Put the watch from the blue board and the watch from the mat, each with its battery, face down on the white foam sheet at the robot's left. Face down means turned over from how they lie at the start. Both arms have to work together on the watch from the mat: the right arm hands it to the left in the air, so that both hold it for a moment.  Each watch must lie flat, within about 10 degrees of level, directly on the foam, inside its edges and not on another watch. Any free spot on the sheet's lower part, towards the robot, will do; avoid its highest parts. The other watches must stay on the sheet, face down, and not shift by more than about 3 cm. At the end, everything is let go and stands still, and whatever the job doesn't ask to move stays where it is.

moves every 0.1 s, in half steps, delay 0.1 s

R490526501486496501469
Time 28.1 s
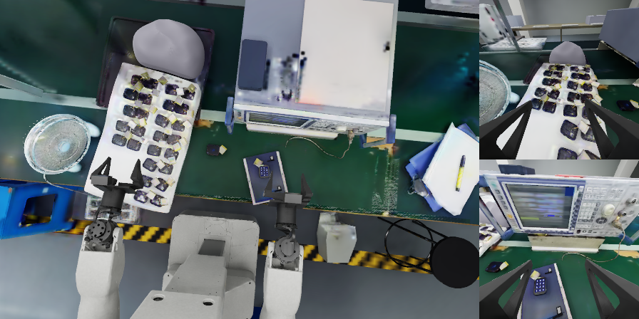C587 R537684247509532594600497492089e518679089 L412687259508533594600502491089e404679099

R478554498472494503469 L496504498
R470562503468492501482 L496504498
R468564505470492501500 L496504498
R472564503470492501500 L498504500
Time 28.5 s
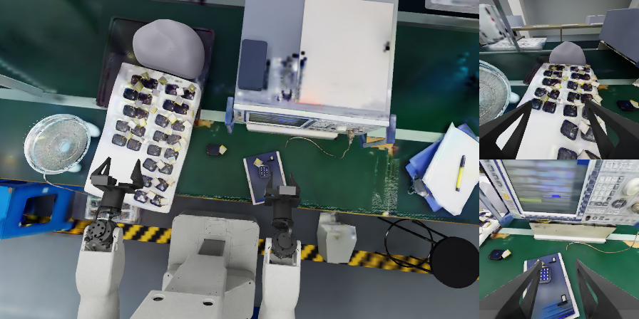C587 R533693247505549587600497496057e519681093 L412687259508533594600502491089e404679099

R474564502468492501500 L498504500
R484538501482494502500
R486532503484494501500
R484538499480494500500
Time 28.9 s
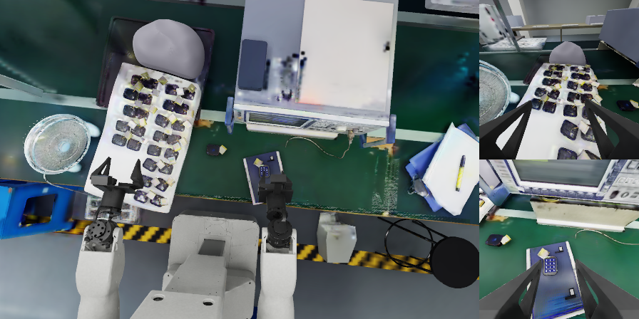C587 R529703248501564577600498500057e521683099 L412687259508533594600502491089e404679099

R482544498480494500500
R488522503490498501500
R492520499490498501500
R490524497490498501500e529500509
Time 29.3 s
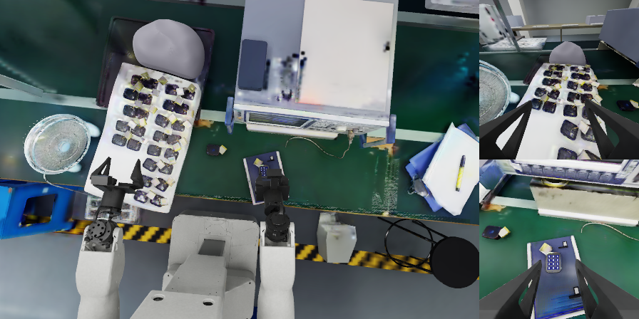C587 R527709248499572570600499503057e524684102 L412687259508533594600502491089e404679099

R488526499490496501500
R496522498490496499500
R508520497490496495500e631482522
R508522497490496495500e609482526
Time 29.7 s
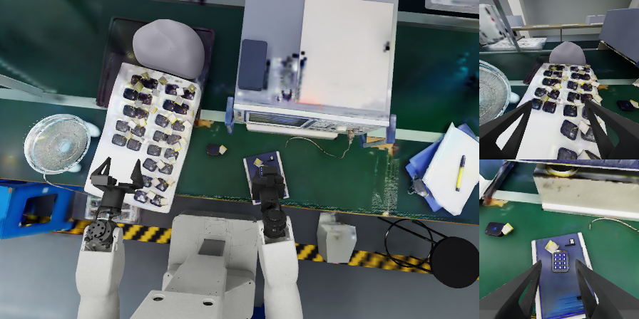C587 R523712248496575566600501504057e535683105 L412687259508533594600502491089e404679099

R500522498490496497500e585484524
R504516500494496499500
R506508501
R498506498
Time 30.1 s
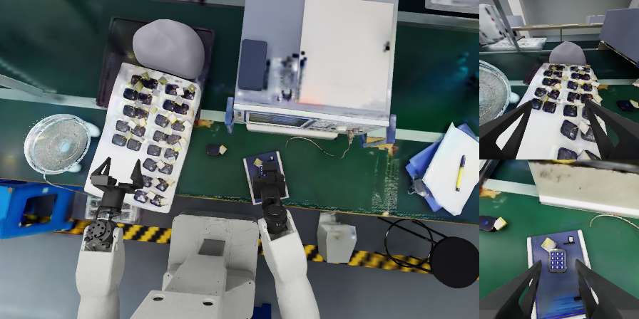C587 R524715248497579562600499506057e550681109 L412687259508533594600502491089e404679099

R496506496
R496506496
R496506496
R496506496
R498506496
R500504496
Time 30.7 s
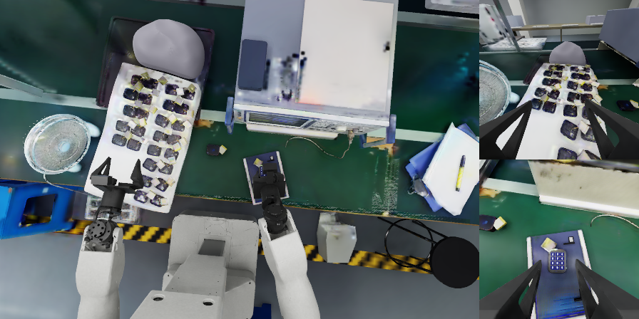C587 R524715248496579562600500507057e550681109 L412687259508533594600502491089e404679099

R500504496
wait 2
R499514506
R497524510
R497528510
R501516512e534492519
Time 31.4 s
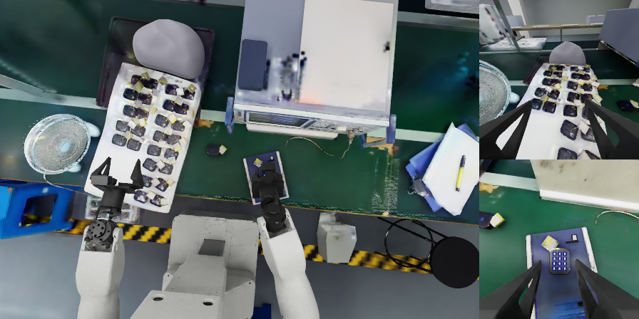C587 R523719248495579560600501507057e551681110 L412687259508533594600502491089e404679099

R503510512e544490522
R511510509
R521508512501502494500
R509512509
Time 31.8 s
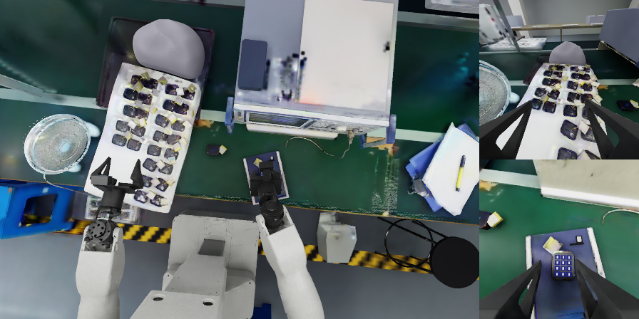C587 R522722250495579561600501508057e556679113 L412687259508533594600502491089e404679099

R503512510e536490519
R501508508e544486522
R511500507500498498460
R517498507502502498460
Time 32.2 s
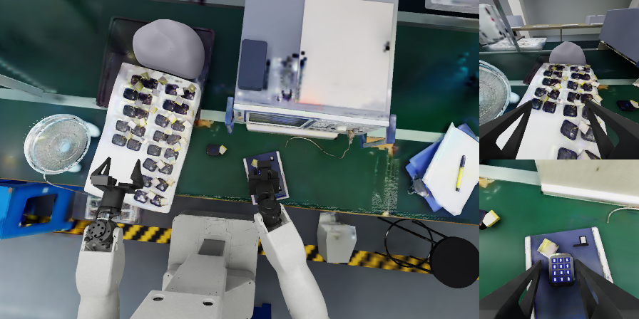C587 R521724251495579561600501508050e560678115 L412687259508533594600502491089e404679099

R510498503502502498460
R504498502500500498461
R504498502500500498461
R504500500500502500461
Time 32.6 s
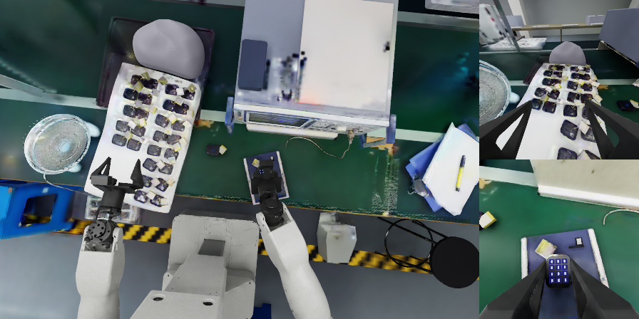C587 R522724251495579561600500507040e561678116 L412687259508533594600502491089e404679099

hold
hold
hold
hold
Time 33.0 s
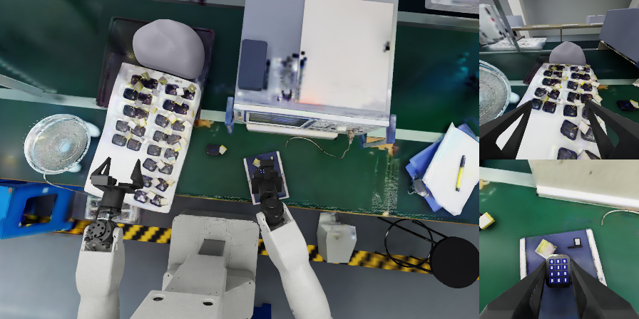C587 R523724251496579561600500507040e561678116 L412687259508533594600502491089e404679099

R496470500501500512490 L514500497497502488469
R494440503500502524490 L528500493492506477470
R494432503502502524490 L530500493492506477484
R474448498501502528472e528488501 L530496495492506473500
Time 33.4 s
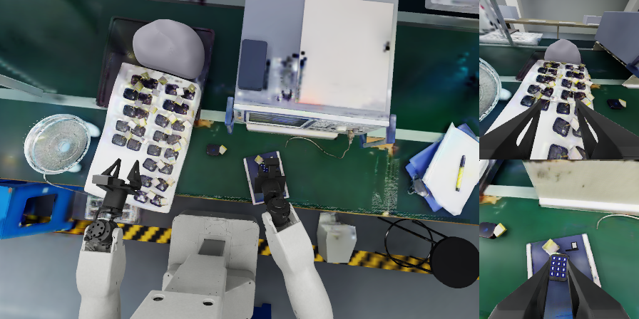C587 R524716253490578562599509505018e561678115 L415688257514536592599492489057e406679099

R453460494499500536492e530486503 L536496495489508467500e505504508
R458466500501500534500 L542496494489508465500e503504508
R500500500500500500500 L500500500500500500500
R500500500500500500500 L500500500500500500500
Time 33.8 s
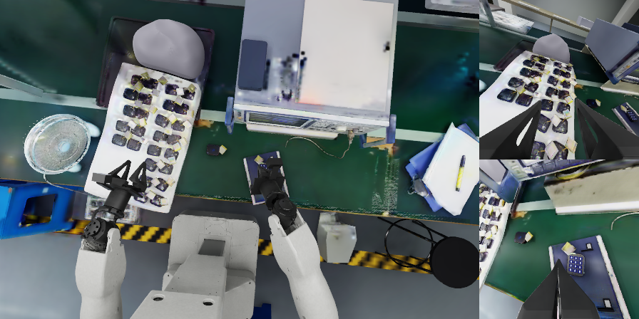C587 R517709252475574562596529504000e564677115 L421687256525538589595472486057e408680100

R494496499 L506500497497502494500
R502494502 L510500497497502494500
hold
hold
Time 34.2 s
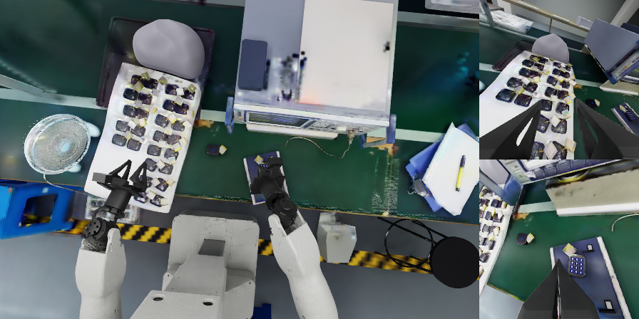C587 R517709253473574562595531504000e563677115 L422687256526538589594471485057e407680100

hold
R506510495499504488540
R515520493500508476540
R511522491500510476540e521490508
R505518491498508482528e529488513
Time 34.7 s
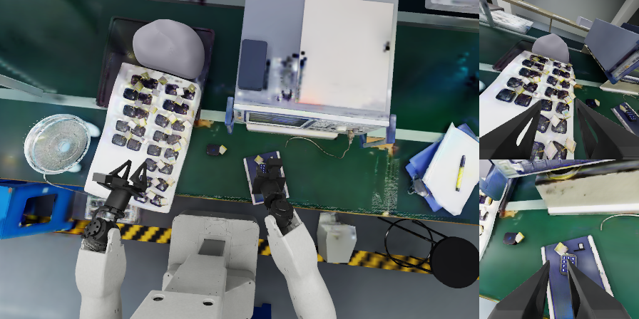C587 R520712252485576563598520499036e563677115 L422687256526538589594471485057e408680100

R511514493498504482515
R523496510503504488506
R509500505501504492500e519492512
R504508498501504490500e517492513
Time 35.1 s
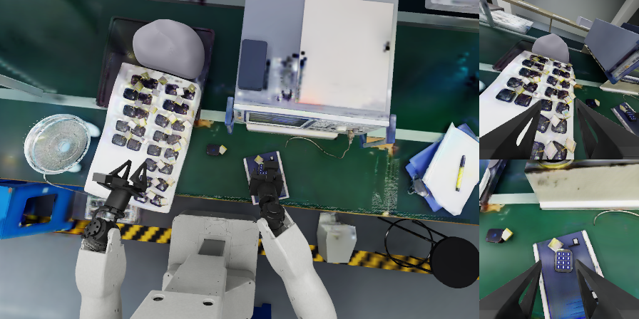C587 R521714250495578562599509496057e566676116 L422687256526538589594471485057e408680100

R512508499501504486500
R518508502501506486500
R506506501499504492500
hold
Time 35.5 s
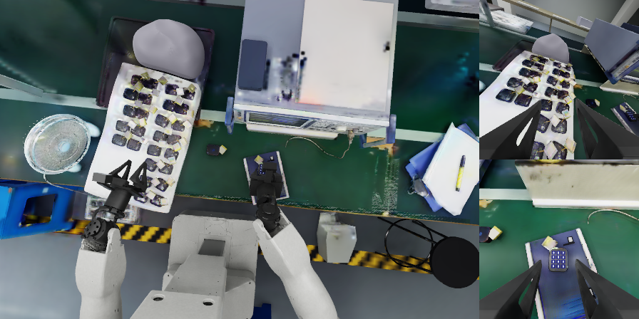C587 R523716249504578562600501492057e567675117 L422687256526538589594471485057e408680100

R496498502
hold
hold
hold
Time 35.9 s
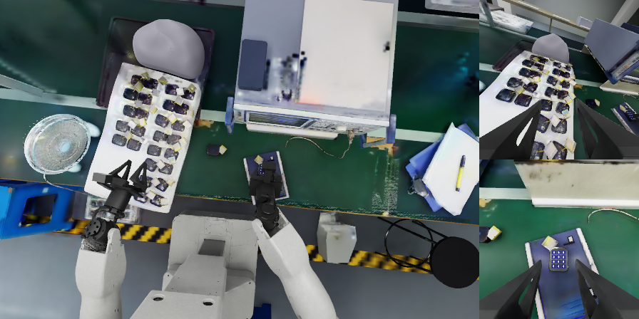C587 R523716249505578562600500492057e567675118 L422687256526538589594471485057e408680100

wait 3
R499512508
R499524512
R501526514
R501516512
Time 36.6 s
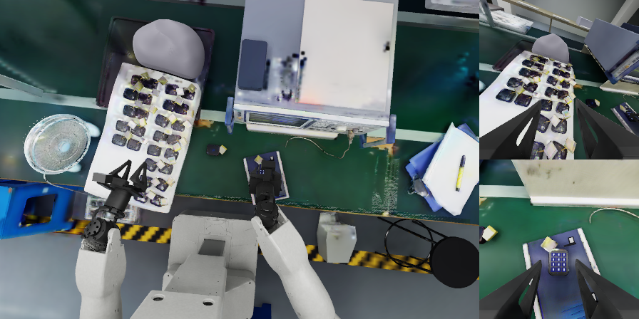C587 R523719251505578562600500492057e567676119 L422687256526538589594471485057e408680100

R501512510
R499512508
R499514506
R499514506
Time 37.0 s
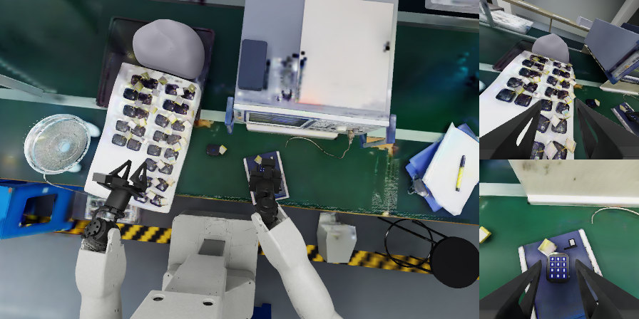C587 R523722252505578562600500492057e566676120 L422687256526538589594471485057e408680100

R499514506
R500510504
R500504502502500500460
R500500502502500500460
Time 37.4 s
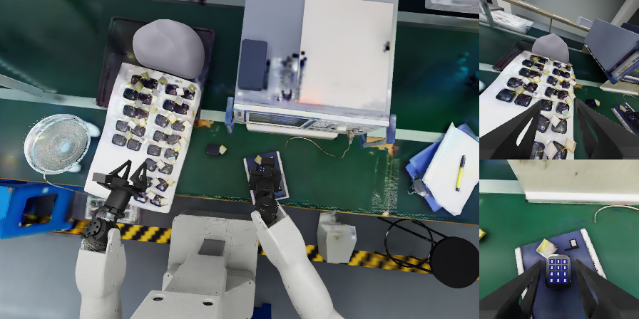C587 R523724253505578562600500492050e566676121 L422687256526538589594471485057e408680100

R498500500500498500460
R500500500500498500461
R500500500500500500462
R500500500500500500462
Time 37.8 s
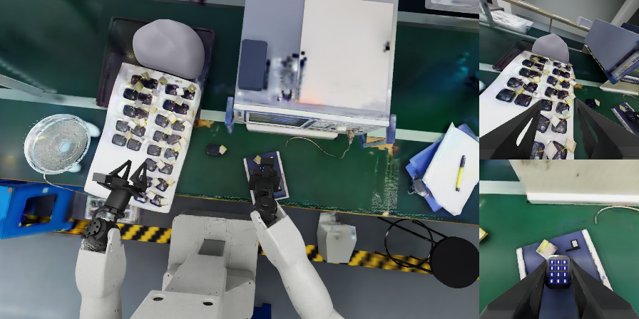C587 R523724253505578562600500492039e566676121 L422687256526538589594471485057e408680100

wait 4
R498470500501500512490 L512500499497502490500
R494440501502500524490 L524500496494506478500
R496432502504500524490 L526498496494506476500
R484448497504500526490 L524498498492506477500e491502507
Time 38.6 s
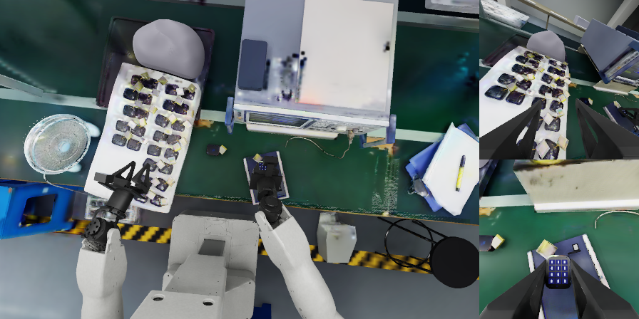C587 R522716255497577564599511492039e566676120 L425687255532538587591462484057e409680100

R463462493501500534490 L532498497491508471500e483504508
R453470492501500538490e505496491 L534500495491508471500
R448470499503500538490e504498496 L536502495489508471500
R448472501503500538490 L540498494489508467500e493504509
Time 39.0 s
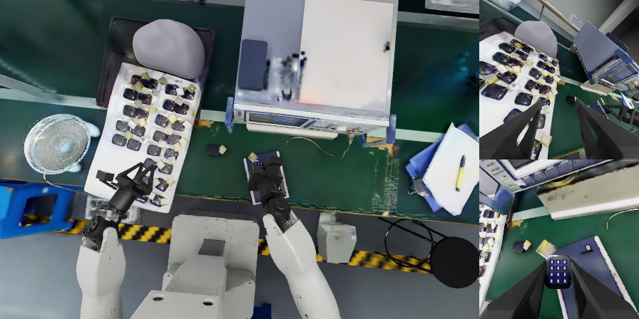C587 R515708254479573565594534493039e566676118 L431687254543537582581444482057e409680101

R454474502503502536490 L538496497491508467500e477504510
R450474503503502538490 L530500495492508473500
R442476499504502540490 L532502495489508471500
R446478499504502540490e473510488 L540498496489508467500e485504509
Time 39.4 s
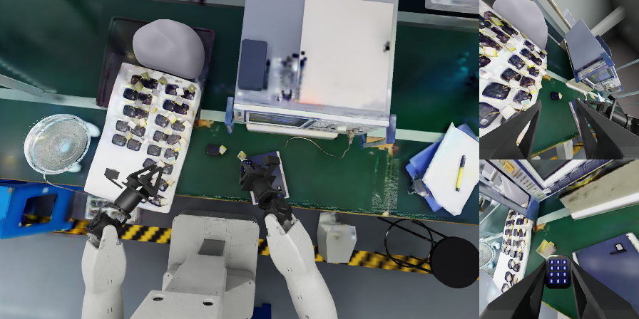C587 R505702255461563567582557494039e563677117 L439687252556531577565426483057e408681102

R452478500503502538490e473510490 L540498496491508467500e469504511
R452478500501502538490 L532502495492510473500
R452478502501502538490 L526504496490508473500
R446474503504502540490 L538498497489508467500e483504512
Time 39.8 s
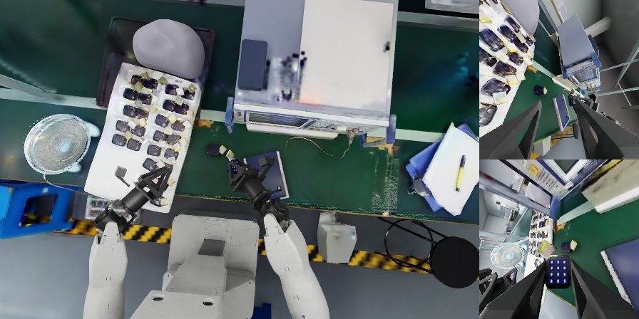C587 R494697256445549568564577496039e558679116 L446687251567523571545412486057e407681104

R450476503503502538490 L540496496491508465500e465504511
R452478500501502538490 L534504493489510471500
R452478502501502538490 L524506498490508473500
R470488501500502524490 L520498500494504482500e465502511
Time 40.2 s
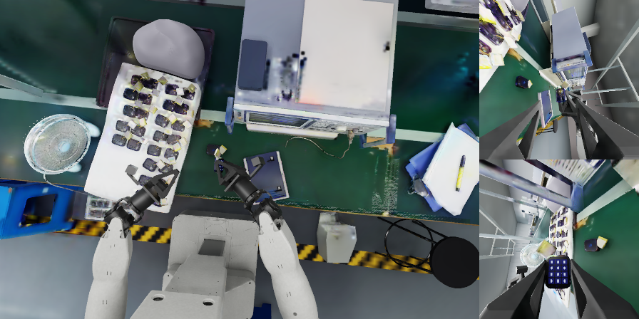C587 R484691256434531569541591498039e550682114 L454687249575511565522403491057e404682105

R474490500500502520490 L522496500494504482500e445500513
R470486501502502524490 L518502494494506482500e441500513
R470486499502502524490 L510506501495504484500
R478494498499500516490 L506506501495502492500
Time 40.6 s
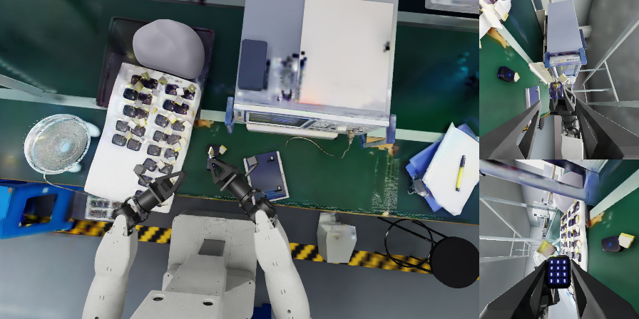C587 R479688257431519570526597499039e544683114 L459686248579503562507400495057e399682107

R482494498499500514490 L512496501497502490500e461498514
R484492499501500514490e473504494 L514496499497504490500e449498517
R484492499501500512490 L508502499497504492500
R484492497499500512490 L498504504497502494500
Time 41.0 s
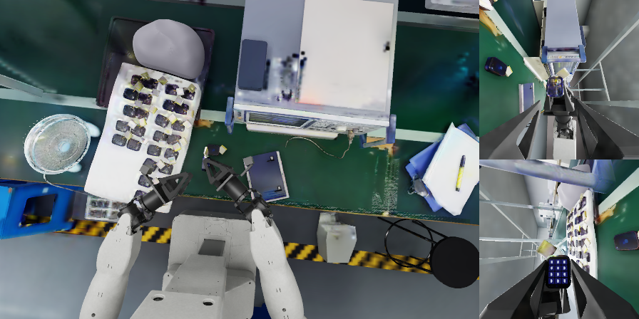C587 R475687257430512570517599500039e540684114 L463686247581499559500400498057e394682109

R486494497501500512490 L508500501497502490500e471498513
R486494499501500512490 L512496501499502490500e465498515
R488496499499502510490 L506500499499502494500
R490496497499500506490 L494504505
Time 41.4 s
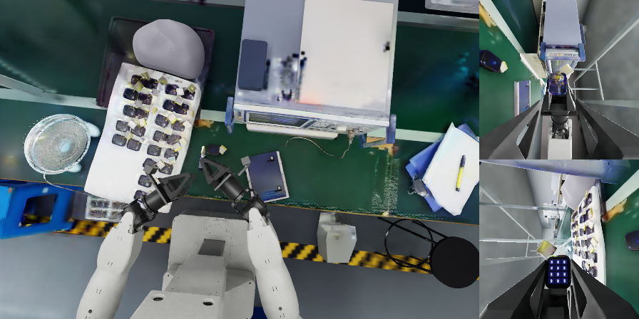C587 R473685258429507570510599500039e536685114 L465686246581495558493400500057e390682111

R494498497 L498500504e488500505
R498500496 Le488500505
hold
L496500504
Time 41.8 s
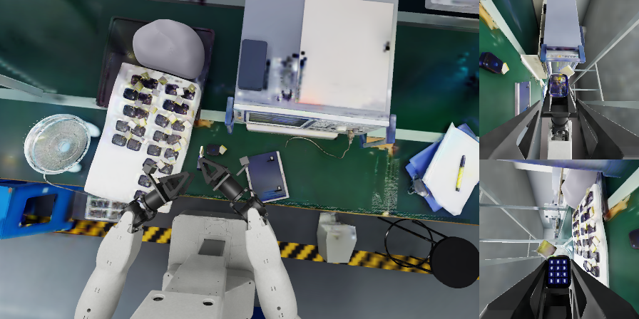C587 R472685257429506570509600500039e535685113 L464686247581494559493400500057e388681112

L496500502
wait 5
L511498511
L522498518502502500500
L524496522
L518496516e494506525
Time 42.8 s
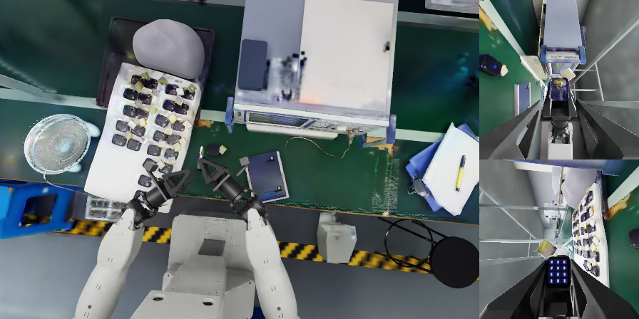C587 R472685257429506570508600500039e535685113 L465686249581494558493400499057e388682114

L515498511e490502519
L515502507
L511502509
L511500511
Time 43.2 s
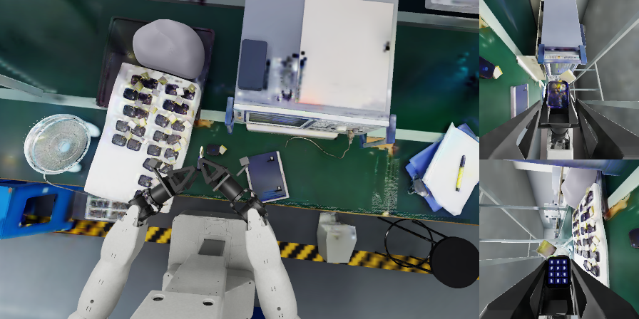C587 R472685257429506570508600500039e535685113 L468685252581493558492400499057e388683118

L515500509
L515500507
L510498503500500498460e497502508
L504500502500500498460e492500505
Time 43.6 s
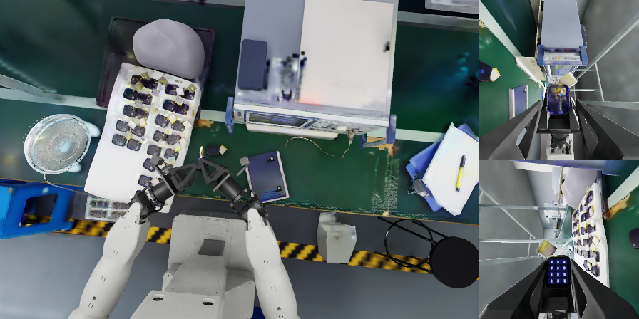C587 R472685257429506570508600500039e535685113 L470685253581493558492400499050e389684119

L502502498500500500460
L500500498500500500462
L500498498500500500462
L502500498500500500462
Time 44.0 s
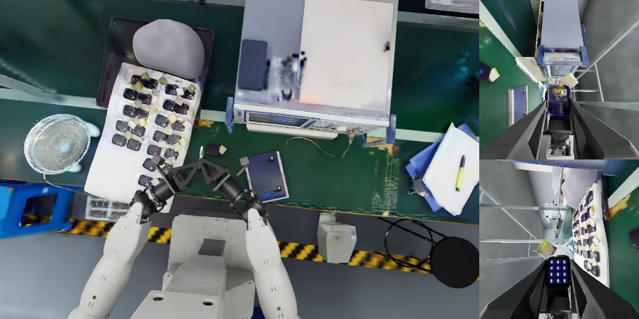C587 R472685257429506570508600500039e535685113 L471685254581493558492400499039e389684120

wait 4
R500500500500500500520
R500500500500500500519
R500500500500500500517
hold
hold
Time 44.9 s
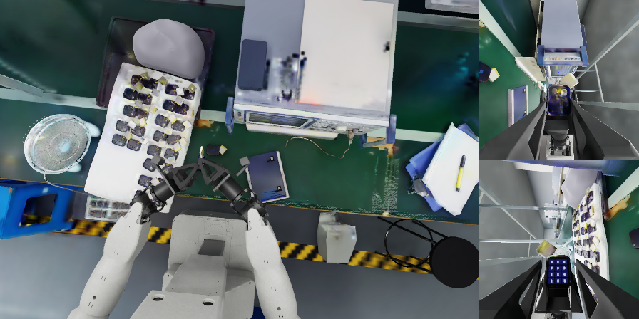C587 R472685257429506570508600500056e536685113 L471685254581493558492400499039e388684120

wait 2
R519502484507492491500 L474506500503500514490
R539504466514482481500 L450512499505500528490
R542516474517476470500 L434518498503500536490
R538524495517476468500 L428518499503500538490
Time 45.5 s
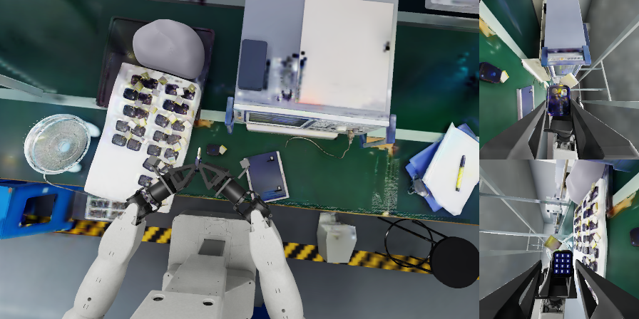C587 R474685253424506564514599507057e542684113 L466687253581501558503400497039e384682120

R523520510517476470500 L433518496503500536490
R514510519520476472500 L435516496505500534490
R512512519520476472500e587474570 L435518496503500536490
R514514521520476472500e589468574 L433518496503500536490
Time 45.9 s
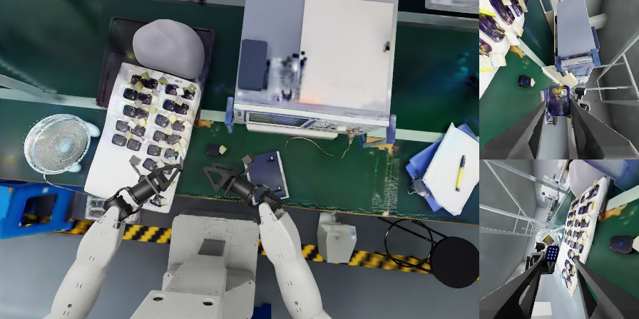C587 R476689252415514551529593523057e557680121 L453691253579520559528404495039e372678119

R522520524521476470500 L433514496505500534490
R527514532521478470500 L433516496503500536490
R519512528520478472500 L435518496501500536490
R512512523520478472500e555462571 L435516496503500536490
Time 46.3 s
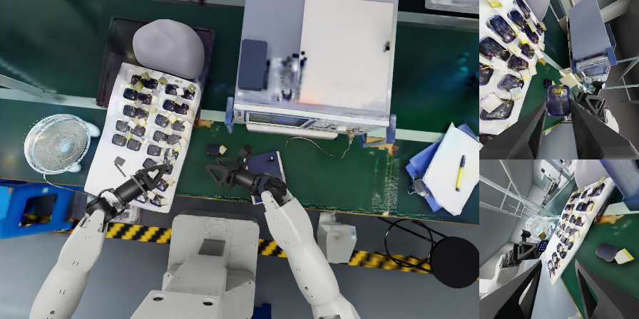C587 R478694255411525539541582541057e570675135 L440694253571537560551414493039e362674119

R514514523520478472500e555460573 L435516496505500536490
R523512528522478472500 L435516496503500534490
R525508536522478472500 L433516496503500534490
R517508533522478474500 L434514498503500536490
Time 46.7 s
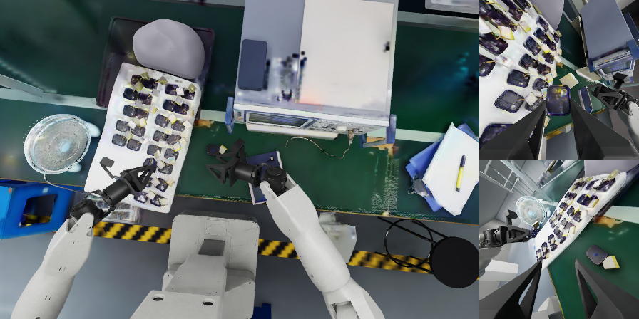C587 R478699257411538527546568557057e578669147 L427697253560551562570429491039e353668119

R512510527520478474500 L433516496503500536490
R517510529520478474500e528460564 L433516496503500536490
R517510529520478474500e526458564 L433516496503500536490
R521508532522476472500 L433514496503500536490
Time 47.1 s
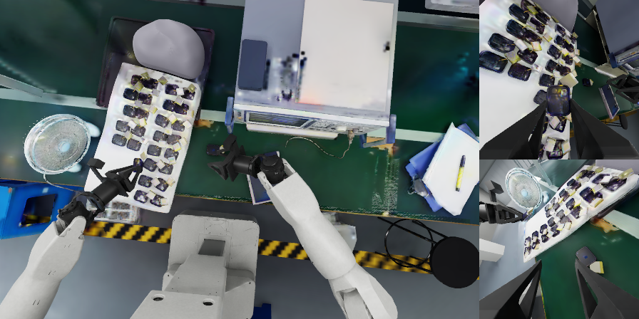C587 R478703259415550517545552573057e582663159 L414701252545563563585449489039e345662119

R519504536524478472500 L436516498503500534490
R515504533522478474500 L438520498503500534490
R510508527520476476500 L442528497503498536490
R510510527520476474500 L445536497503498536490
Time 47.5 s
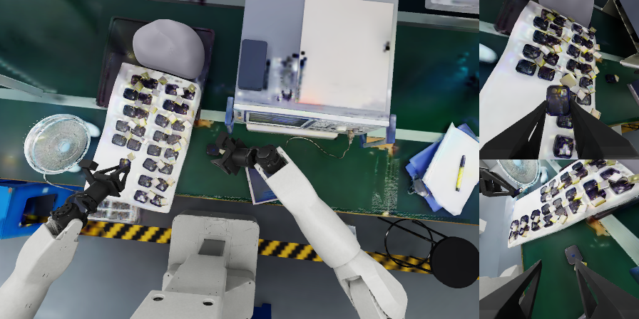C587 R480707263424564510539533586057e584657169 L402704253529570566595472488039e339657120

R507508530522478476500 L461554495503500532490
R503504528520480480500 L472564497501500528490
R500502520513486487500 L480548500500498520490
R493508517513486485500 L485528511503498514490
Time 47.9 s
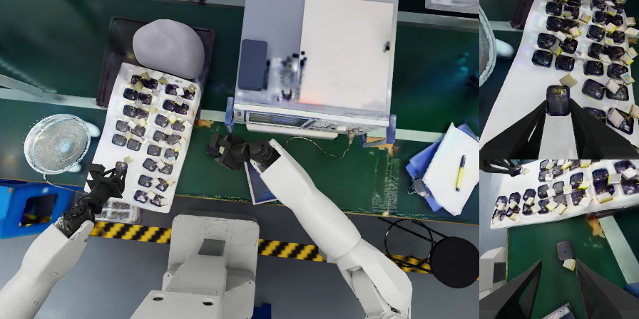C587 R482711265434575507529517594057e584652177 L395716250513575565599493488039e337656121

R489514515516484482500 L489522513505498510490
R500500500500500500500 L500500500500500500490
R500500500500500500500 L500500500500500500490
R505494506 L498498504
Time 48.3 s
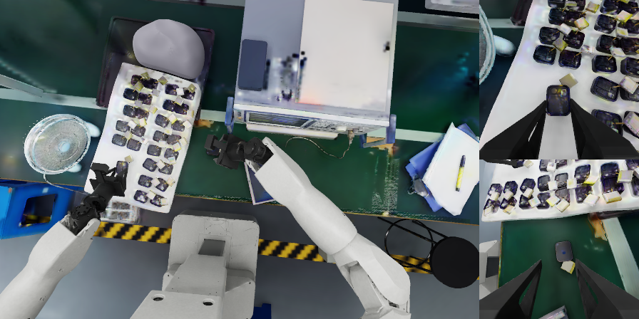C587 R480712265437577506525512596057e583652180 L394719251510574566599497488039e337657122

R512510501 L496500504
R509500505 L496498504
R509498505 L498496504
R509498505 L498498504
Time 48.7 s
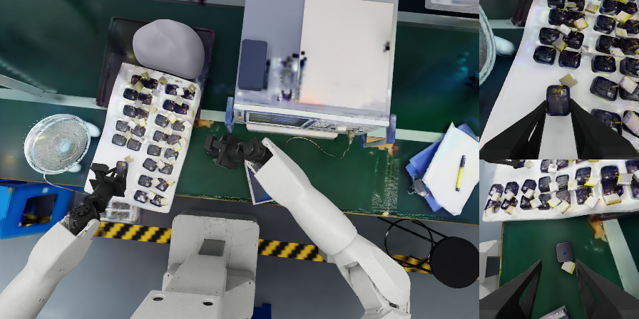C587 R480713265438578507525512596057e583652180 L394719251510574567599498488039e337657122

R494506501505498493500 L496502504
R477512494509494489500 L497508506
R466516497509494489500 L496512504502498502490
R460510504507494493500 L496510504
R467506509506496495500 L498508502
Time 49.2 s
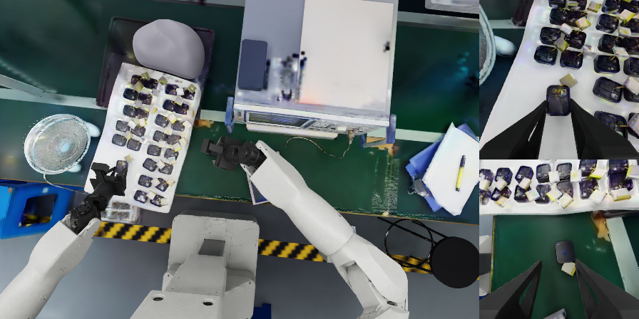C587 R478716264443582509523505597057e582652181 L393721252509573567599499489039e338657122

R483502510 L500504502
R491504509504498498500 L500502504
R491506509504498496500 L500502504
R487508509504498496500 L498504504500500502490
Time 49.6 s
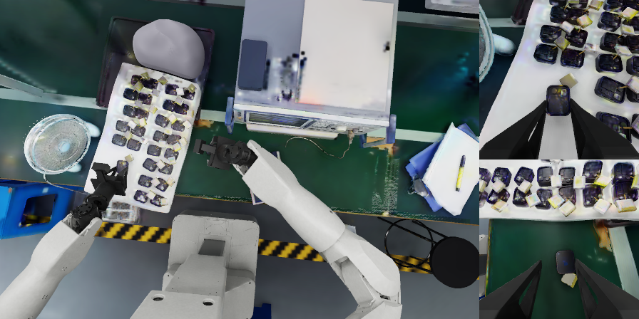C587 R474718265444583510521503598057e578653183 L393722252508573567599499489039e338657122

R483506508504498498500 L498504502
R481504508504496498500 L500504502
R484504505 L498504502
R491500507
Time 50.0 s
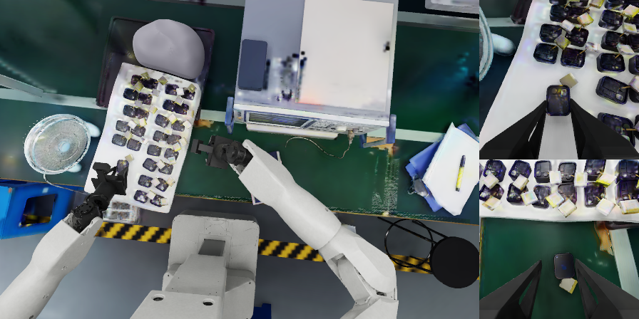C587 R472720266446584511520500598057e577654184 L393723252508573567599500489039e338658123

R494498505
R498498504
R498498502
R498498502
R496498502
R496498500
hold
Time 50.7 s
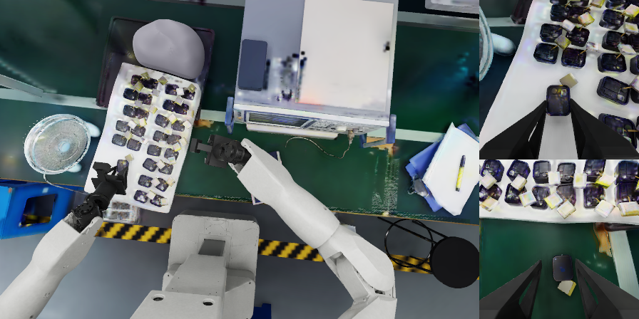C587 R472719267446584511520500598057e576654185 L393723252508573568599500489039e338658123

hold
hold
R503512506 L500500500502500500517
R503520512502498498500 L500500500502500500517
R501524512 L500502498500500500515
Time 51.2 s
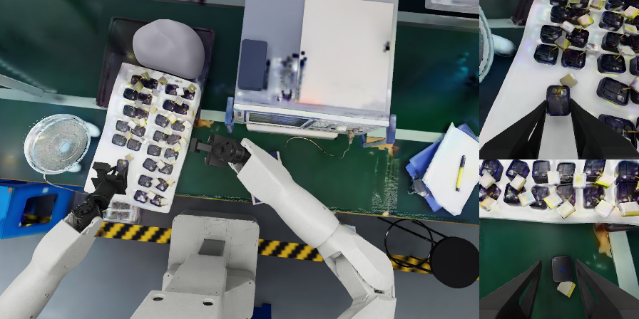C587 R472721268447584511520499598057e575654185 L393723253508573568599500489046e338658123

R499512508
R498508504
R500510504
R502514504
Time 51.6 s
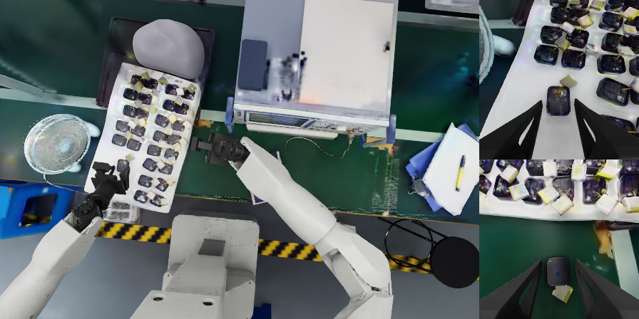C587 R472724269447584511519499598057e574655186 L393722253508573568599500489054e338658123

R500516502
R500516500
R498514500
R500508500498498500460
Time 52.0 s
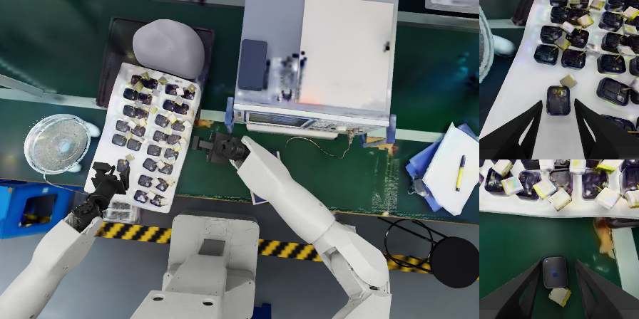C587 R473726270447584511519498598057e573655186 L393723253508573568599500489054e338658123

R498502498498498500460
R500502498500500502460
R500502498500500502461
R500502498500500500461
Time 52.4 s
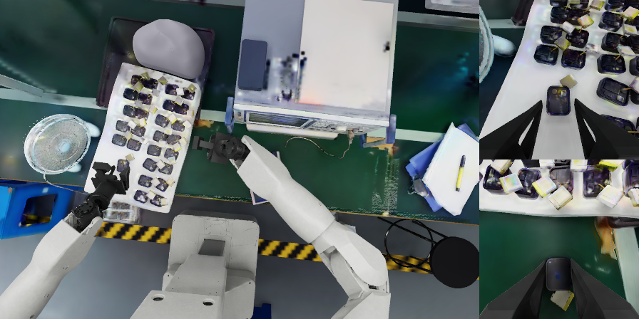C587 R473727270447584511518499598040e573655187 L393723253508573568599500489054e338658123

R500500500500500500461
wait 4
R494474476493508509490 L501460494499500494505
R488448453486518519490 L501420490499500488505
R489448449482522526490 L519412488498500478500
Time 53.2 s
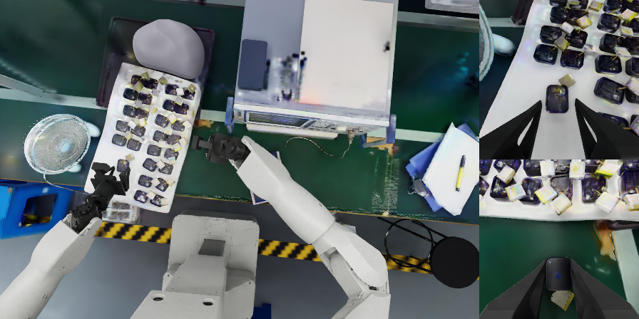C587 R470722269443582511522502598040e573656185 L393719252510573568599496489057e338657122

R504472459480522524490 L533432489497502472500
R509486469478524522490 L547462490495502468500
R506482475478524524490 L555482487493500466500
R500476476480522526490 L556486495495500466500e535528485
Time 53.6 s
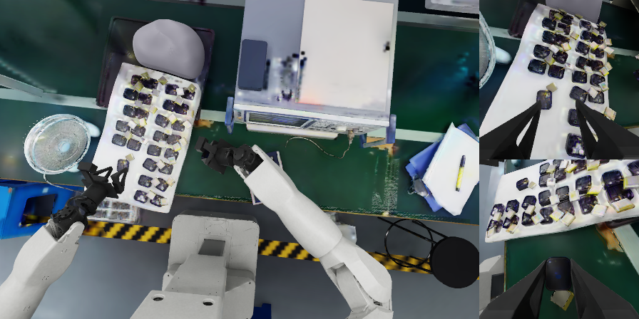C587 R470714263431571511535521591040e577660175 L400706251525571566596476489058e337655119

R500478476480522524490 L554482499497500466500
R502480474478522524490 L551480503497498468500
R500480476478524526490 L553478503497498468500
R500482478478524526490 L553478505499500466500
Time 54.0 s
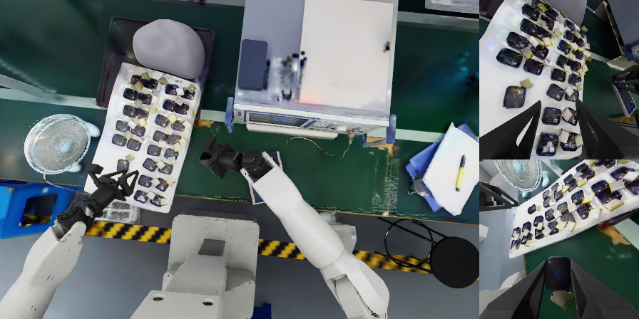C587 R469707260420559514544540580040e577664165 L412703249542565563588453490058e344661116

R500482476478522526490e502514452 L553480503499500466500
R498482478478522526490e502512456 L551482503497498468500
R501478486480522526490 L553480503497498468500
R506480495482524524490 L555478503497500466500
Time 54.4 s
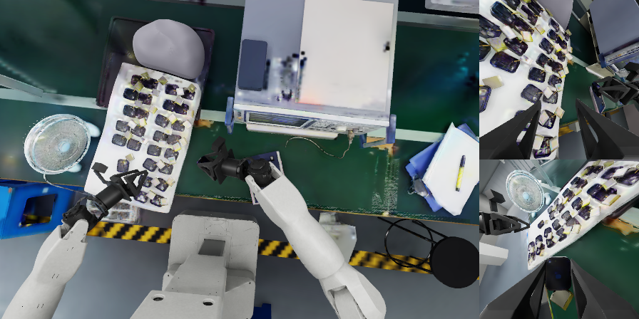C587 R469702257413545520546560565039e576668156 L422699249556555562574434491058e350665115

R501484494480522526490 L555482503497500466500
R493482491480522528490 L553482505497500466500
R493480493480522528490e486514459 L555482503497500466500
R495480494480524528490e489512463 L553480503497498466500
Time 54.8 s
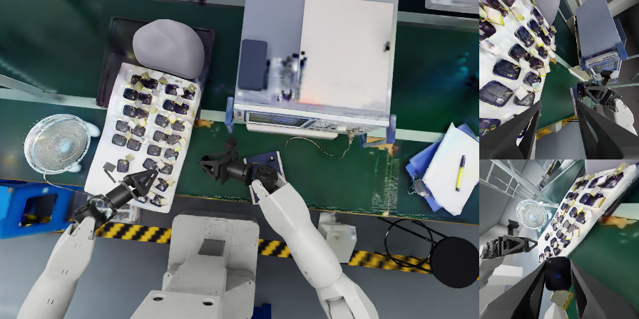C587 R471698257410533530544576548039e573672147 L434696249568541560556417493058e357670115

R502480498480522526490 L553480503497498468500
R504478502482524526490 L555480503497500466500
R498480498480524526490 L555480503497500466500
R493480493480522528490 L551482505497498468500
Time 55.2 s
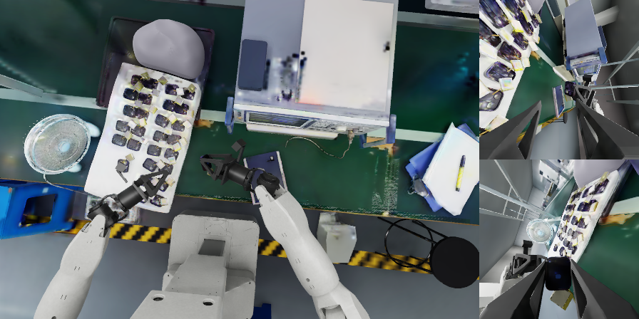C587 R472693259412521542536588530039e570674140 L445692248577525559534406495058e366674114

R495480494480522528490 L553482503497500466500
R500482498482522526490 L551482503497500468500
R498484498486518521490 L541486504498500474500
R496486498489514517490 L532486503498500480500
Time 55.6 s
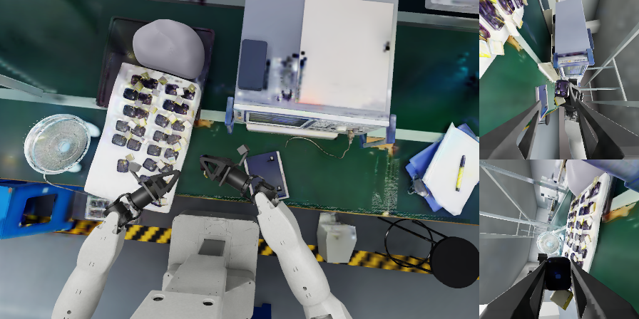C587 R472689259416512553522597513039e564678131 L455689248580509559512401497058e375678114

R498490500493508511490 L516492503499500490500
R500490500495508509490 L514492503499500490500
R504492502495508509490 L514490503499500488500
R502490500495508510490 L516492503499500490500
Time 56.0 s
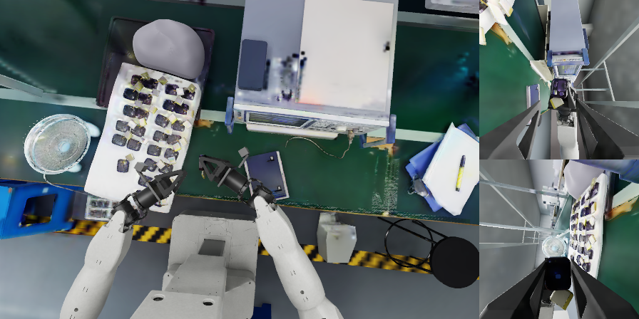C587 R472687259419509558516599507039e560680128 L459688249581502559503400499058e379680114

R500494498495506509490 L518492502499500490500
R500492500495506509490 L516492503499500490500
R500492502495508509490 L514494503499500492500e503502508
R502492502495508507490 L514492501499500492500e499502508
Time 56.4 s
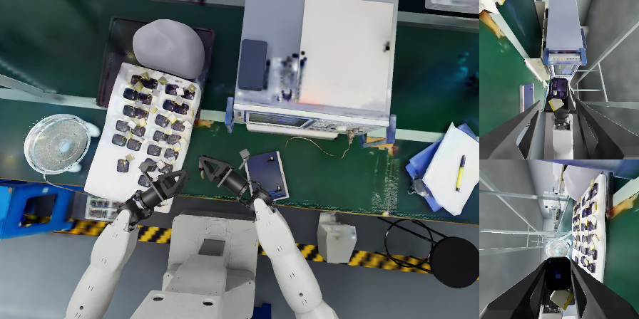C587 R472686259421506561510599503039e558680125 L462687248581497559496400500058e382681114

R500496498496504504490 L506494503
R500496498 L496498504
L496498504
L496498504
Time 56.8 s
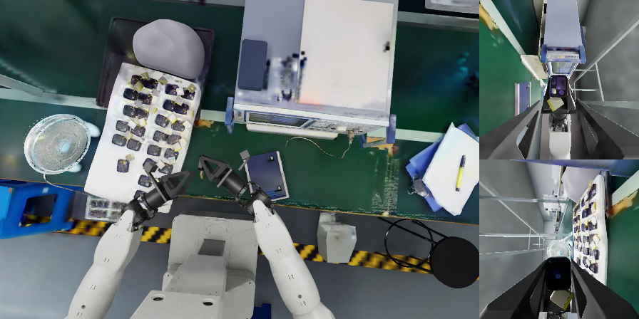C587 R472686259422506563508600501039e556681124 L464686248581494558493400500058e382681115

L496498504
L496498504
L498498502
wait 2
L511498513502500500500
L522498524504500500500
L525494528506500497500
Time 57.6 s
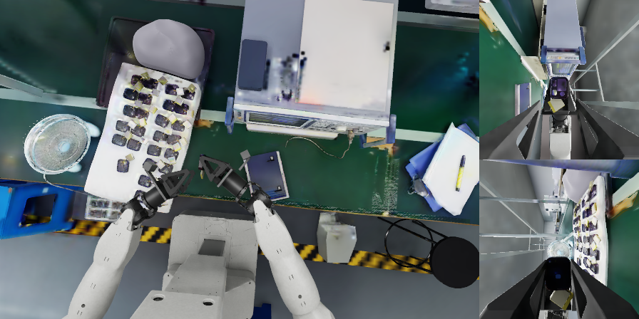C587 R473685259423506563508600501039e556681124 L464686250581494559493400500058e383681116

L524492518
L521498510
L517502509
L517500509
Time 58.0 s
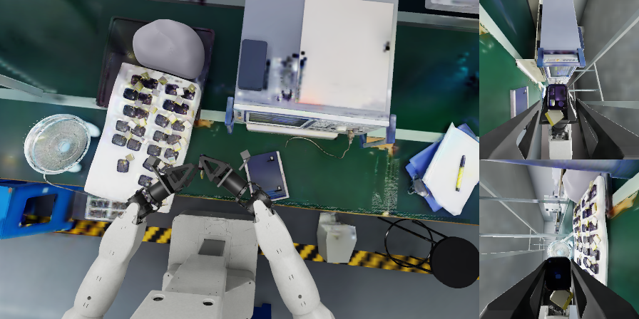C587 R473685259423506563508600501039e556681124 L468685253581492559492400497058e385683120

L517498509
L517500511
L517500509
L512500505
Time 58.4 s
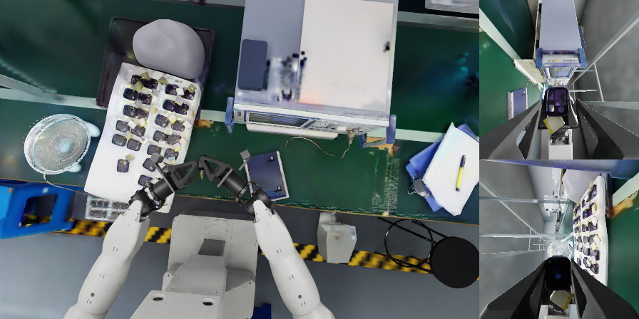C587 R473685259423506563508600501039e556681124 L470685255581492558492400497058e387684122

L508500501502500500460
L506502499500500500460
L506502499500500500460
L506500499500500500463
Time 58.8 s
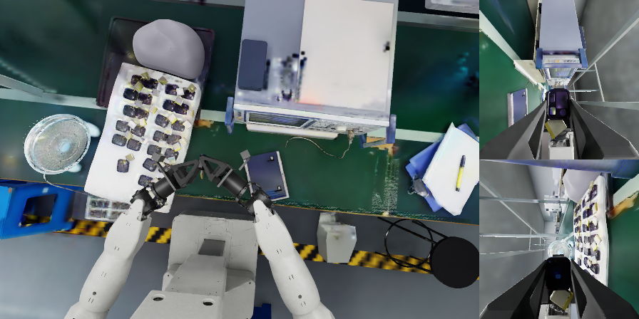C587 R473685259423505563507600501039e556681124 L471685256581492559492400497039e388684123

L506500497500500500463
L504500498500502500463
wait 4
L502500500500500500514
L502500500500500500510
L502500498500500500508
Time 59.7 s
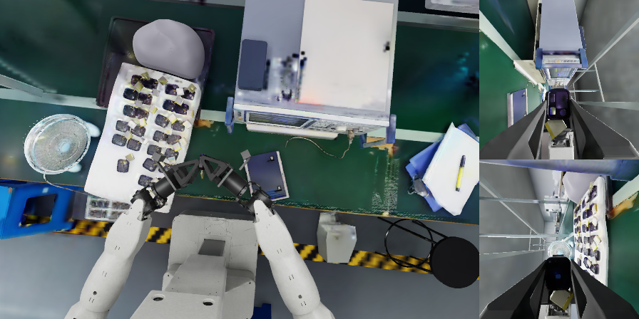C587 R473685259423505563508600501039e556681124 L472685256581492559492400497043e388684123

L496500500
L496500502
hold
L502502496
L505500491
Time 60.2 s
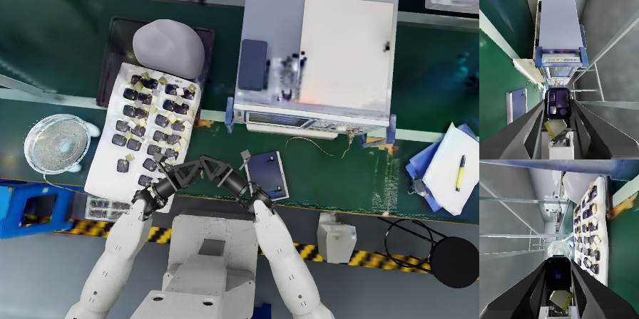C587 R473685259423505563508600501039e556681124 L472685256581492558492400497047e388684123

L507500491
L503500494500500500460
L502502496500500500460
L502502498500500500462
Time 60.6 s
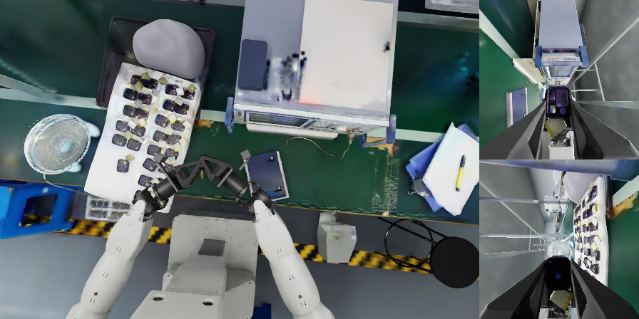C587 R473685259423505563507600501039e556681124 L473685255581492558493400497039e388684123

L502502498500500500462
L502502496500500500462
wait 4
R500500502500500500520
R500500502500500500520
R500500500500500500517
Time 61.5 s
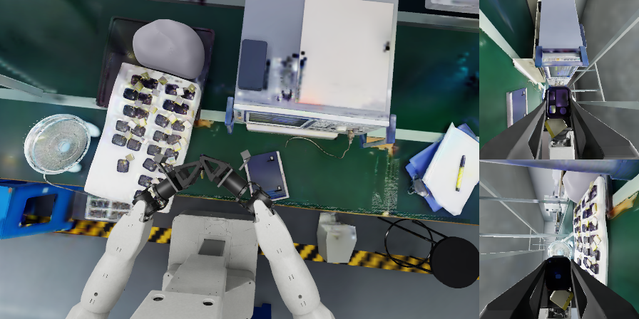C587 R473685259423505563508600501047e556681124 L473685255581492559493400496039e388684122

L496498502
L494496505
L496498502
L500498502
R519498484 L472504497501500514490
R537496469 L441512491503498528490
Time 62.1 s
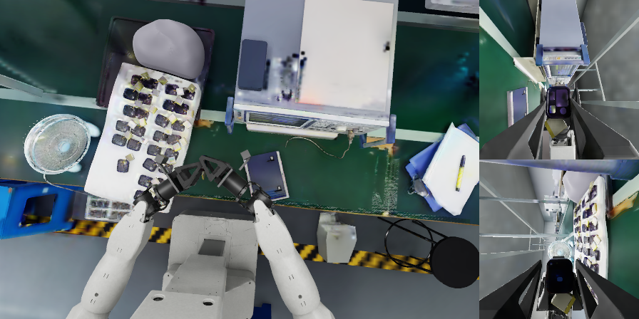C587 R473685259423505563507600501057e557681123 L473686254581493558494400497039e387684122

R534502471 L445510491502498524490
R539508470 L443518489500500526490
R543502464 L440520485503500530490
R533498469 L455512486504500522490
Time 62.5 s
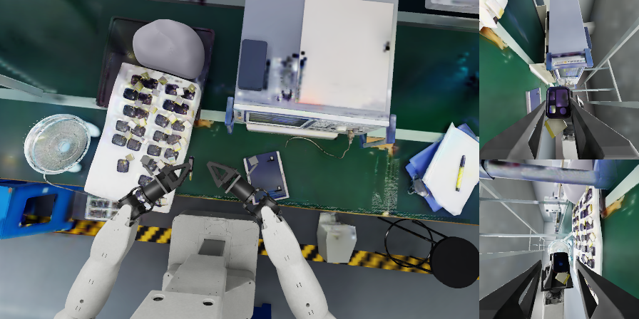C587 R479684254423505564507600501057e561678118 L462687253581506559511401495039e379681120

R535506467 L445516489502500526490
R541502464 L437520488501500532490
R534498471e517484466 L453508486502500522490e468482483
R516506480e506492479 L445514487502498524490e468480481
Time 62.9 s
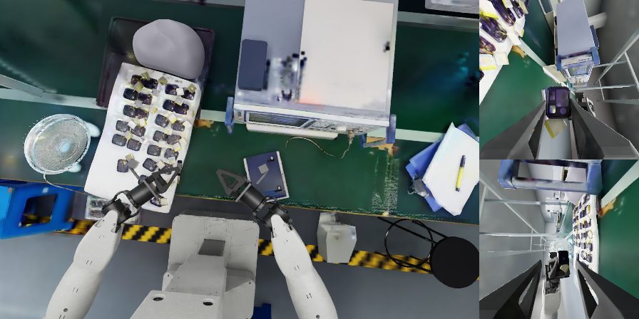C587 R487683248423505564507600501057e566675112 L452690251578519559529405493039e369677117

R501502494 L440518485503498530490
R496502496 L458514484500500524490
R496500498 L447514489500500526490
L435516490503500530490
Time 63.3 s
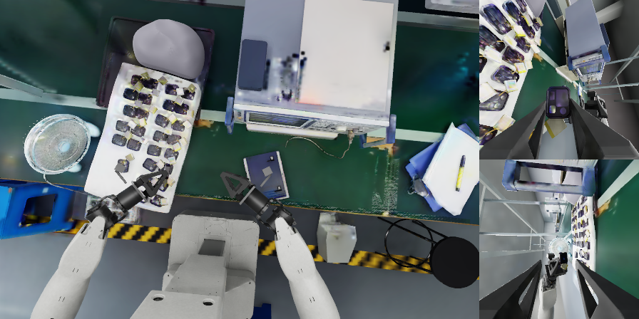C587 R489684247423506564508600500057e567674110 L441693248573532560545411493039e362672114

L451508490504500522490
L447518487502500526490
L438518485501500532490
L455514486500500524490
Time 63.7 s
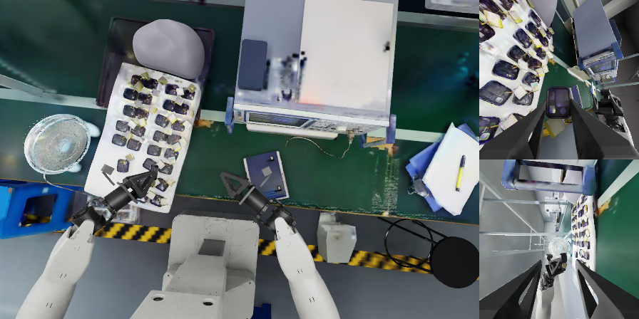C587 R488684247423506564508600500057e567674110 L431695247566543561560421490039e355668113

L445512491502498524490e473474486
L437514488503498530490
L452512484502500522490
L448516485500500524490
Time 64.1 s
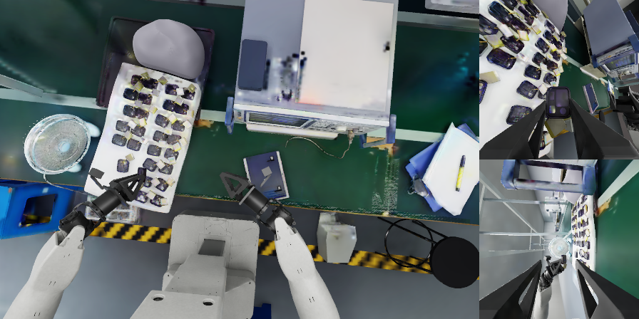C587 R488684247423506564508600500057e567674110 L420697245557553563574433490039e348662110

L437516488503500532490
L449510491502500524490
L447514487500500524490
L437516488503498530490
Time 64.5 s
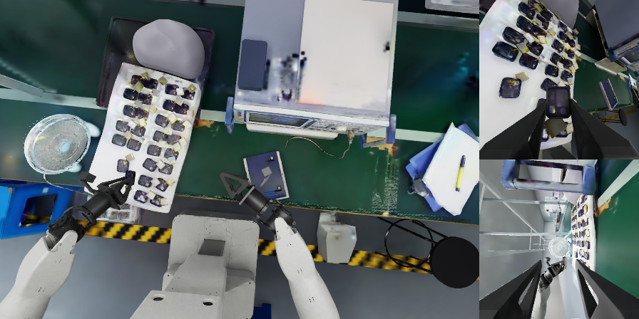C587 R488684247423506564508600500057e567674110 L409700243547561563584447489039e342656108

L449512489502498524490e485478485
L449514487502500524490e485478485
L439518487503500532490
L453516488500500524490
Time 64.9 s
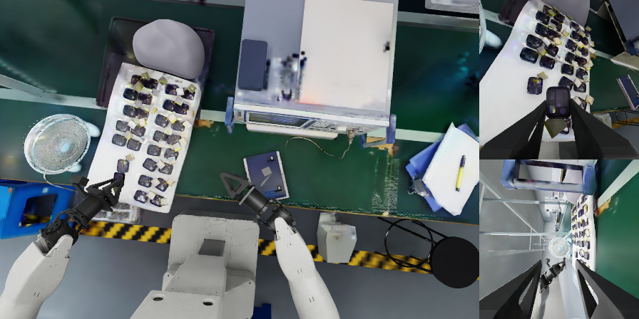C587 R488684247423506564508600500057e567674110 L399702241535567565592464488039e339652106

L455524488500500524490
L445534491503498532490
L453550492503498534490e500496496
L473558490500500526490e508508499
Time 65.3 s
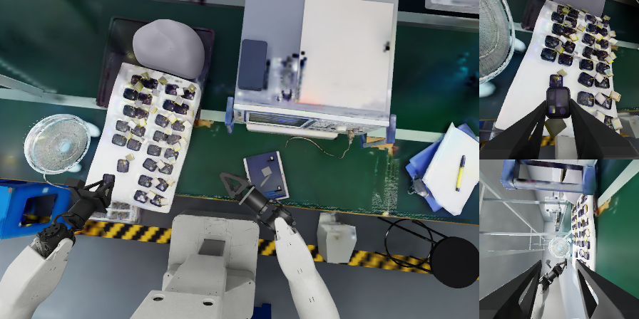C587 R488684247423506563508600500057e567674110 L388707240519571567598484488039e336648105

L488550495502498518490
L486530505503498514490
L489520509503498508490
L491516511505498506490
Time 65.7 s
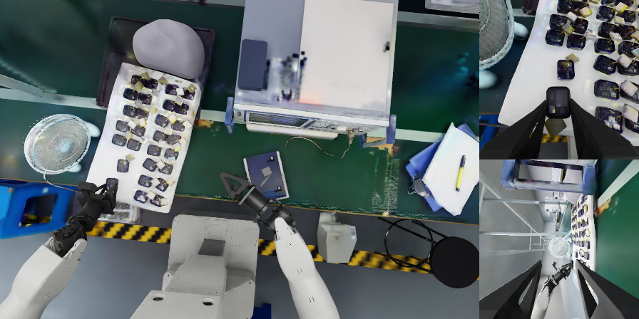C587 R488684247423506563508600500057e567674110 L386718237511574566599496488039e337649105

L495516509
L496518502
L496514504
L497512506502500504490
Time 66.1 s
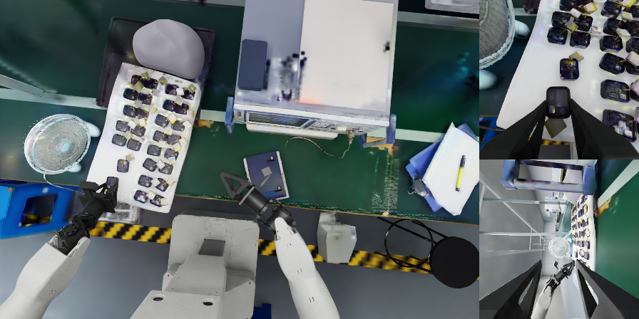C587 R488684247423506563508600500057e567674110 L385721238509573567599498489039e337650106

L499512506
L499510506
L497504506
L497500506
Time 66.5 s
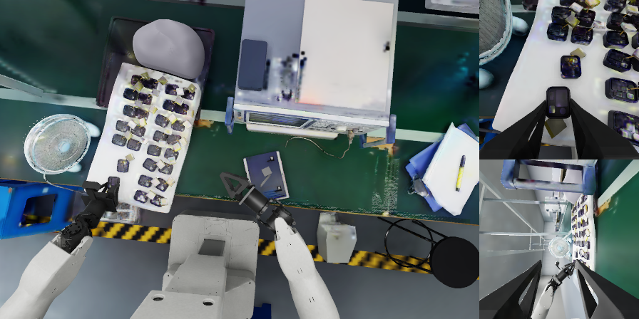C587 R488684247423506563508600500057e567674110 L385723238508573568599499489039e337651106

L498498504
L498498504
L498496504
L498498504
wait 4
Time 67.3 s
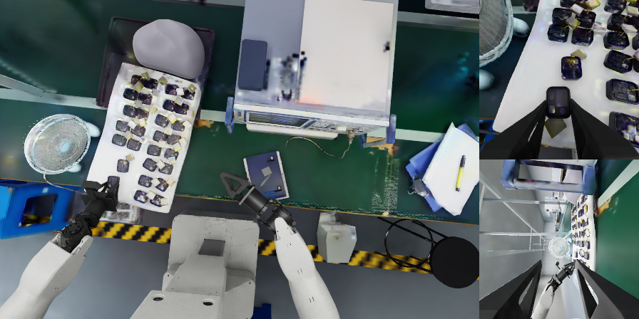C587 R488684247423506563508600500057e567674110 L385723238508573568599500489039e338651107

hold
L500500500500500500517
L500500500500500502517
L500500500500500500515
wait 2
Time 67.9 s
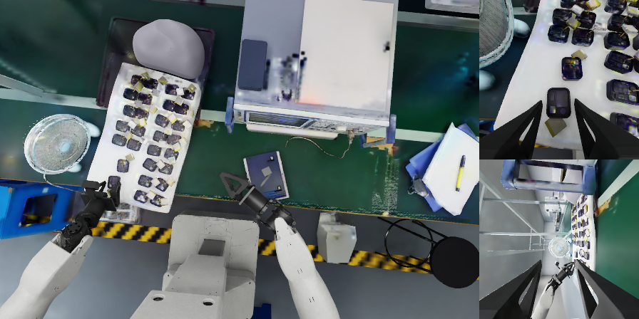C587 R488684247423506563508600500057e567674110 L384723239508573568599500489054e338651107

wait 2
L499474492
L499446486
L500432480
L500438476
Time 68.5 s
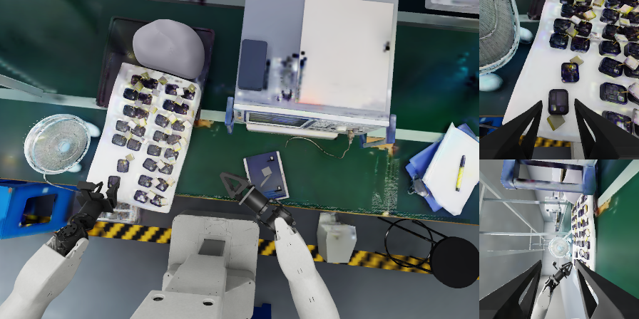C587 R488684247423506563508600500057e567674110 L384716238508572569599499489054e337649105

L499442472
L500440474e503482468
L502466482e508494477
L503494490
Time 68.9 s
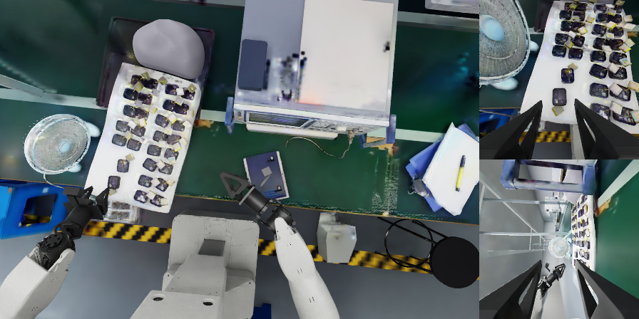C587 R488684247423506563508600500057e567674110 L384703235508572569599500489054e335644100

L501508492
L497506494
L499504494
L500504496
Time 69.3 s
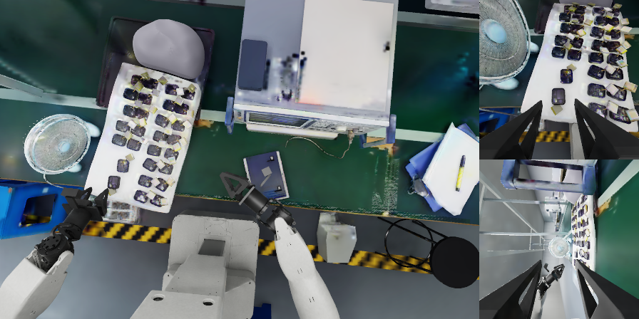C587 R488684247423506563508600500057e567674110 L384702234508572569599499489054e336644099

hold
hold
hold
hold
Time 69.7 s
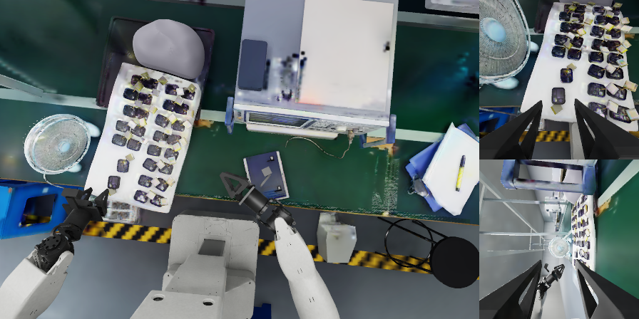C587 R488684247423506563508600500057e567674110 L384703234508572569599499489054e336644099

hold
hold
hold
hold
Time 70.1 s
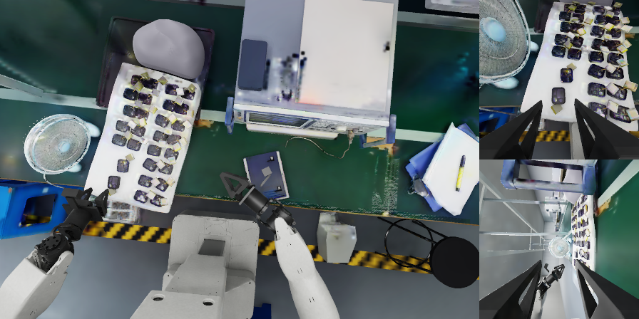C587 R488684247423506563508600500057e567674110 L384703234508572569599499489054e336644099

hold
hold
hold
hold
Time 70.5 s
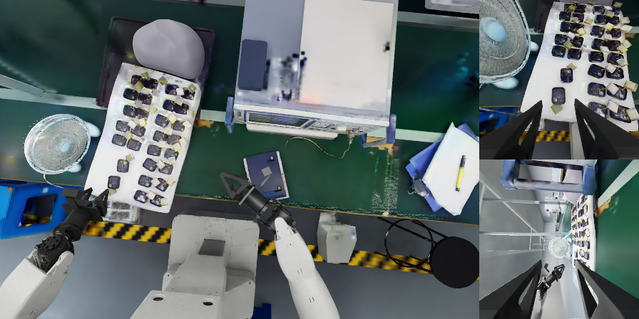C587 R488684247423506563508600500057e567674110 L384703234508572569599499489054e336644099

done
